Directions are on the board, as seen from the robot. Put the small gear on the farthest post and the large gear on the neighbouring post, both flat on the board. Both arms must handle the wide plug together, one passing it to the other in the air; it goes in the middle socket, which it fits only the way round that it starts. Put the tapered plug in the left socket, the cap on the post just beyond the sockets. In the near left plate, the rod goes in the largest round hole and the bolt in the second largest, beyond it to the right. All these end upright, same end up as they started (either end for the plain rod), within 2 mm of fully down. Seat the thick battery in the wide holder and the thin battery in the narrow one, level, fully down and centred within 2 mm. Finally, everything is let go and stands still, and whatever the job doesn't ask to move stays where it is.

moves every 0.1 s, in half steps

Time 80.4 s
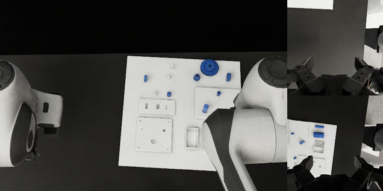C566 R556742331501600498506498400085e562658213 L435741329499600500499500400085e437658210

R500514506500488500500
R499528512500474500500
R498564526500446500500
R498596538498424500500
R499630550498402500500
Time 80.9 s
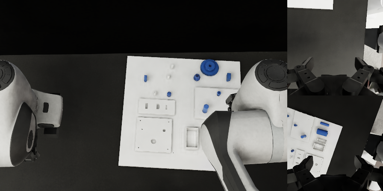C566 R556748335501600501532500405085e563656218 L435741329499600500499500400085e437658210

R499650556496390500500
R498660560494382498500
R500662562494378498500
R500660564494376496500
R502660564496376496500
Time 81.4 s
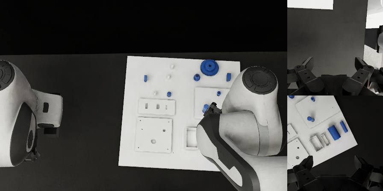C566 R554775345499600502589502454085e566650243 L435741329499600500499500400085e437658210

R503650556496394494500
R503640550496414494500
R502612538496446496500
R500588528498468498500
R501554518498484500500
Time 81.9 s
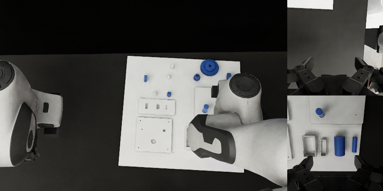C566 R554795351501600501600499496085e560651269 L435741329499600500499500400085e437658210

R501528512500492500500
R502510508
R500502506
R500502504
R500504502
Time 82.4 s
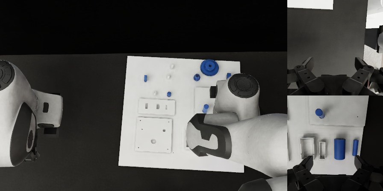C566 R555798352501600501600499499085e559653273 L435741329499600500499500400085e437658210

R500504502
R500504502
R500504500
R502504500
R502504500
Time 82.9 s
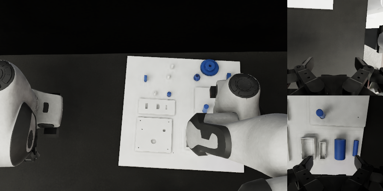C566 R554798352501600501600499499085e559653273 L435741329499600500499500400085e437658210

R502504500
hold
hold
hold
hold
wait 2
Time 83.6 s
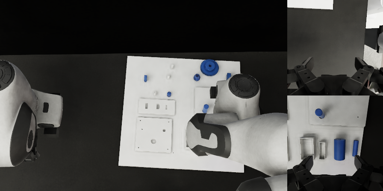C566 R555799352501600501600499499085e558653274 L435741329499600500499500400085e437658210

R510510503500500500464
R520520503498500500464
R526544504498500500465
R530562504498500500478
R524568503498500498493
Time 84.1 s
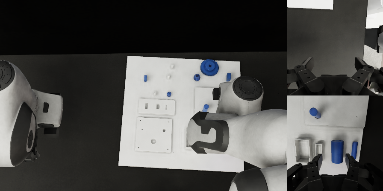C566 R557804353500600501600500499049e557654278 L435741329499600500499500400085e437658210

R518564503
R508550502
R500534504
R498518504
R498506504
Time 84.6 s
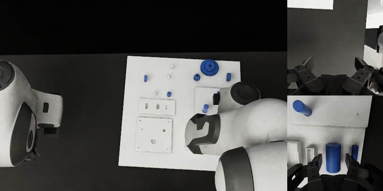C566 R559812353502600500600498499049e554658287 L435741329499600500499500400085e437658210

hold
R498496502
hold
hold
hold
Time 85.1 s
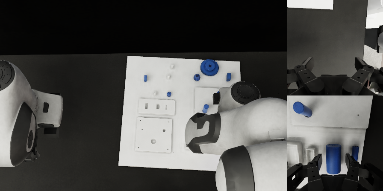C566 R559812353501600500600499499049e554658287 L435741329499600500499500400085e437658210

hold
hold
hold
hold
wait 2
R500496498502500500460
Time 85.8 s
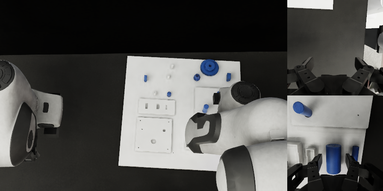C566 R559812353501600500600499499049e554658287 L435741329499600500499500400085e437658210

R500496498502500500460
R500498498500500500460
R500498496500500500466
R500500496500500500470
R500500496500500500470
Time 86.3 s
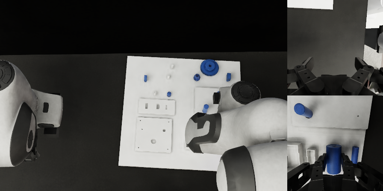C566 R559812353501600500600499499030e554658287 L435741329499600500499500400085e437658210

R500500496500500500470
R500500496
hold
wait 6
R500482500
R500462500
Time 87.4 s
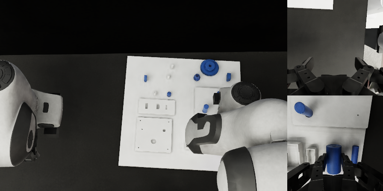C566 R559811353501600501600499499030e555658285 L435741329499600500499500400085e437658210

R482440499
R464422496498502500490
R416426495498508500490
R376436493498510500490
R372466492496510500490
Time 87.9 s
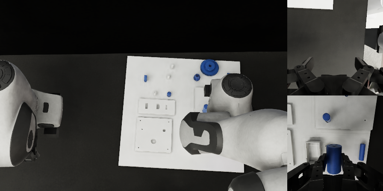C566 R550801355500600502600500498030e556654276 L435741329499600500499500400085e437658210

R386494491496508498490
R430522494494506496490
R468538500494506496490
R494538506494504496490
R501534510496504496490
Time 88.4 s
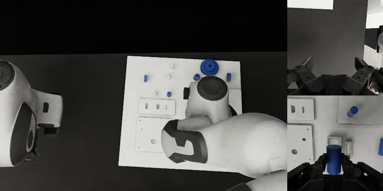C566 R536800352499600501600501496030e553653275 L435741329499600500499500400085e437658210

R499526514498504496490
R497520516
R497516516
R497514516
R497514514
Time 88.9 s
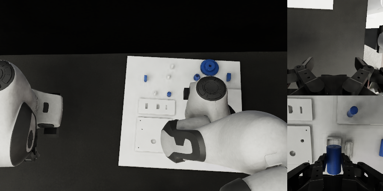C566 R536802353500600501600500496030e552654277 L435741329499600500499500400085e437658210

R497512510
R498508506
R498504502
hold
R500496498
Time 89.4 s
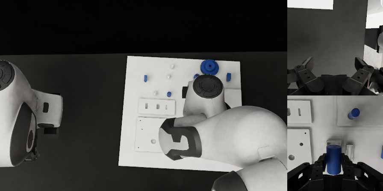C566 R535804354501600500600499494030e551655280 L435741329499600500499500400085e437658210

R500494498
R502494498
R502494498
R502494496
R502494496
R502494496
R502494496
R502500498
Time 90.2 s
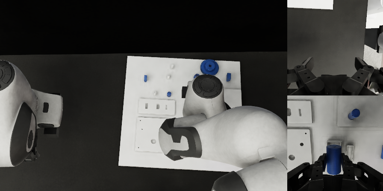C566 R535804354501600501600499495030e551655280 L435741329499600500499500400085e437658210

R500506498500502502490
R500512498
R500516498
R500518496
R500520496
R500522498
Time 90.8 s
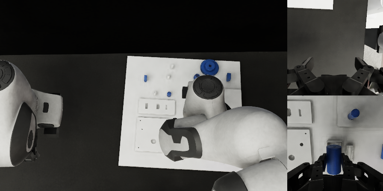C566 R535804354501600501600499495030e551655280 L435741329499600500499500400085e437658210

R500522498
R500524500
R500526500
R498526500
R498528500
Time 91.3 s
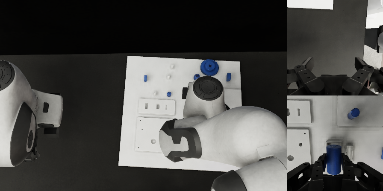C566 R536805354501600501600499495030e551656280 L435741329499600500499500400085e437658210

R498528500
R498530500
R496528500
R496528500
R496528500
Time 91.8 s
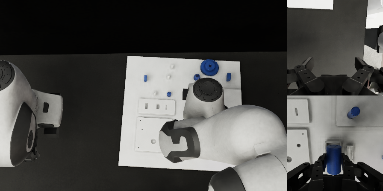C566 R536806354502600501600498494030e550656282 L435741329499600500499500400085e437658210

R496526500
R496526502
R496526502
R496524502
R498524502
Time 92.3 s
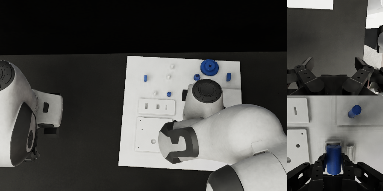C566 R536808354502600501600498493030e549657282 L435741329499600500499500400085e437658210

R498522502
R498522502
R498520502
R498520502
R498518502
R498518504
R500518504
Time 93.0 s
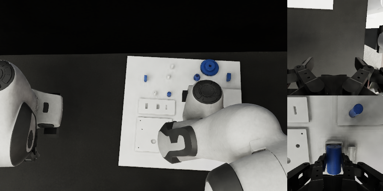C566 R535809353501600501600499493030e549657283 L435741329499600500499500400085e437658210

R500514504
R500508504
R498504504
R500502504
R500502502
R500502502
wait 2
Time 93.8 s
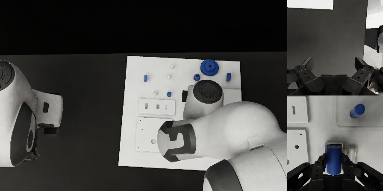C566 R535810354500600501600500494030e549658285 L435741329499600500499500400085e437658210

R500502500498500498514
R500500500498500500511
R500496498500500500511
R500496498500500500507
R500494498
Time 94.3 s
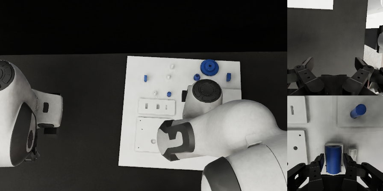C566 R535811354501600500600499494041e548659286 L435741329499600500499500400085e437658210

R498494498
R498494498
R498494498
R500494496
R500494496
R500494496
R500476496
R500460496
R510440497500500500491
R524426493500500500491
R567438492500502498491
R603456488
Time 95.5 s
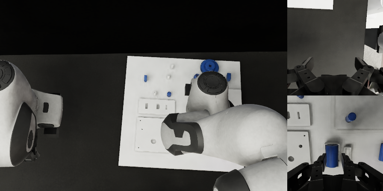C566 R539802356500600500600500494032e552655280 L435741329499600500499500400085e437658210

R643480483
R668498480
R660512480498496498500
R641518482
R593530488
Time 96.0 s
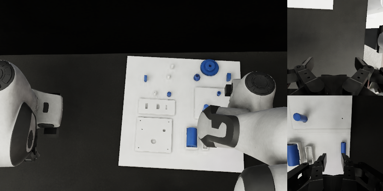C566 R564801354500600499600500493032e559654277 L435741329499600500499500400085e437658210

R555544493
R522548497
R508550500
R504540500
R504530502
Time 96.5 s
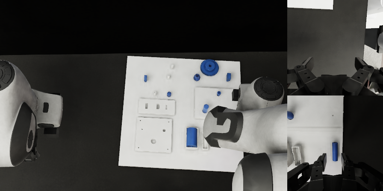C566 R570806352500600499600500494032e560655281 L435741329499600500499500400085e437658210

R506520504
R508512506
R508510506
R508510506
R506512506
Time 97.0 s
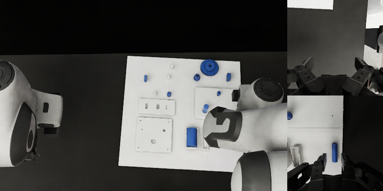C566 R571807353501600500600499495032e559656282 L435741329499600500499500400085e437658210

R504510504
R502508502
R500504502
hold
hold
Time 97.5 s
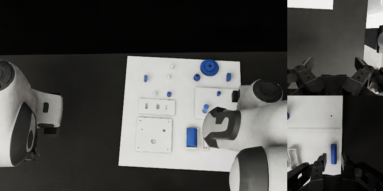C566 R571809353501600500600499495032e559657284 L435741329499600500499500400085e437658210

hold
hold
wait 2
R500508498
R500518498
R500526496
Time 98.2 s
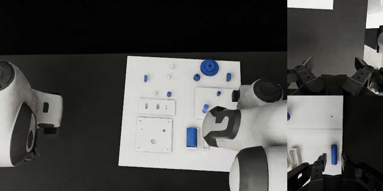C566 R571809353501600500600499495032e559657284 L435741329499600500499500400085e437658210

R502532496
R502530496
R502526498
R502518500
R502510502
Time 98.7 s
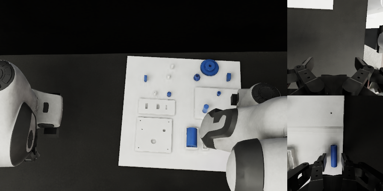C566 R571813352501600500600499495032e558659288 L435741329499600500499500400085e437658210

R502506504
R502502504
R500502504
hold
hold
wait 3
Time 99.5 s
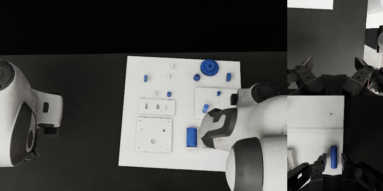C566 R571814353501600500600499495032e558659289 L435741329499600500499500400085e437658210

hold
hold
hold
hold
R500500500502500500468
R500500500502500500468
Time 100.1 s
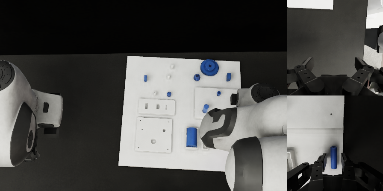C566 R571814353501600500600499495024e558659289 L435741329499600500499500400085e437658210

R500500498500500500469
R500500496500500500483
R500500496500500500487
R500500496500500500487
R500500496500500500487
R500500496
R500500496
R500500496
R500500496
R500500496
R500500496
R500500496
R500500496
R500500496
R500500496
R500500496
R500500496
R500500496
R500500496
R500500496
R500500496
R500500496
R500484496
R500468496
R496440496
R490412495
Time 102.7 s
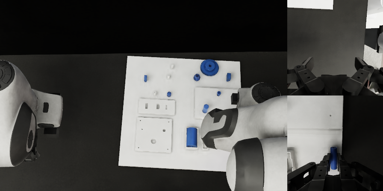C566 R572812353501600501600499495013e559658287 L435741329499600500499500400085e437658210

R458410493
R424418491
R385440485
R361462482498504500490
R375490482
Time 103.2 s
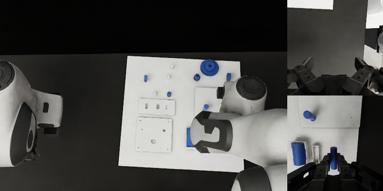C566 R556802353500600501600500495013e558654277 L435741329499600500499500400085e437658210

R399510486
R442522491
R476530499
R494526506
R498518508
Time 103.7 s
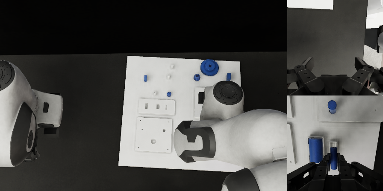C566 R547806350501600500600499496013e555655279 L435741329499600500499500400085e437658210

R495508510
R493500512
R493496512
R493496512
R493498510
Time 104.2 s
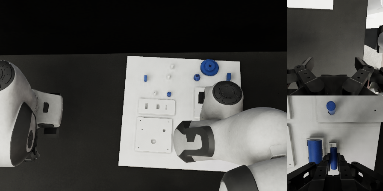C566 R546806351501600501600499494013e554655280 L435741329499600500499500400085e437658210

R494500504
hold
R500504498
R504504498
R504502498
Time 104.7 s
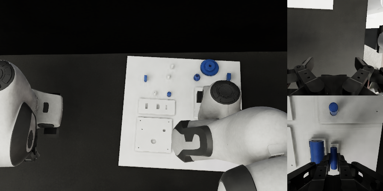C566 R545807352501600501600499494013e554655280 L435741329499600500499500400085e437658210

R504500500
hold
hold
hold
hold
hold
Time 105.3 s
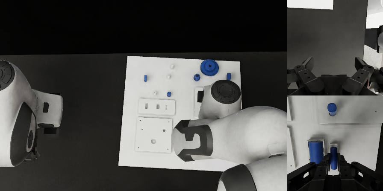C566 R546807352501600500600499493013e554656281 L435741329499600500499500400085e437658210

hold
R500504498
R500510500
R500512500
R500516500
R498514502
R498512504
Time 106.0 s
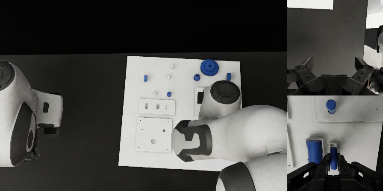C566 R546808351502600499600498493013e553656282 L435741329499600500499500400085e437658210

R498510506
R496510506
R496510506
R496510506
R496508506
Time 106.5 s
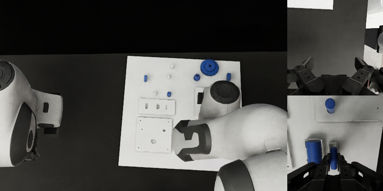C566 R546809351502600498600498493013e553656283 L435741329499600500499500400085e437658210

R496508506
R496508506
R496508506
R496508504
R498508502
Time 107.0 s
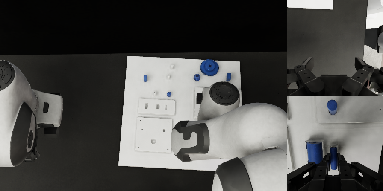C566 R546810352501600500600499493013e552657284 L435741329499600500499500400085e437658210

R500506500
R502506500
R504504500
R504502500
R504502500
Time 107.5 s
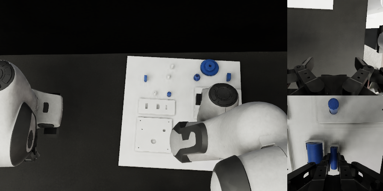C566 R545811352501600500600499494013e552658285 L435741329499600500499500400085e437658210

hold
hold
hold
hold
hold
hold
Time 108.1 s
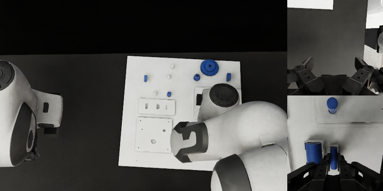C566 R546812352501600500600499494013e552658285 L435741329499600500499500400085e437658210

hold
hold
hold
R500498500500502502514
R500498500500502502508
R500498500500500500508
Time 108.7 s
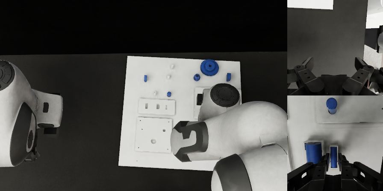C566 R546812352501600500600499493022e552658285 L435741329499600500499500400085e437658210

hold
hold
hold
hold
hold
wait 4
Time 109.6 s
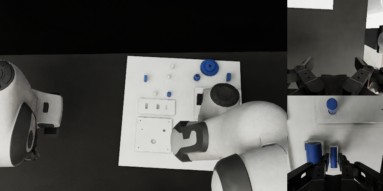C566 R546811352501600500600499494021e552658285 L435741329499600500499500400085e437658210

R500482498
R500466498
R502438502
R502412504
R510416529500504502508
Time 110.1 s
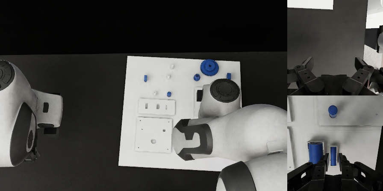C566 R546805354502600501600498495022e554656282 L435741329499600500499500400085e437658210

R519428551500504502508
R533456590500504502508
R547482621
R557500646
R561516658494500500500
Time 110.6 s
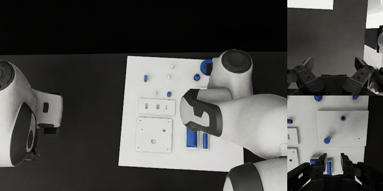C566 R552795371501600503600499493030e556656282 L435741329499600500499500400085e437658210

R551536643492500502500
R539548625492500502500
R521560585494500504500
R507566553494500504500
R494558526496500506500
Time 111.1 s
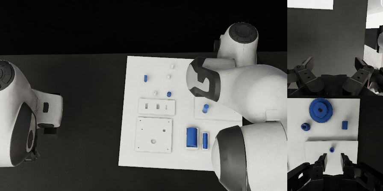C566 R560801389503600501600497494030e554665297 L435741329499600500499500400085e437658210

R491546511496500506500
R492528508498500506500
R494514508500500506500
R495508510502500506500
R496506508502500506500
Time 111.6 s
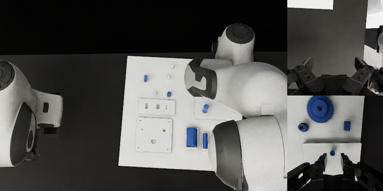C566 R559805390504600500600496494030e553667301 L435741329499600500499500400085e437658210

R496508508502502506500
R496508506502502506500
R496508506
R498508504
R498506504
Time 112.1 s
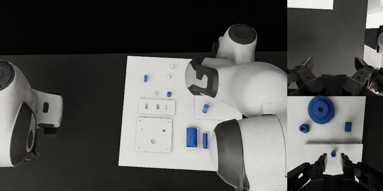C566 R559806390501600500600499493030e554668301 L435741329499600500499500400085e437658210

R498504502
hold
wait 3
R500506498
R500514498
R500520498
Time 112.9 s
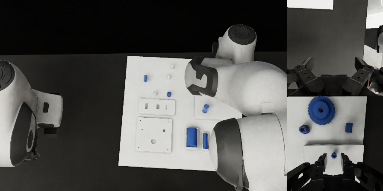C566 R559807391501600500600499493030e554668302 L435741329499600500499500400085e437658210

R500524498
R502524498
R502520498
R502512500
R502506500
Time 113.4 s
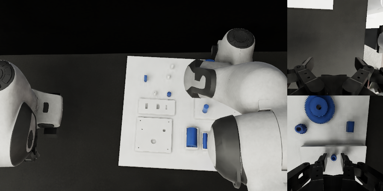C566 R559810390501600500600499493030e553670304 L435741329499600500499500400085e437658210

R500500502
hold
hold
hold
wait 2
R500500498500500502470
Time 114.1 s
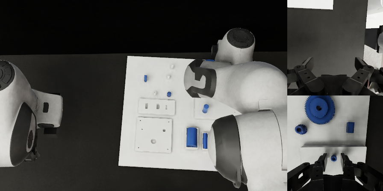C566 R559810391501600500600499493029e554670304 L435741329499600500499500400085e437658210

R500500500500500500470
R500500500500500500471
R500500500500500500485
R500500498500500500489
R500500498500500500489
R500500498500500500489
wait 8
R500496496
R500494494
R500488492
R500484492
R500478492
R500472494
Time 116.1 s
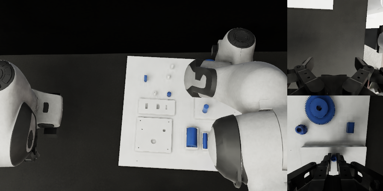C566 R559810391500600501600500493011e554670304 L435741329499600500499500400085e437658210

R500464494
R500458496
R500450496
R500444498
R500434496
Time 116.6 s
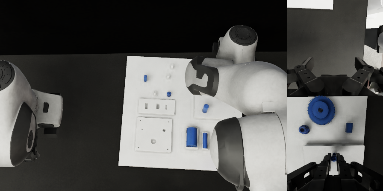C566 R558806391500600501600500493011e554668302 L435741329499600500499500400085e437658210

R502426496
R489422481
R480422469
R441440442
R407458416496502496490
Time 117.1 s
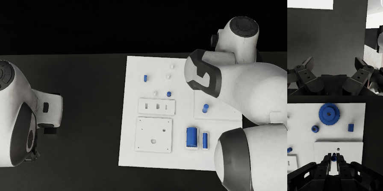C566 R554796390498600502600502494011e554663295 L435741329499600500499500400085e437658210

R376476392496502496490
R359484379
R359486379
R363486384
R380490395
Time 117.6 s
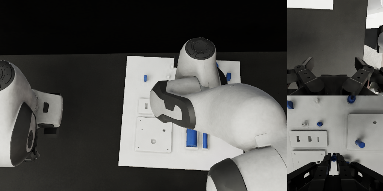C566 R526795371499600499600501494011e550658285 L435741329499600500499500400085e437658210

R396494406504502496490
R432518434504502496490
R463544456504502496490
R491554477502502494490
R504558492502502494490
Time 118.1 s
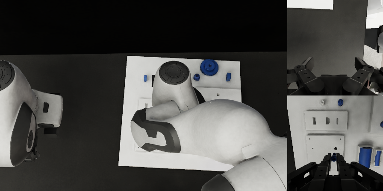C566 R513799360498600500600502495011e547657282 L435741329499600500499500400085e437658210

R506544500500502494490
R502528504
R502512504
R500502508
R497498510
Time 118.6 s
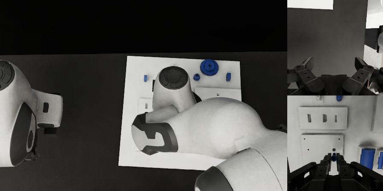C566 R514804359499600499600501495011e545659285 L435741329499600500499500400085e437658210

R500498508
R500498506
hold
hold
hold
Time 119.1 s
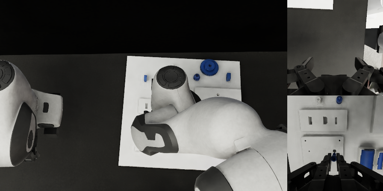C566 R514804360500600501600500494011e545659285 L435741329499600500499500400085e437658210

hold
hold
hold
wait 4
R498506500
R498512500502500502490
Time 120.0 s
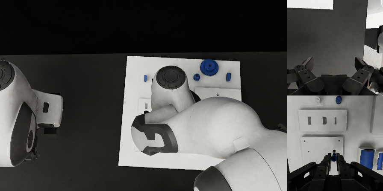C566 R514804360501600500600499494011e544659285 L435741329499600500499500400085e437658210

R498516500
R498516502
R498514502
R498510502
R496506502
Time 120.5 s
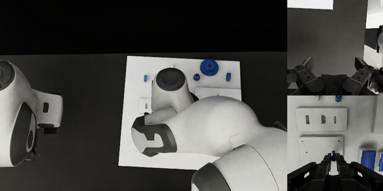C566 R514807360501600500600499494011e544660287 L435741329499600500499500400085e437658210

R496504504
R496504504
R498504504
R498506504
R498506504
R498506504
R498506504
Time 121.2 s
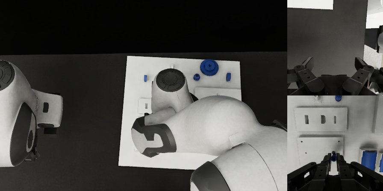C566 R514808360501600500600499494011e543660288 L435741329499600500499500400085e437658210

R498504504
R498504504
R498504506
R498504506
R498504506
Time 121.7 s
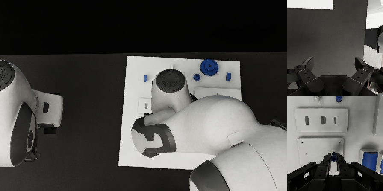C566 R514808360501600501600499494011e543661288 L435741329499600500499500400085e437658210

R498504504
R498502504
R498500504
R498500504
R498502504
R498502502
R498504502
R498504500
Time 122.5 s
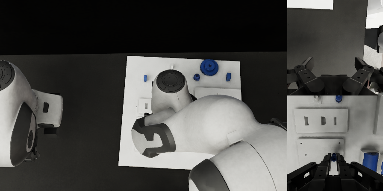C566 R514809360501600501600499494011e543661289 L435741329499600500499500400085e437658210

hold
hold
hold
hold
hold
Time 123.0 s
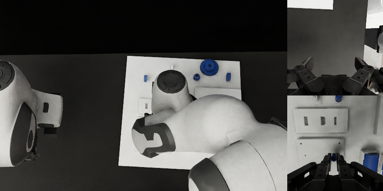C566 R514809360500600501600500493011e543661289 L435741329499600500499500400085e437658210

hold
hold
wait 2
R498502498
R498508498
R498508498
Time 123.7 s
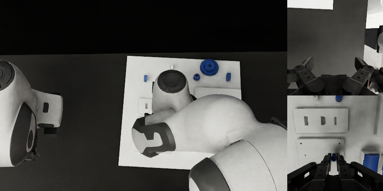C566 R514810360500600501600500494011e543661289 L435741329499600500499500400085e437658210

R498510498
R498508500500500500519
R500506500500500500519
R500504500500500500519
R500504498500500500512
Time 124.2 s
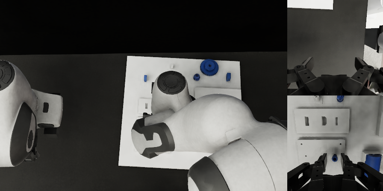C566 R513810361500600502600501494030e543662290 L435741329499600500499500400085e437658210

R502504496
R504504496
R504502498
R504502498
hold
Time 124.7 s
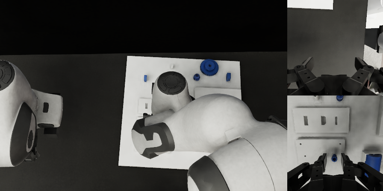C566 R514811360500600502600500494031e543662290 L435741329499600500499500400085e437658210

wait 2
R500480498
R500462498
R508434502
R518406505
R555406519494500498500
R590414533492500498500
R631434550490500497500
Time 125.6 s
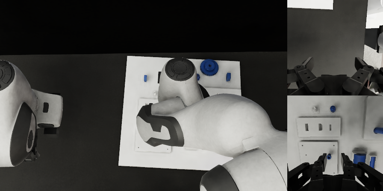C566 R518801364499600501600501494031e547658285 L435741329499600500499500400085e437658210

R654452563490500497500
R647472561490500499500
R627484556490500499500
R580508537490500499500
R545530525492500498500
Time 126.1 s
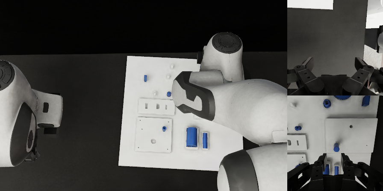C566 R546795376500600497600500494031e554658287 L435741329499600500499500400085e437658210

R513540511492500498500
R500540504494500498500
R496526504
R496510506
R494500506
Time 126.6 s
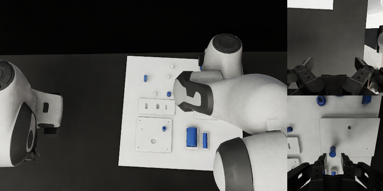C566 R548801376501600494600499494031e554661292 L435741329499600500499500400085e437658210

R494494506
R494494506
R494494504
R494496502
R496496500
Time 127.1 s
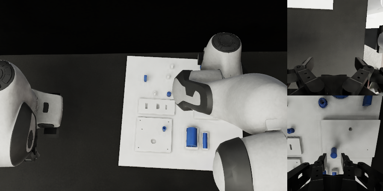C566 R547801377500600495600499494031e554661292 L435741329499600500499500400085e437658210

hold
hold
R504498498
R504498498
R504498498
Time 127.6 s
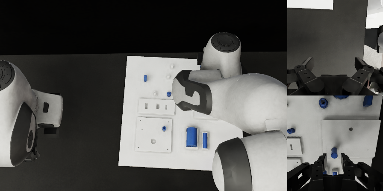C566 R547801377501600495600499494031e553661292 L435741329499600500499500400085e437658210

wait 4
R500512498
R500526498
R500536498
R500546500
R500546502
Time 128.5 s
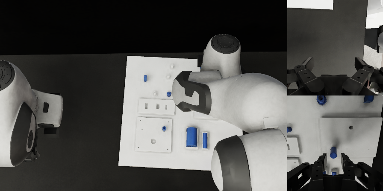C566 R547803376501600493600499494031e553662293 L435741329499600500499500400085e437658210

R500542506
R498532508
R497522510
R495514510
R495510512
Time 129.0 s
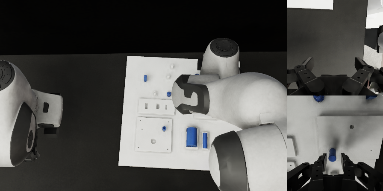C566 R547807375501600493600498493031e553664296 L435741329499600500499500400085e437658210

R495508510
R496510508
R498508504
R500506502
R502504502
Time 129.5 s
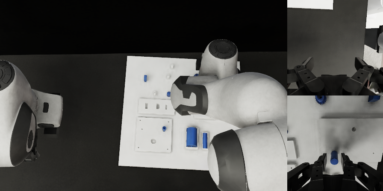C566 R547808376501600494600499494031e552664297 L435741329499600500499500400085e437658210

hold
hold
hold
hold
hold
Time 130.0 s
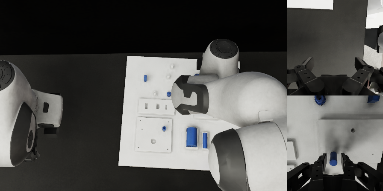C566 R547808377501600494600499494031e553665297 L435741329499600500499500400085e437658210

hold
hold
R500498498500500500469
R500498498500500500469
R500498498500500500470
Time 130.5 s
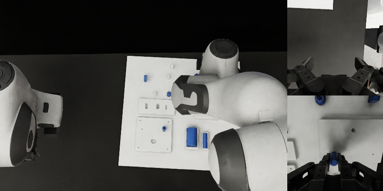C566 R547808377501600494600499494015e553664297 L435741329499600500499500400085e437658210

R500498498500500500484
R500498498500500500485
R500498498500500500485
R500498498500500500485
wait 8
R500494496
R500492492
R500486492
R500482492
R500478492
R500476492
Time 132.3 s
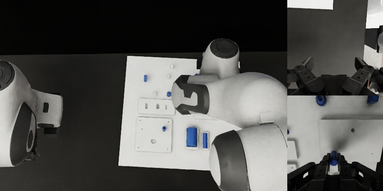C566 R547807377500600495600499494014e553664296 L435741329499600500499500400085e437658210

R500472494
R502468494
R502462496
R502458498
R500452494
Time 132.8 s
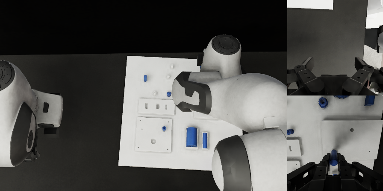C566 R546802377500600495600500494014e553662293 L435741329499600500499500400085e437658210

R498448492
R477450479
R456454463
R416468437
R383480415
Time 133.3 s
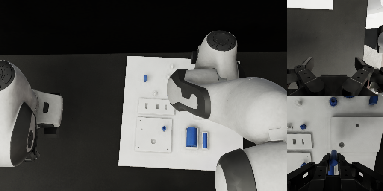C566 R541795375498600495600502494014e554659287 L435741329499600500499500400085e437658210

R364488400
R358492393
R368494402
R379496411
R414516437
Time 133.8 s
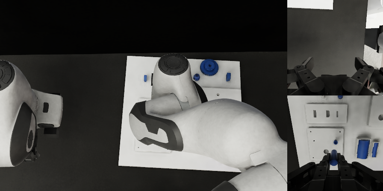C566 R511794355499600493600501495014e548655279 L435741329499600500499500400085e437658210

R442536458
R477550481
R496558496
R504550504
R504536508
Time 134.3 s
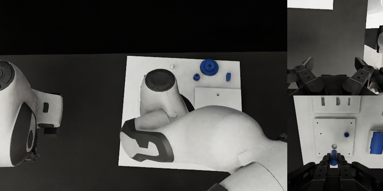C566 R506800350499600493600501495014e546656280 L435741329499600500499500400085e437658210

R501522510
R501512512
R501508512
R501508512
R499508510
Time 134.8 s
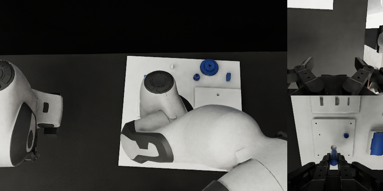C566 R506801350500600494600500494014e545657281 L435741329499600500499500400085e437658210

R500508508
R500508506
R498506506
R498502502
hold
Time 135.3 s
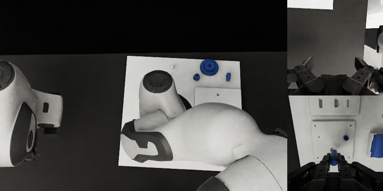C566 R506802351501600494600499494014e545658282 L435741329499600500499500400085e437658210

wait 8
R500504498498500502490
R500510498
R500512498
R500516498
R500518498
R500518498
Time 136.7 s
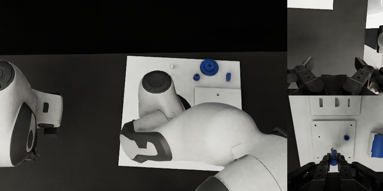C566 R506803351501600494600499494014e544658283 L435741329499600500499500400085e437658210

R498518500
R498516500
R498516500
R498514500
R498514500
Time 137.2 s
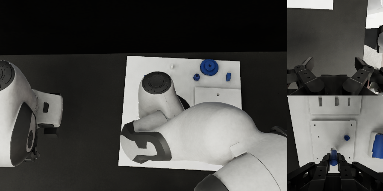C566 R506804351501600494600499494014e544658284 L435741329499600500499500400085e437658210

R498514500
R498514502
R498514502
R500514502
R500514502
R498514502
R498514502
R498514504
R498514504
R498512506
R496510506
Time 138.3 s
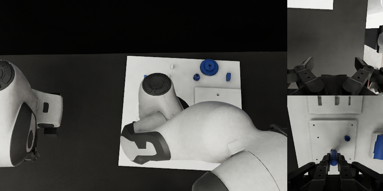C566 R506806351501600494600499494014e543659285 L435741329499600500499500400085e437658210

R496508506
R496506506
R498508504
R498508504
R498508502
R500508500
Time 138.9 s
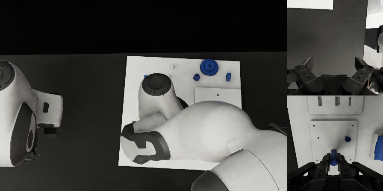C566 R506806351501600494600499494014e543659285 L435741329499600500499500400085e437658210

R500508500
R500508500
R500508500
R500508500
R500508500
R500506500
R500504500
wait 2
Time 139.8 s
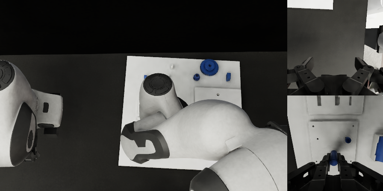C566 R506808352500600494600499494014e543660286 L435741329499600500499500400085e437658210

hold
hold
hold
hold
hold
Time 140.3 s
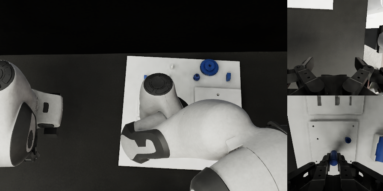C566 R506808352500600494600500494014e543660286 L435741329499600500499500400085e437658210

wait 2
R498500498
R500504498
R500506498
R500506498
R500506498500500500519
R500506498500500500519
R500506498500500500519
R500506498500500500512
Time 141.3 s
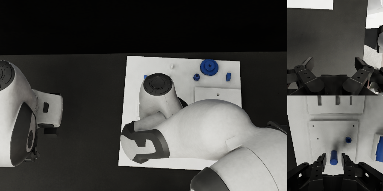C566 R506808351500600494600500494033e543660286 L435741329499600500499500400085e437658210

R500506498
R500504500
hold
hold
hold
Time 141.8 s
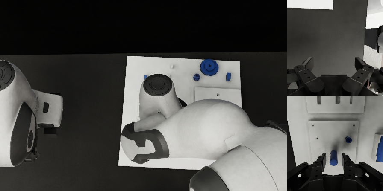C566 R506808351500600493600500494033e543660287 L435741329499600500499500400085e437658210

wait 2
R500482500
R500466500
R502438504
R504410508
R516412535502500498500
R526424560
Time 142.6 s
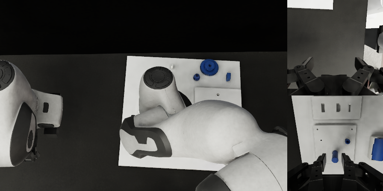C566 R505800355499600495600501494033e545658284 L435741329499600500499500400085e437658210

R542454599504500498500
R556482630
R563502652504500494500
R562518666502498494500
R551536647502498492500
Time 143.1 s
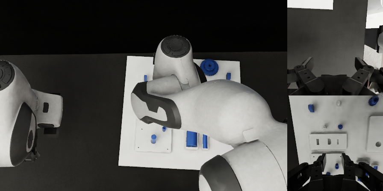C566 R514796378497600501600503493033e547661290 L435741329499600500499500400085e437658210

R539546625500498492500
R525556582498498492500
R513560547498496492500
R509548525498496492500
R507534514500496492500
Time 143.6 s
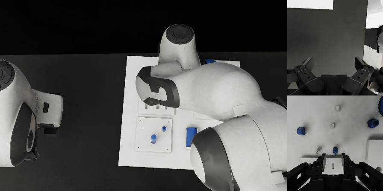C566 R518807390498600500600502492033e545670303 L435741329499600500499500400085e437658210

R505514510500496494500
R505500510502496494500
R505492510502496494500
R505490510502496494500
R506492508502496494500
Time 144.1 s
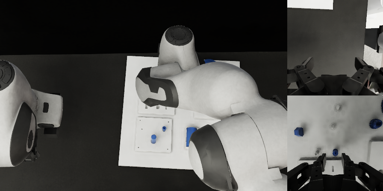C566 R518808391498600500600502493033e545672304 L435741329499600500499500400085e437658210

R508492508502496494500
R506494506
R506494504
R504496500
hold
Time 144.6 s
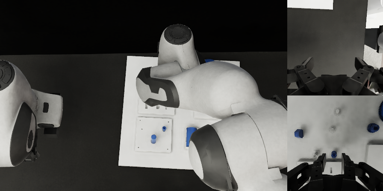C566 R519808392500600501600500495033e545672304 L435741329499600500499500400085e437658210

R500498496
R498498496
R498498496
R500498496
hold
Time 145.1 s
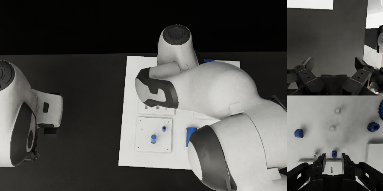C566 R518808392501600501600499494033e544672304 L435741329499600500499500400085e437658210

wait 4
R500510500
R500522498
R500530498
R500540498
R500542500
R498540502
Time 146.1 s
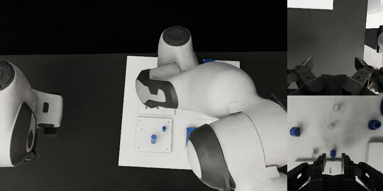C566 R519810390501600499600498494033e544673305 L435741329499600500499500400085e437658210

R498532508
R497524510
R495518510
R495516512
R495514512
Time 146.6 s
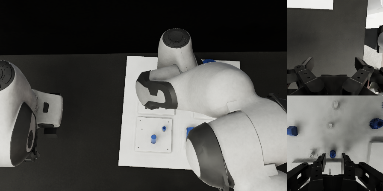C566 R519812390502600499600498494033e544673306 L435741329499600500499500400085e437658210

R495514512
R498514508
R498512506
R498508504
R498502504
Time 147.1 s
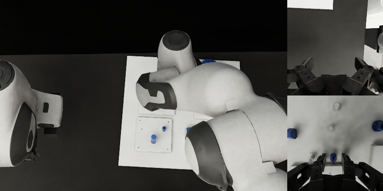C566 R519814391501600501600499494033e544675307 L435741329499600500499500400085e437658210

hold
R500496500
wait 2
R500498496
R500498496
R500498496
R500498496
R500498496
R500484496
R502468496
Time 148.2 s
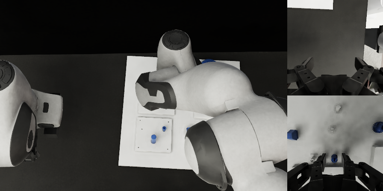C566 R518814392501600501600499494033e544675307 L435741329499600500499500400085e437658210

R510452501
R518438505
R543446519498502500500
R564460530
R582478543
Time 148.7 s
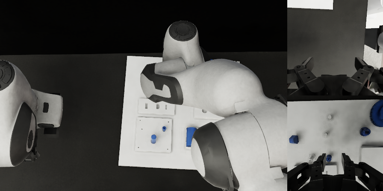C566 R524806395501600502600499492033e547672305 L435741329499600500499500400085e437658210

R591492550496498500500
R591500554
R585506557496498500500
R559526548
R538544536
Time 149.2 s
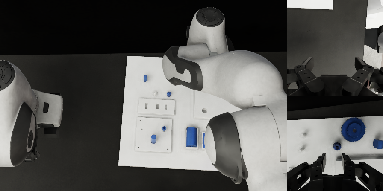C566 R540805404501600501599499490033e553674308 L435741329499600500499500400085e437658210

R515552521
R501552512
R497542512
R497532514
R497520514502494502500
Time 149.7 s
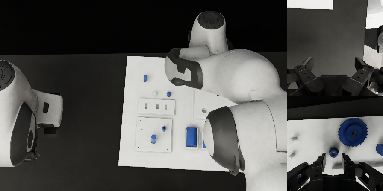C566 R542813404501600499599499489033e553678312 L435741329499600500499500400085e437658210

R497512514502494502500
R497506512502494502500
R497504512
R497504512
R497504510
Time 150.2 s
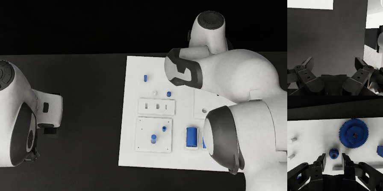C566 R542813405501600499600499490033e553679313 L435741329499600500499500400085e437658210

R497506510
R498506506
R498506504
hold
hold
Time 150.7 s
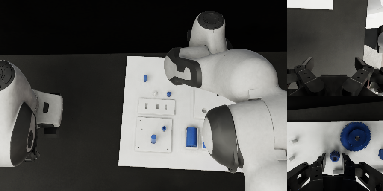C566 R541814406500600500600500492033e553680314 L435741329499600500499500400085e437658210

hold
hold
hold
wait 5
R500480498
R500464498
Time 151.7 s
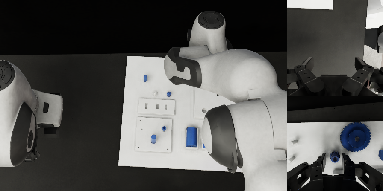C566 R541814406500600500600500492033e553680313 L435741329499600500499500400085e437658210

R500448498500492500500
R502436494500484500500
R503448490498462498500
R505464484498446498500
R507482482496432498500
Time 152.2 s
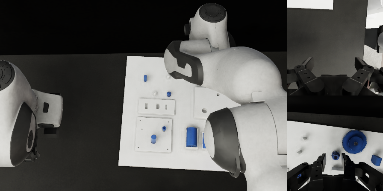C566 R541806408500600503599500512033e553677311 L435741329499600500499500400085e437658210

R509494481496428498500
R513496479496426498500
R515496481496424498500
R513494483496424496500
R513494485496424496500
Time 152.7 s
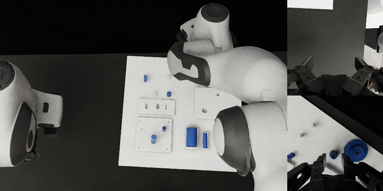C566 R541806408499600502583500556033e557677311 L435741329499600500499500400085e437658210

R511494485498424496500
R511494487498424498500
R511496487498424498500
R511496487498424496500
R511498487498424496500
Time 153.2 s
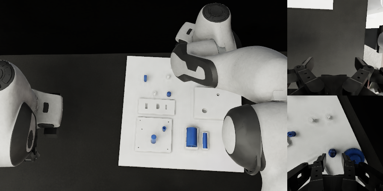C566 R542806407498600502547499588033e561677311 L435741329499600500499500400085e437658210

R511500489498424496500
R509516489496440498500
R509534491496458498500
R509542491496476498500
R506544494498486498500
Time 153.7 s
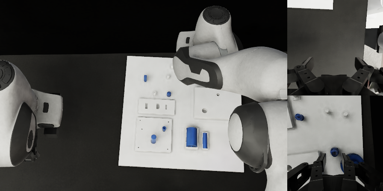C566 R543809405499600500518500598033e564678312 L435741329499600500499500400085e437658210

R502536500500492498500
R502528506
R504516508
R503508510
R505504510
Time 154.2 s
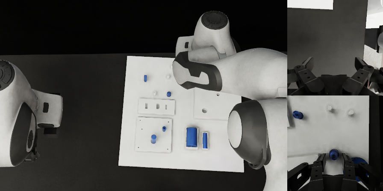C566 R543814404499600500516501599033e564680314 L435741329499600500499500400085e437658210

R505502510
R506502508
R506502508
R504502506
R500502506
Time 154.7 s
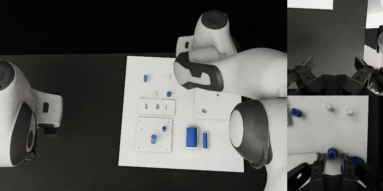C566 R544814405499600501514500599033e565680314 L435741329499600500499500400085e437658210

hold
hold
hold
hold
hold
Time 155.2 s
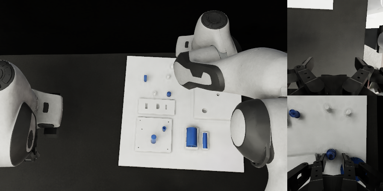C566 R543814406499600501515499599033e565681315 L435741329499600500499500400085e437658210

hold
hold
R502482498
R502464498
R498438494500508500500
R495416488498516500500
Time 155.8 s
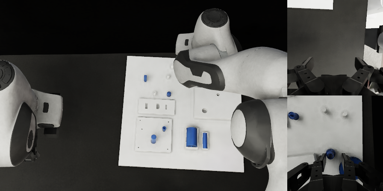C566 R543811407499600502517498599033e565680314 L435741329499600500499500400085e437658210

R478422473496544500500
R460436458496570500500
R443458442496592502500
R434476430494604502500
R434484428494612502500
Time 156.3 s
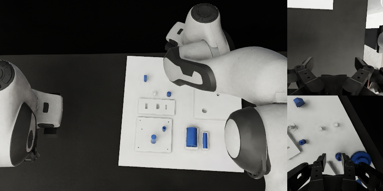C566 R534803404500600502562499579033e560675309 L435741329499600500499500400085e437658210

R438484432496614500500
R440482436498616500500
R442480438500618502500
R449486443500606502500
R457492447500594502500
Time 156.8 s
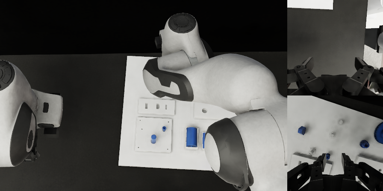C566 R521803396501600501598499518033e552672306 L435741329499600500499500400085e437658210

R474508458500566502500
R490520469500542502500
R501524478500522502500
R507524484500512502500
R505516490500508502500
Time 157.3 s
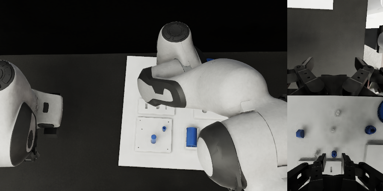C566 R519807392502600501600498496033e549671305 L435741329499600500499500400085e437658210

R502510492500506502500
R498504492
R498500492
R498498492
R498498492
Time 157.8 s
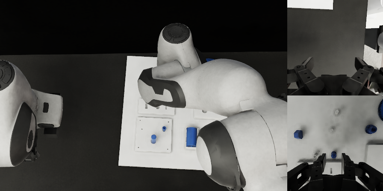C566 R519808392501600501600499494033e548672305 L435741329499600500499500400085e437658210

R500498492
R500498492
R502496494
R502494496
R502494496
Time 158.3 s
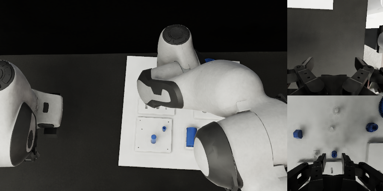C566 R518808392501600501600499492033e547672305 L435741329499600500499500400085e437658210

R502492498
R502494498
R502496498
hold
hold
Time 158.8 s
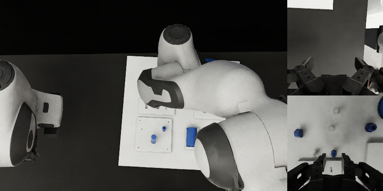C566 R519807391501600501600499494033e547671304 L435741329499600500499500400085e437658210

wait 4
R500512500
R500524502
R500534502
R498540504
R498542506
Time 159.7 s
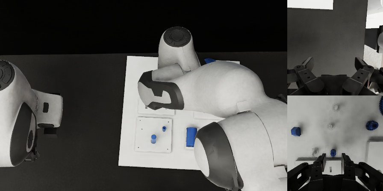C566 R519809390501600500600499494033e547672305 L435741329499600500499500400085e437658210

R498538508
R497530510
R497522512
R497514512
R497512512
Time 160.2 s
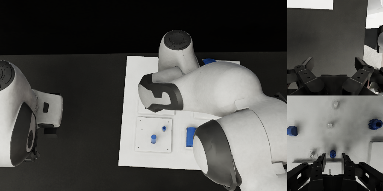C566 R519812390501600500600499493033e547673307 L435741329499600500499500400085e437658210

R497512512
R497512512
R497512512
R497510512
R497508510
R498504508
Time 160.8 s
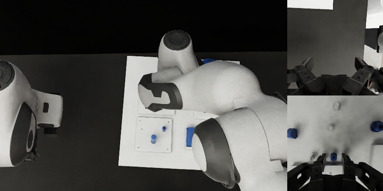C566 R519814391500600500600500493033e547675308 L435741329499600500499500400085e437658210

hold
hold
R502496498
R502496496
R502496496
R502496496
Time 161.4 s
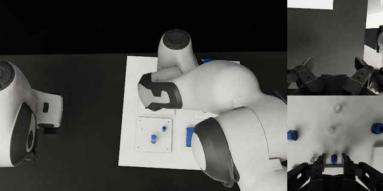C566 R518814392500600501600500494033e547675308 L435741329499600500499500400085e437658210

R502496496
R500496496
R500496496
R500496496
R500496496500500500467
R500496496500500500467
R500496496500500500467
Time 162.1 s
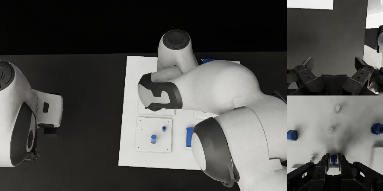C566 R518814392501600501600499494016e547675308 L435741329499600500499500400085e437658210

R500496496500500500481
R500496496500500500487
R500498496498500500487
R500498494498500500487
R500500494
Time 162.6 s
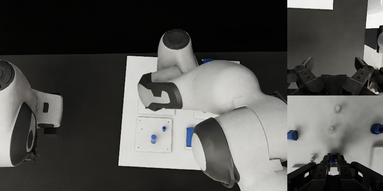C566 R518814392501600501600499494013e547675308 L435741329499600500499500400085e437658210

R500500496
hold
hold
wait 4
R500482502
R500462502
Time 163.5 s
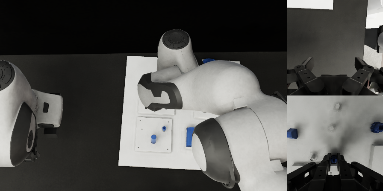C566 R518813391501600500600499494013e547674307 L435741329499600500499500400085e437658210

R482436503
R462416504
R442434506
R427462508
R441502508
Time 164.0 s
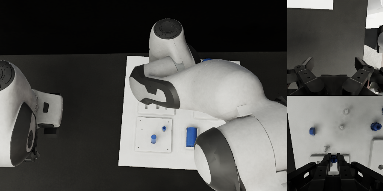C566 R512801391501600500600499494013e547670302 L435741329499600500499500400085e437658210

R459536510
R481542511
R491538515
R495528522
R495520524
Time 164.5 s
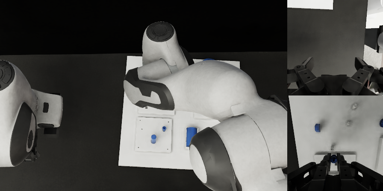C566 R508804389501600499600499494013e545671303 L435741329499600500499500400085e437658210

R495516524
R495514524
R495516520
R497514516
R498510508
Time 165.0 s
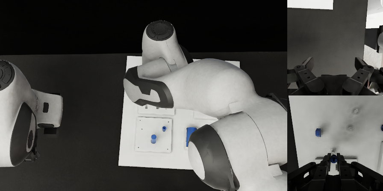C566 R508806392501600500600499494013e544673305 L435741329499600500499500400085e437658210

R498504502
hold
R498494498
R500494498
R502494498
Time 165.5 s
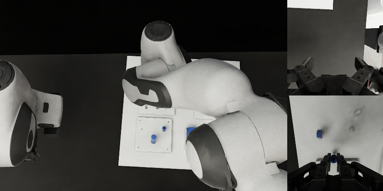C566 R507806393501600500600499494013e544674306 L435741329499600500499500400085e437658210

R504494496
R504494496
R502494496
R502494496
R502496494
R502496494
R502498494
R502500494
R502500492
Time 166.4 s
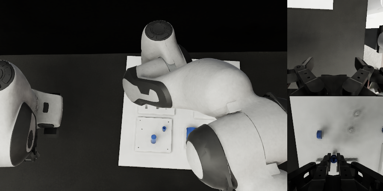C566 R507806393501600501600499494013e544673306 L435741329499600500499500400085e437658210

R502500494
R500500496
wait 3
R500506500
R498512498
R498514498
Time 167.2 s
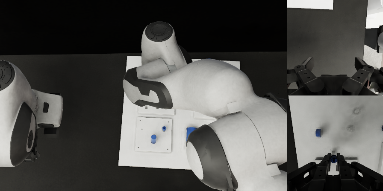C566 R508806392501600500600499494013e544673305 L435741329499600500499500400085e437658210

R498516500
R498516504
R496516506
R496516508
R496516508
R496518508
R494518508
R493518510
R493520510
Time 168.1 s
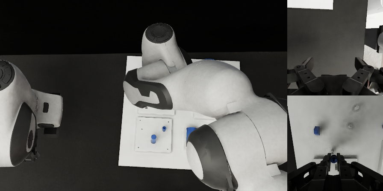C566 R508807391501600499600499494013e544673305 L435741329499600500499500400085e437658210

R493520512
R493520512
R493520512
R493520512
R493522514
R493520514
R493516512
R493508514
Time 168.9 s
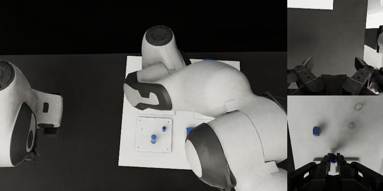C566 R508810391501600500600499494013e544674307 L435741329499600500499500400085e437658210

R493504516
R493504516
R493504516
R495506514
R495506510
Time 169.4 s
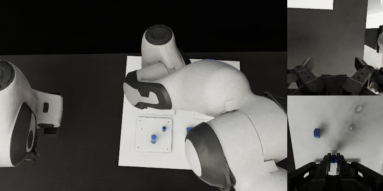C566 R507810392501600500600499494013e543675307 L435741329499600500499500400085e437658210

R498506506
R498506500
R500506498
R500506500
R500506500
R500506500
R500506500
R500506500
R500506500
hold
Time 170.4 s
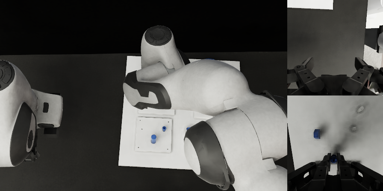C566 R507811392501600500600499494013e543676308 L435741329499600500499500400085e437658210

hold
R500494500
R500494500
R500494500
R500494500
R500494500
R500498500
R500502498
R500502498500500500519
R500502498500500500519
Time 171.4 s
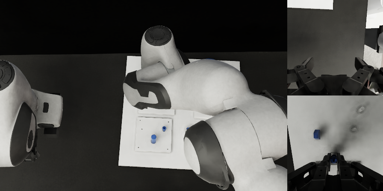C566 R507812393501600500600499494016e543676308 L435741329499600500499500400085e437658210

R500502498500500500519
R500502498500500500512
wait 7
R502486498
R502470498
R500444504
R498418506
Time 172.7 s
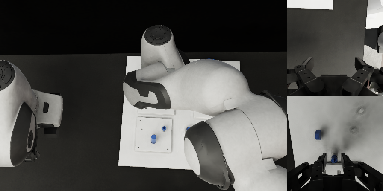C566 R507810393501600501600500494031e543676308 L435741329499600500499500400085e437658210

R484416527498500500495
R471424544498500500495
R458458558496500500495
R452490565
R461524552
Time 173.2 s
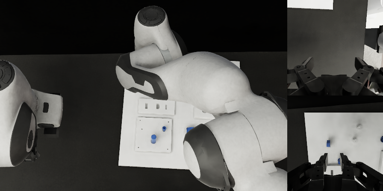C566 R502799402501600502600499494026e542675307 L435741329499600500499500400085e437658210

R472546538
R485548523
R493538514
R495518510
R496500508
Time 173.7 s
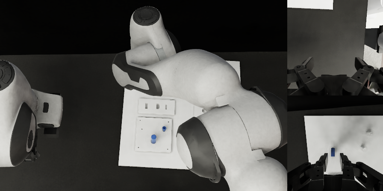C566 R500807405501600500600499494026e540682312 L435741329499600500499500400085e437658210

R496492508
R496490506
R498492504
R498492504
R498494502
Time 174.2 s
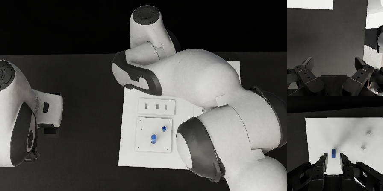C566 R500807405501600501600499494026e540682313 L435741329499600500499500400085e437658210

R498494500
hold
hold
hold
hold
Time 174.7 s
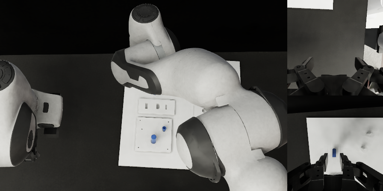C566 R499806405501600500600499494026e540682313 L435741329499600500499500400085e437658210

hold
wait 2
R502512500502502500500
R502522500
R500528500
R500532502502502502500
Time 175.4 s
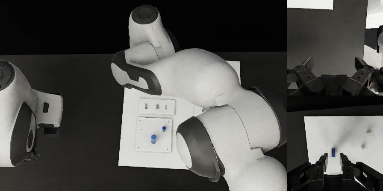C566 R500808405502600499600498493026e540683313 L435741329499600500499500400085e437658210

R498530504
R498526508
R498516508
R497510510
R497504510
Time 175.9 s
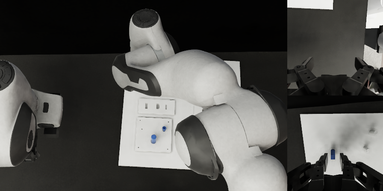C566 R500811404502600499600498493026e540685314 L435741329499600500499500400085e437658210

R497502510
R497502510
R497504510
R498504506
R498504504
hold
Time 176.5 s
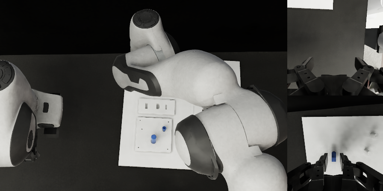C566 R499812406501600500600499493026e540685314 L435741329499600500499500400085e437658210

hold
hold
hold
hold
R500498498500502500473
R500498498500502500473
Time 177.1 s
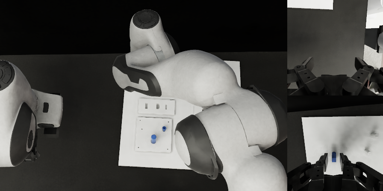C566 R499812406501600501600499492019e540685315 L435741329499600500499500400085e437658210

R500498498500500500474
R500498498500500500488
R500498498500500500491
R500498498500500500491
R500498498500500500491
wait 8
R500482498
R500466498
R502440492
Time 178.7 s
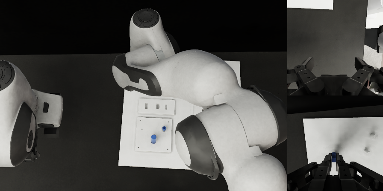C566 R499811406500600501600500492009e540685314 L435741329499600500499500400085e437658210

R503418484
R505426448
R507440416
R509466376494498500491
R513486349
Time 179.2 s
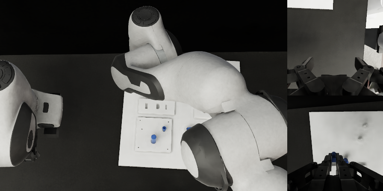C566 R499800398501600502600499493009e542675307 L435741329499600500499500400085e437658210

R512512364
R511528388
R510536428
R506540462
R501528484
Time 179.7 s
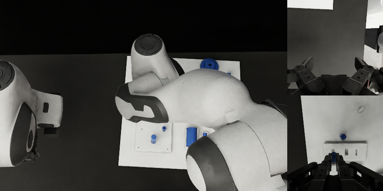C566 R501804381501600500600499494009e543669300 L435741329499600500499500400085e437658210

R498516498
R498510504
R498508506
R498508506
R498508506
R498508506
R498508504
R498506504
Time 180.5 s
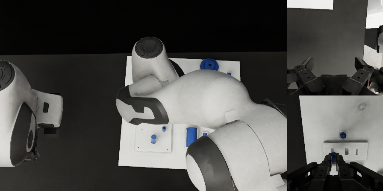C566 R501806381500600500600500493009e543669300 L435741329499600500499500400085e437658210

R498504506
R498500506
R498498506
hold
hold
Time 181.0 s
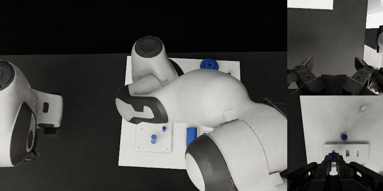C566 R500806382500600501600500493009e543670301 L435741329499600500499500400085e437658210

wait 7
R502506496
R502512496
R500514496
R500516498
R500512500
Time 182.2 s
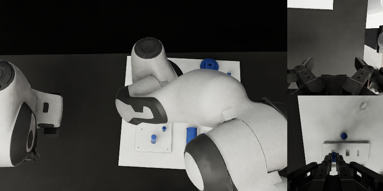C566 R501808381501600500600499493009e542670301 L435741329499600500499500400085e437658210

R498510502
R498506504
R498506506
R498504506
R498506506
R496506506
R496506508
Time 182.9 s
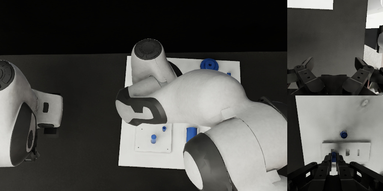C566 R501809380501600499600499493009e542671302 L435741329499600500499500400085e437658210

R496506508
R496506508
R496506508
R495504510
R498504508
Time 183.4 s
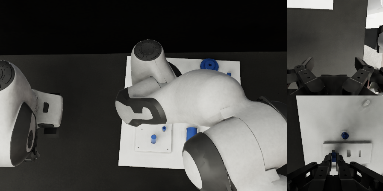C566 R500810381500600500600499493009e542671303 L435741329499600500499500400085e437658210

R500504506
R500502506
R500504504
R500504504
R498502504
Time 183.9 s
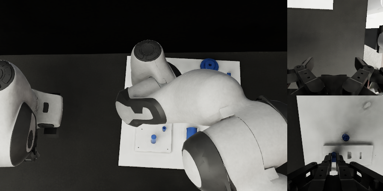C566 R500810381500600500600500493009e542672303 L435741329499600500499500400085e437658210

hold
R500498502
R500498502
R500500500
hold
R500502500
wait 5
R500502498
R500506498
R500508498
R500508498
R500508498
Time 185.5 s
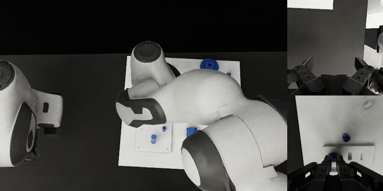C566 R500812381500600500600500493009e541672304 L435741329499600500499500400085e437658210

R500506498
R500502498500500500515
R500502498500500500515
R500502498500500500515
R502502498500500500507
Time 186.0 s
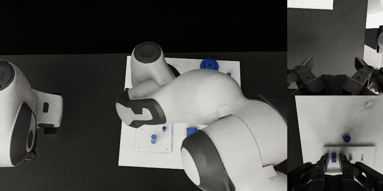C566 R500813381500600501600500493023e541673304 L435741329499600500499500400085e437658210

hold
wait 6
R502480498
R502462498
R510438505500498498527
R519418509500498498527
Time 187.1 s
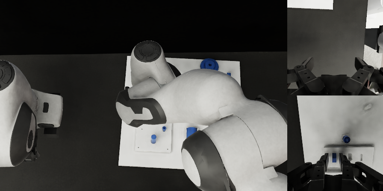C566 R500811382500600502600500493024e541672304 L435741329499600500499500400085e437658210

R556426527498498498526
R587440545496498500515
R624464568
R643484581
R649494589494498502500
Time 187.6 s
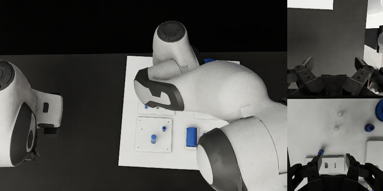C566 R519801393503600503600498493050e549669302 L435741329499600500499500400085e437658210

R641500593494498504500
R632506596494498506500
R626508600494496506500
R609514591494496508500
R593520582494498508500
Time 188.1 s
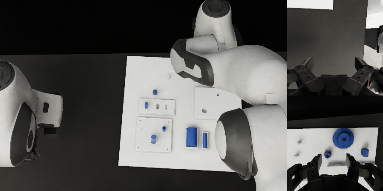C566 R545801409504600503600496493050e557674309 L435741329499600500499500400085e437658210

R557532558494498508500
R526542538494498508500
R499542520494496508500
R487536509496496508500
R486520505496496508500
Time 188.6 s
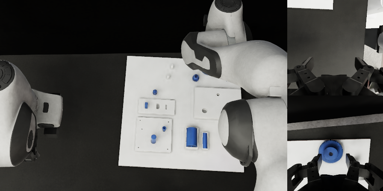C566 R555808416504600501600496492050e561682315 L435741329499600500499500400085e437658210

R486506505498496508500
R486496507500496508500
R486494505500498508500
R486494505500498508500
R486496503498498508500
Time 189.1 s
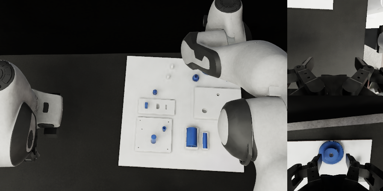C566 R554809416503600501600497493050e561683316 L435741329499600500499500400085e437658210

R488496503498498506500
R492498502
R496500498
hold
R502504498
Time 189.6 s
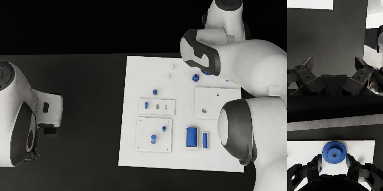C566 R553808417501600501600499494050e560683316 L435741329499600500499500400085e437658210

hold
hold
hold
hold
hold
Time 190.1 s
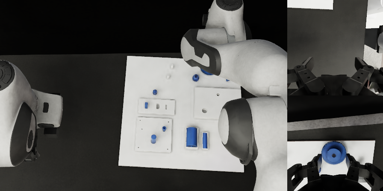C566 R553809417501600500600499493050e561683317 L435741329499600500499500400085e437658210

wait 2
R500504500
R500510500
R500516502
R502520502
R502518504
R502516506
R502510508
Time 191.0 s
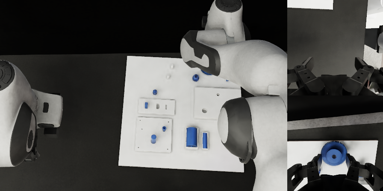C566 R553811416501600499600499493050e561685317 L435741329499600500499500400085e437658210

R502506508
R502504506
R502502506
R502502504
R502502504
R502502504
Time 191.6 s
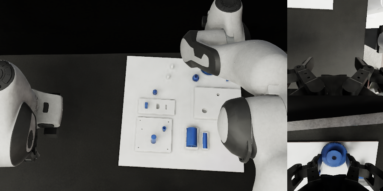C566 R553812417501600499600499493050e561685318 L435741329499600500499500400085e437658210

R502502504
hold
hold
hold
hold
hold
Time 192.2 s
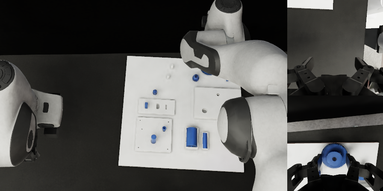C566 R553812417500600500600500493050e561685318 L435741329499600500499500400085e437658210

R502500498500500500460
R502500498500500500460
R502500498500500500460
R500500498500500500464
R500500498500498500469
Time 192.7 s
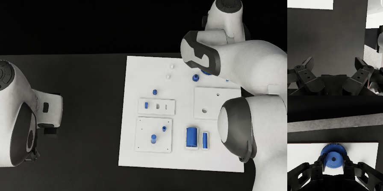C566 R553812417500600500600500493031e561685318 L435741329499600500499500400085e437658210

R500500498500498500469
R500500498500500500469
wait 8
R500484498
R500468498
R496440496
R490414495
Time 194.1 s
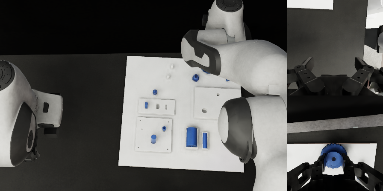C566 R553811418500600501600500494031e561685318 L435741329499600500499500400085e437658210

R465412484
R440422470
R399444454
R369466444492502500490
R353478439492502498490
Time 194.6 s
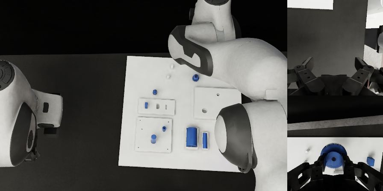C566 R538800415499600502600501494031e557678313 L435741329499600500499500400085e437658210

R353482441492502498490
R387496451494502496490
R420506461494502496490
R463516476496502496490
R489524485
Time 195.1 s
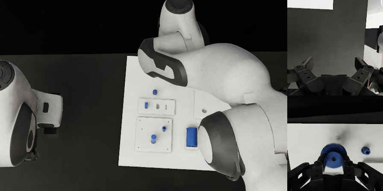C566 R518801408499600499600501495031e550678311 L435741329499600500499500400085e437658210

R502520496
R504514502
R504506504
R504500506
R504498506
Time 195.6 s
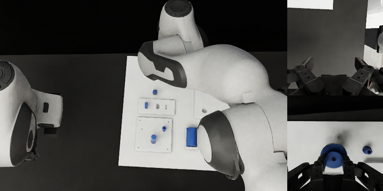C566 R519803407500600499600500495031e550678312 L435741329499600500499500400085e437658210

R502498506
R500498506
R500498504
R498498504
hold
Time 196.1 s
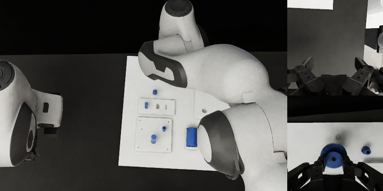C566 R519803407500600499600500494031e550678312 L435741329499600500499500400085e437658210

hold
hold
hold
hold
hold
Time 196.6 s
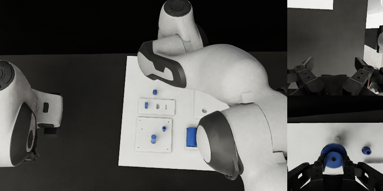C566 R519803408500600499600500494031e549678312 L435741329499600500499500400085e437658210

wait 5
R500504498
R500510498
R500514498
R500514498
R498512500
R498508502
R498506504
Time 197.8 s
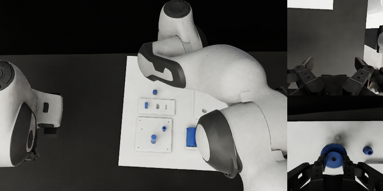C566 R519806407500600498600499494031e549679313 L435741329499600500499500400085e437658210

R498504504
R498504504
R498506504
R498506504
R498506504
R498506504
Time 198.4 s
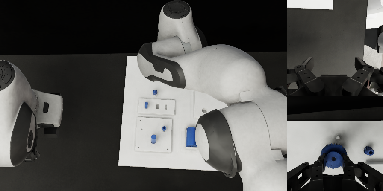C566 R519806407501600497600499494031e549680313 L435741329499600500499500400085e437658210

R498506506
R498504506
R500504504
R500504504
R500506504
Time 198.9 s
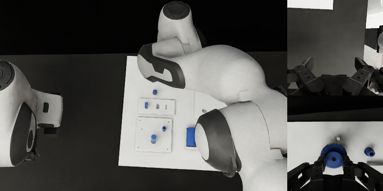C566 R518807407500600498600499494031e549680313 L435741329499600500499500400085e437658210

R500506504
R500506502
R500504502
R500504502
hold
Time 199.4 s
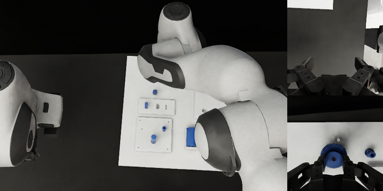C566 R518808408500600499600500494031e549681314 L435741329499600500499500400085e437658210

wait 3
R500504500
R500510500
R500514498
R500516498
R500514500
R500512500
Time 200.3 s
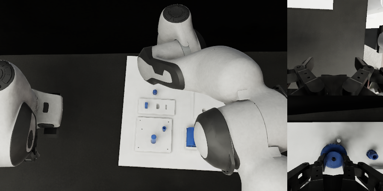C566 R518811407500600499600500494031e549682315 L435741329499600500499500400085e437658210

R500510500
R500508500
R500506500
R500504500
R500502500500500500515
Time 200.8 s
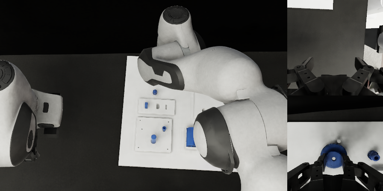C566 R518812407500600499600500494031e549683315 L435741329499600500499500400085e437658210

R500502500500500500515
R500502500500500500515
R500502500500500500511
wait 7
R500482500
R500466500
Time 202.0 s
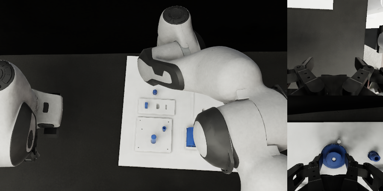C566 R518812408500600499600500494046e549683315 L435741329499600500499500400085e437658210

R514448499500500500487
R529430492498500500487
R571432484498500500487
R610442477
R626464470498498500500
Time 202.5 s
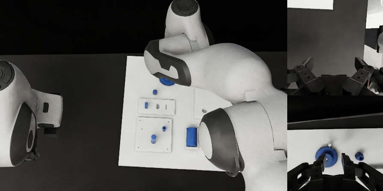C566 R524804411501600502600499492033e551679313 L435741329499600500499500400085e437658210

R626486464
R588508463
R550524467
R518526473500494504500
R501524478500494504500
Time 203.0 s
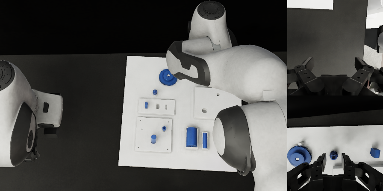C566 R541806408502600501600498491033e557677312 L435741329499600500499500400085e437658210

R497516484500494504500
R497508486
R499502488
R499500488
R499498488
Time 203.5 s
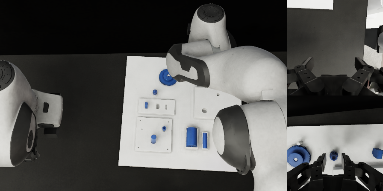C566 R541808408502600501600498492033e557678312 L435741329499600500499500400085e437658210

R499498488
R499498488
R499496490
R498494492
R498492494
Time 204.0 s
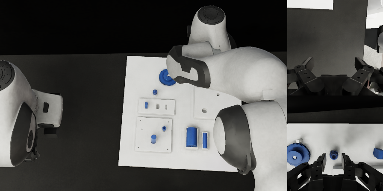C566 R541809407501600501600499494033e557678312 L435741329499600500499500400085e437658210

R498492496
R498492498
R498496498
hold
hold
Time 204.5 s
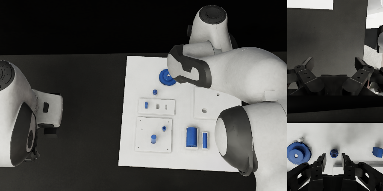C566 R541807406500600501600500494033e558677311 L435741329499600500499500400085e437658210

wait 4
R500508502
R500516502
R500520502
R500526504
R500526506
R500526508
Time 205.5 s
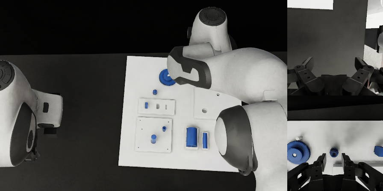C566 R541809405500600500600500494033e558677311 L435741329499600500499500400085e437658210

R502522508
R501518510
R501514510
R501512510
R501512510
R501512510
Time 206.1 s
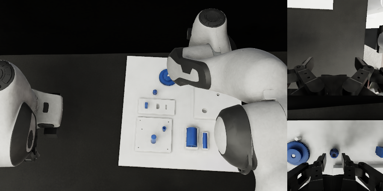C566 R541810405500600500600500494033e558678312 L435741329499600500499500400085e437658210

R501510510
R502508508
R504504508
R504500508
R504498506
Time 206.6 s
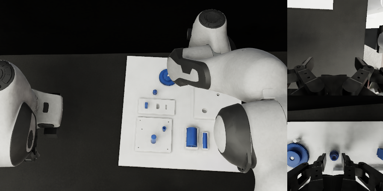C566 R541812406500600501600500494033e558679313 L435741329499600500499500400085e437658210

R502498504
hold
hold
hold
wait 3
R500500498498500498467
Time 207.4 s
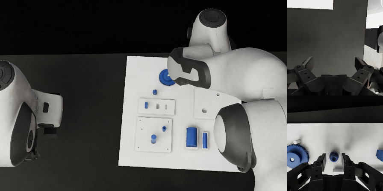C566 R541812407500600501600500494033e558679313 L435741329499600500499500400085e437658210

R500500498498500498467
R500500498498500498467
R500500498500500498482
R500500500500502498486
R500500500500502500486
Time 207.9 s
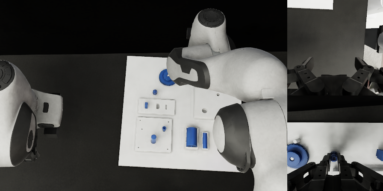C566 R541812406500600501600500495014e557679313 L435741329499600500499500400085e437658210

R500500500500502500486
hold
hold
hold
hold
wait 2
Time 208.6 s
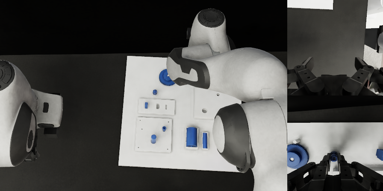C566 R541812406501600501600499494014e557679313 L435741329499600500499500400085e437658210

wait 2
R500480500
R500462500
R488438507
R473418510500496500490
R432418528500490500490
R395428544500486502490
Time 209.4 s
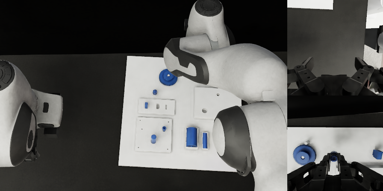C566 R537802410501600500600499496014e556677312 L435741329499600500499500400085e437658210

R389460547500486502490
R399490546500486500490
R436524534500490500490
R466546524
R489542515
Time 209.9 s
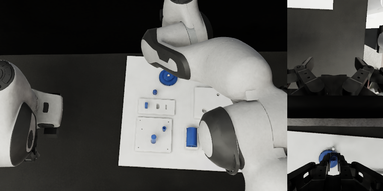C566 R522801416501600500600499503014e551681314 L435741329499600500499500400085e437658210

R499526510
R499508510
R499496510
R500494508
R500494506
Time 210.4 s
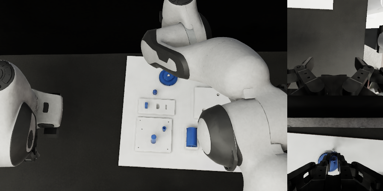C566 R522803416501600500600499503014e551684316 L435741329499600500499500400085e437658210

R500498502
hold
hold
hold
hold
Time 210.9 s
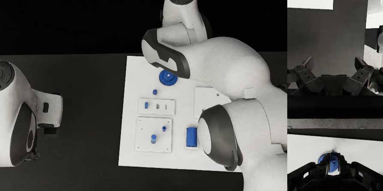C566 R522803417501600500600499502014e551684316 L435741329499600500499500400085e437658210

R498500496
R498500496
R500500496
hold
hold
hold
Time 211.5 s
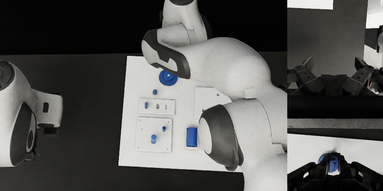C566 R522803417501600501600499503014e551684316 L435741329499600500499500400085e437658210

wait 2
R500504498
R500510498498498500490
R500512498
R498514500
R498514502
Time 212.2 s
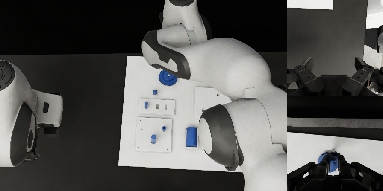C566 R522804416501600500600499504014e551684316 L435741329499600500499500400085e437658210

R498514504
R498514504
R498514506
R498514506
R498514506
R498516506
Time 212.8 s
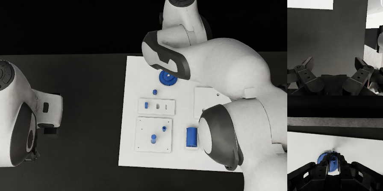C566 R522805416501600500600499504014e551684316 L435741329499600500499500400085e437658210

R498516506
R498514506
R498512506
R498508508
R498508508
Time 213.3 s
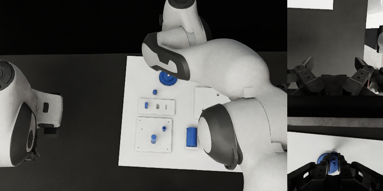C566 R522806416501600500600499504014e551685317 L435741329499600500499500400085e437658210

R498506508
R497504510
R497502510
R497502510
R497502510
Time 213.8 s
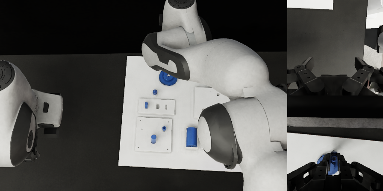C566 R522807416501600500600499504014e551685317 L435741329499600500499500400085e437658210

R497502510
R498502508
R498504506
R498504504
R498504502
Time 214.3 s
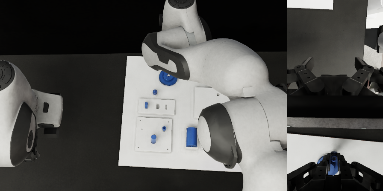C566 R522807417500600500600500504014e551686318 L435741329499600500499500400085e437658210

hold
R498502502
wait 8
R500502498
R500504498
R500506498
R500508498
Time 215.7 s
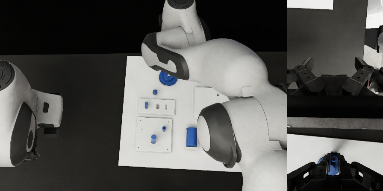C566 R521808417500600500600500504014e551687318 L435741329499600500499500400085e437658210

R502510500
R502510500
R502510500
R502508500
R502506500
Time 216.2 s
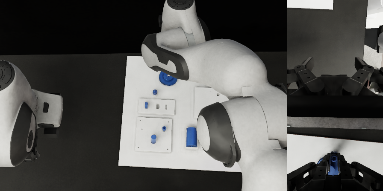C566 R522809417501600499600499504014e551687319 L435741329499600500499500400085e437658210

R502504500
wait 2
R502506500
R502508500
R502510500
R502510500
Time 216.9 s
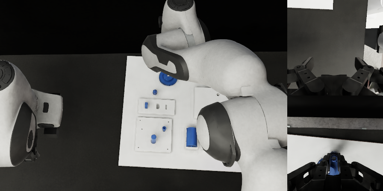C566 R521811417500600499600500504014e551688319 L435741329499600500499500400085e437658210

R502508500
R502506500
R502502500502500500516
R502500500502500500516
R502502500502500500516
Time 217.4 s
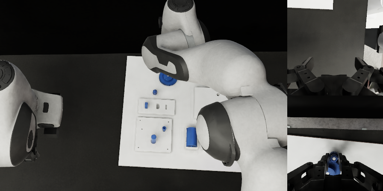C566 R521812417500600500600500504025e551688319 L435741329499600500499500400085e437658210

R502502498500500500509
R502500496
R502500496
R502498496
R502498496
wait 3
R500482498 L513506511498492500500
R500464498 L525512524498482502500
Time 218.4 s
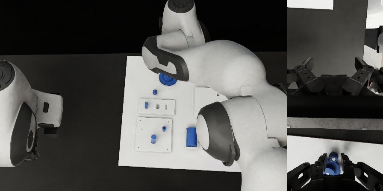C566 R522812417500600500600500504030e551688319 L435742329498600500501500400085e437657211

R512444493504502500500 L553528551496464504500
R527428488508502500500 L580540577494448504500
R566434470522506499500 L604554606490434505500
R603446456534510500500 L619564625486424505500
R640464438546514499500 L624570640484418503500
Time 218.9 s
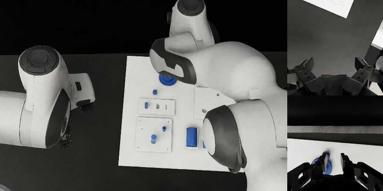C566 R530803418501599514600499502030e553680313 L450748340494600497537499407085e440653227

R659474419550516499500 L627572646484414501500
R664478412552516499500 L629572648484412501500
R658476409552516501500 L629572646484412501500
R631482422546514501500 L625570646486412503500
R606490436538514502500 L623568646486414505500
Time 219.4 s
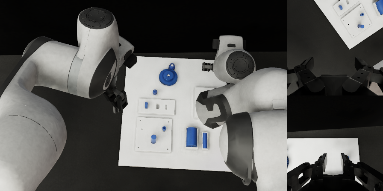C566 R559801408504589545600499493030e559670304 L471760360497599488578495437085e442651261

R563508458526510502500 L624568642486414507500
R529524478516506501500 L628566640484414507500
R506532494508504502500 L630566638483414509500
R498536506 L630568638483416509500
R499528510 L616564631485422509500
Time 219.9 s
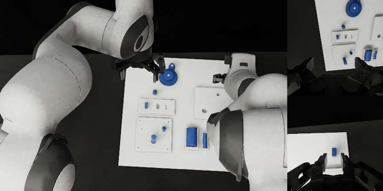C566 R567803401505584554600500490030e556671305 L497772384504597478600495494085e446667296

R501518512 L605562623487430509500
R503510516 L580548599491446509500
R503504516 L559534578494458508500
R503504518 L537516552496474504500
R503504516 L518504533498486502500
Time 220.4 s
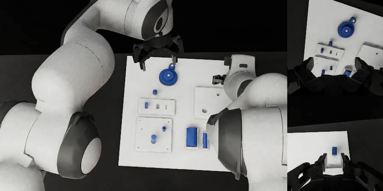C566 R567804401505584554600500490030e556672306 L510780398507597475597499524085e453684311

R503506514 L509496521498492502500
R503508510 L503494512
R502506506 L506496508
R500504502 L506500506
L508502506
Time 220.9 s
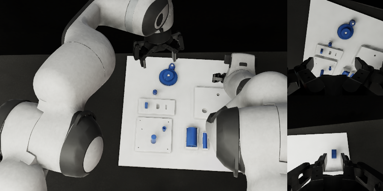C566 R568805402506584555599501489030e556673308 L510779399507597475597500526085e454686312

L506504504
R500496498 L504504502
R500496498
hold
hold
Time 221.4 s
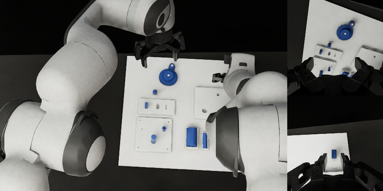C566 R568805403506583555599501489030e556674308 L511780400507596475596500526085e455687313

L500496498
L500496498
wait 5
R500510498
R500524498
R500534496
R500544496
R500548498
R500546500
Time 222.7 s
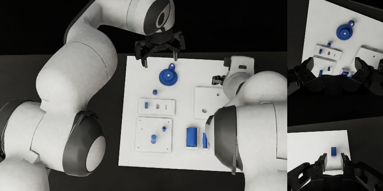C566 R568809401506584555599501489030e555675310 L511780400507596474596500527085e455687312

R500536504
R500524508
R499516510
R499514512
R499514510
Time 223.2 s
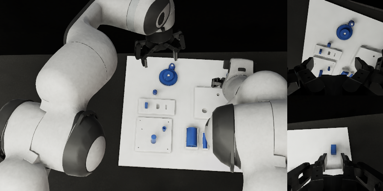C566 R568811401506584554599501489030e555677311 L511780400507596475596500527085e455687312

R499514510
R500514508
R500512506
R500508504
hold
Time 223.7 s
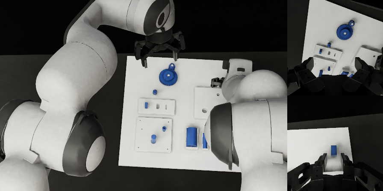C566 R568813402506584555599500489030e554679313 L510780400507596474596500527085e455687312

hold
R500496500
R500494498
R500496498
R500496496
R500496496
R500496496
R500496496
R500496496
R500496496500500500470
R500496496500500500470
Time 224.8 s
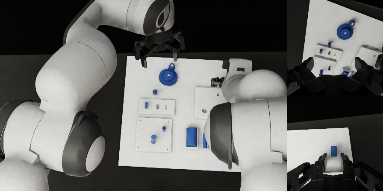C566 R568813402506583555599501489022e554679313 L510780400507596474596500526085e455687312

R500496496500500500471
R500496496498500500485
R500496496498500500489
R500498496498500500489
R500500496498500500489
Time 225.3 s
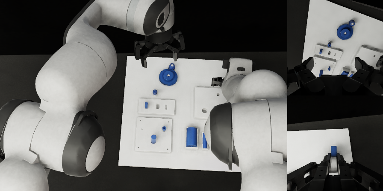C566 R567812403506583555599501489011e554679313 L510780400507596474596500526085e455687312

R500502496
R500502496
hold
hold
hold
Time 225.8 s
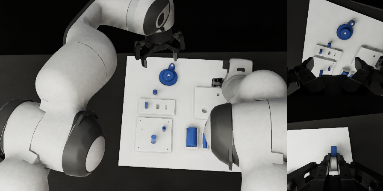C566 R568812402506584555599501489011e554678312 L510780400507596475596500526085e455687312

hold
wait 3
R500484502
R500466502
R488444495500496500490
R477426489500492500490
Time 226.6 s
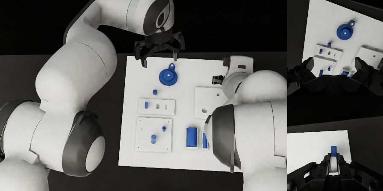C566 R568810403506584555599501488011e555676311 L510780400507596475596500526085e455687312

R436434466500482498490 L514506495500500500460
R401446446500472498490 L531512490500500500460
R366464428500462498490 L551522485500500500462
R349476419500456498490 L567528480502500500476
R360480423502456498490 L577534479502498502490
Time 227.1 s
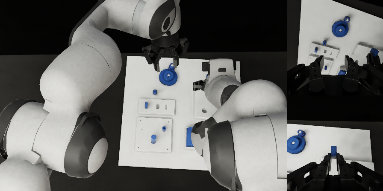C566 R550800395498584554600501503011e551667301 L515781398508596475597499525044e456687312

R374480434504460500490 L581538479
R409482452506468500490 L571534482
R436484466506476500490 L561530490
R467488484506484498490 L538520500
R484492493504490498490 L522512507
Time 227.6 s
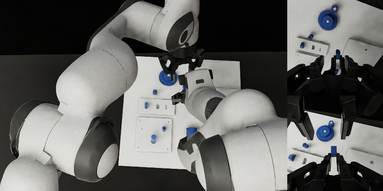C566 R531798385488584553598501522011e547664295 L527787392507596475597499524044e461690312

R494492502504494500490 L511506513
R500494504504494500490 L507502514
R500494504504496500490 L507502514
R500494504504496500490 L507504514
R502494504 L507504512
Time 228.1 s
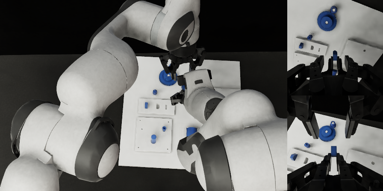C566 R530798385487583554597500523011e547664295 L528786394508597475597498526044e461690312

R502496502 L506506506
L502504502
hold
L496498500
L494496500
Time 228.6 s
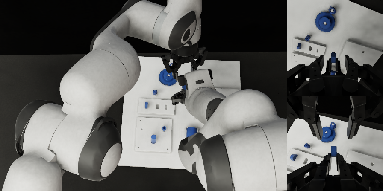C566 R531797385487583554597500524011e547664295 L529787394508596475596499527044e462692313

L494496500
L494498500
L496500498
L496500498
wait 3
L498514494
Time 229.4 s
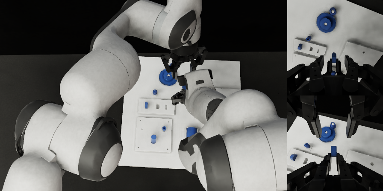C566 R531797385486583554597500524011e547664295 L528787395507597475596500527044e462692313

L501530488
L501542486498500500495
L503548488500500498495
L504546492500500498490
L506540496500500496494
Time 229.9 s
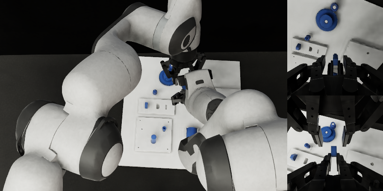C566 R531797385486583554597500524011e547664295 L528793392506596473597501526036e463693313

L506526498502500496495
L506516502
L504510502
L504506502
L504506502
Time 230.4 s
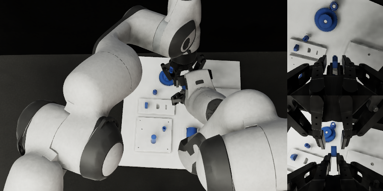C566 R531797385486583554597500524011e547664295 L528795392507596474597501526034e463694313

L504506502
L502504500
hold
hold
hold
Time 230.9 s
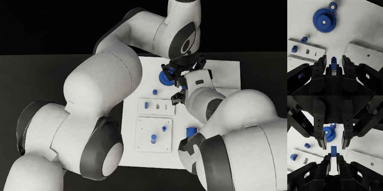C566 R531797385486583554597500524011e547664295 L529796392507597475596500526034e463694313

hold
L500496500
L500496498
L500496498
hold
hold
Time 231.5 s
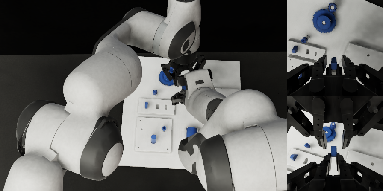C566 R531797385486583554597500524011e547664295 L529796392508597475597499526034e463693313

hold
hold
hold
hold
hold
L500500500500500500467
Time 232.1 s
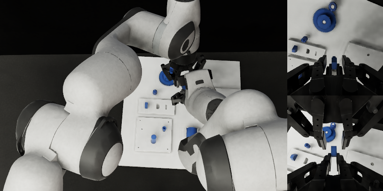C566 R531797385486583554597500524011e547664295 L529796392508596475597499526032e463693313

L500500500500500500467
L500500500500500500469
L500500500500500500484
L500500500500500500489
L500500500500500500489
L500500500500500500489
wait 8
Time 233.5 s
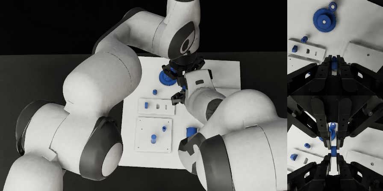C566 R531797385486583554597500524011e547664295 L529796392508596475597499526011e463693313

R500500502500500500524
R500500502500500500524
R500500502500500500524
R500500502500500500516
hold
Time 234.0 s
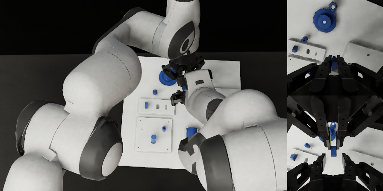C566 R531797385486583554597500524035e548664294 L529796392508596475597499526011e463693313

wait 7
R502488492
R505474484
R514446465
R521418445496502500500
R549400415484504497540 L488500495500506500490
R571388388478510493540 L475500488500512500490
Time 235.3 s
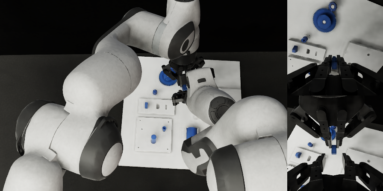C566 R532790381487585552597501523041e552659286 L528796392508596474597499525011e462693313

R568408406480508495540 L475500490500510502490
R582414395474510494538 L449502481500520502490
R577430380464508498526 L429502474502530502490
R580438363452510501515e642492306 L410508467502538502490
R585432353450512505500e644512302 L398512464504540502490
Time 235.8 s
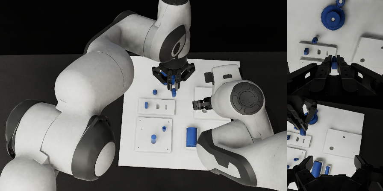C566 R551776366499594534599497512085e568651258 L519797388504596472600498509011e459688312

R591426355454512505500 L414528469504532504490
R591428357456510503500 L435542474504524504490
R582436373462508502500 L465548484504516504490
R575446388466508500500 L484548493504510502490
R555460417474504500500 L494534502504506502490
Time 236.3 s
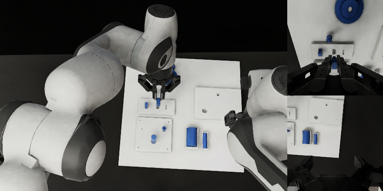C566 R569764345501600507600499502085e583655232 L510803383501596472600498497011e455684310

R538474438480500499500 L496522508504504502490
R518488461488496499500 L497514514504502504490
R504496474492494500500 L497512516504502504490
R497500482496494502500 L497512516504502504490
R495502484496494502500 L497512514504502504490
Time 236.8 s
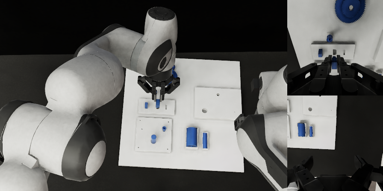C566 R573761340502600502600499500085e584656228 L509804382500596473600499496011e455684310

R495502486498494502500 L499510514
R495502486498494502500 L501510512
R495500488498494502500 L503506510
R495500490 L504502508
R494500492 L504500504
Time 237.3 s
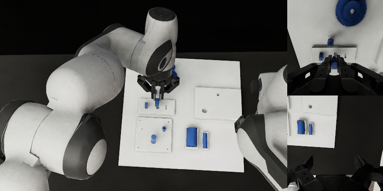C566 R574762339502600500600498502085e584656228 L509806384499596474600499495011e455685311

R494500496 L504498500
R494500496
R496502498
hold
L496498498
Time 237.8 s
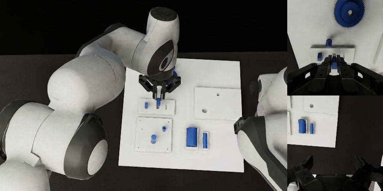C566 R573761338501600500600499503085e585657227 L510806384499597474600499496011e456686311

L494498498
L494498498
L496498498
hold
hold
hold
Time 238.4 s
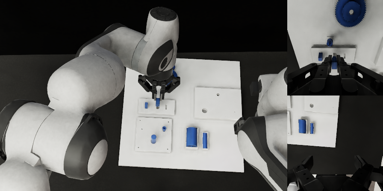C566 R573762338501600500600499503085e585657227 L509806384499596474600500496011e456686311

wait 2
L500504498
L500510498
L500512496
L500516496
L500516496
L502518496
L502518498
L502516498
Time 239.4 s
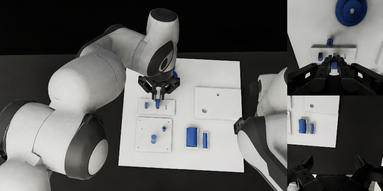C566 R573762338500600500600500503085e585657227 L509807383499596473600500496011e456686311

L502516500
L502516500
L502516500
L504516502
L504516502
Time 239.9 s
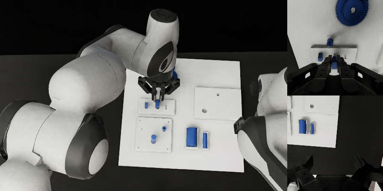C566 R573761339500600501600500503085e585657227 L509807383498596473600500496011e456687311

L504514502
L504514502
L504514502
L504516504
L504514504
L504512504
L502508504
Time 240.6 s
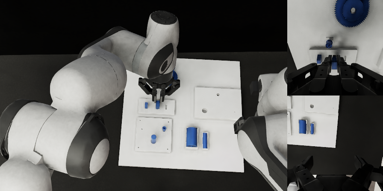C566 R573761339500600501600500503085e585657227 L509809383499596473600500496011e457687312

L504504506
L504502508
L504504508
L504504506
L504506506
L502506504
L502508504
L502508502
L502508502
L502508502
L502508502
L502508502
L502508502
L502508502
L502508502
L502508502
L502508502
L502508502
L502508502
L502508502
L502508502
hold
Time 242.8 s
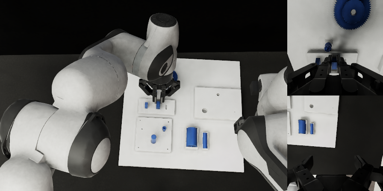C566 R573762339501600500600499502085e585657227 L510812384499597474600500496011e457689313

L498488498
L498488498
L498488498
L498494498
L498500498
L498500498500500500515
L498500498500500500515
L498500498500500500515
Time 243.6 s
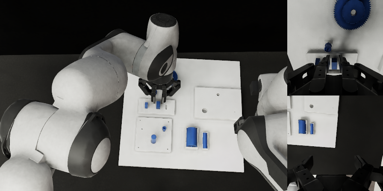C566 R573762339501600500600499502085e585657227 L510812384499597474600500496023e457689313

L498500498500500500506
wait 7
L498482498
L500464498
L492430494502500500540
L485400487502500500540
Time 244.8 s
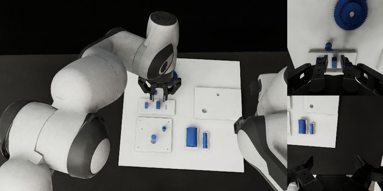C566 R573762339501600500600499502085e585657227 L510808385499597475600500496034e456686311

L450390463502498500540
L419392441502498500540
L385406415504496498534
L362418399506496496522
L352426389508494494511
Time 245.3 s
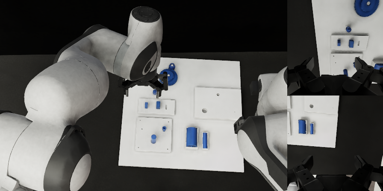C566 R573762339501600500600499502085e585657227 L494792378498598480600502497085e449670298

L351430385510494495500
L353430385510494497500
L359430387512496497500
L362428390512496495500
L364430392514496495500
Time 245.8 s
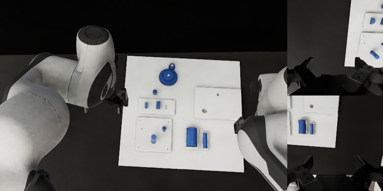C566 R573762339501600500600499502085e585657227 L466781360498599486600502499085e441654272

L364430394514494495500
L364430396516494495500
L366430398516494495500
L368432400516496495500
L383436409514496495500
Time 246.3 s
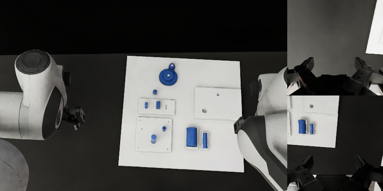C566 R573762339501600500600499502085e585657227 L439769344499600494600501502085e438650244

L395442416512496495500
L422454431508498496500
L443464446506500498500
L470478466
L485488479
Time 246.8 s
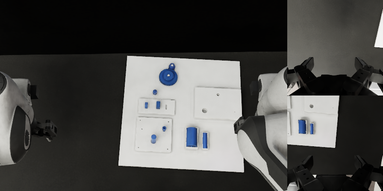C566 R573762339501600500600499502085e585657227 L426763334501600501600499505085e438652226

L493494488
L494496492
L494494494
L494494494
L496494496
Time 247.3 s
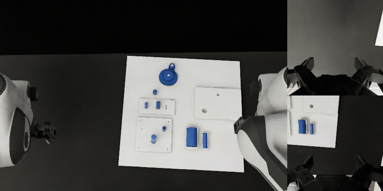C566 R573762339501600500600499502085e585657227 L425763333501600500600499504085e439652224

L496494498
L498494500
L500496502
hold
hold
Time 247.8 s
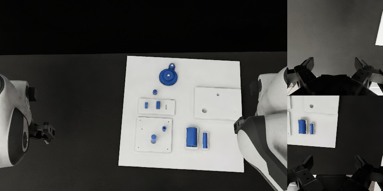C566 R573762339501600500600499502085e585657227 L425762333501600500600499504085e439653224

hold
hold
hold
hold
hold
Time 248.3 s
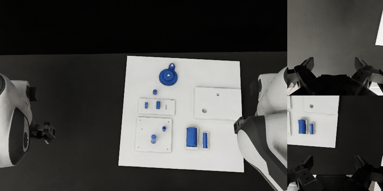C566 R573762339501600500600499502085e585657227 L425762333500600500600500503085e439653224

hold
hold
hold
hold
hold
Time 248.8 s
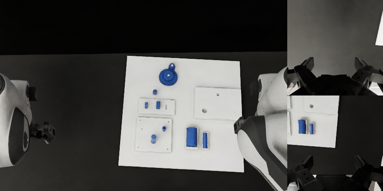C566 R573762339501600500600499502085e585657227 L425762333500600500600500503085e439653224

done
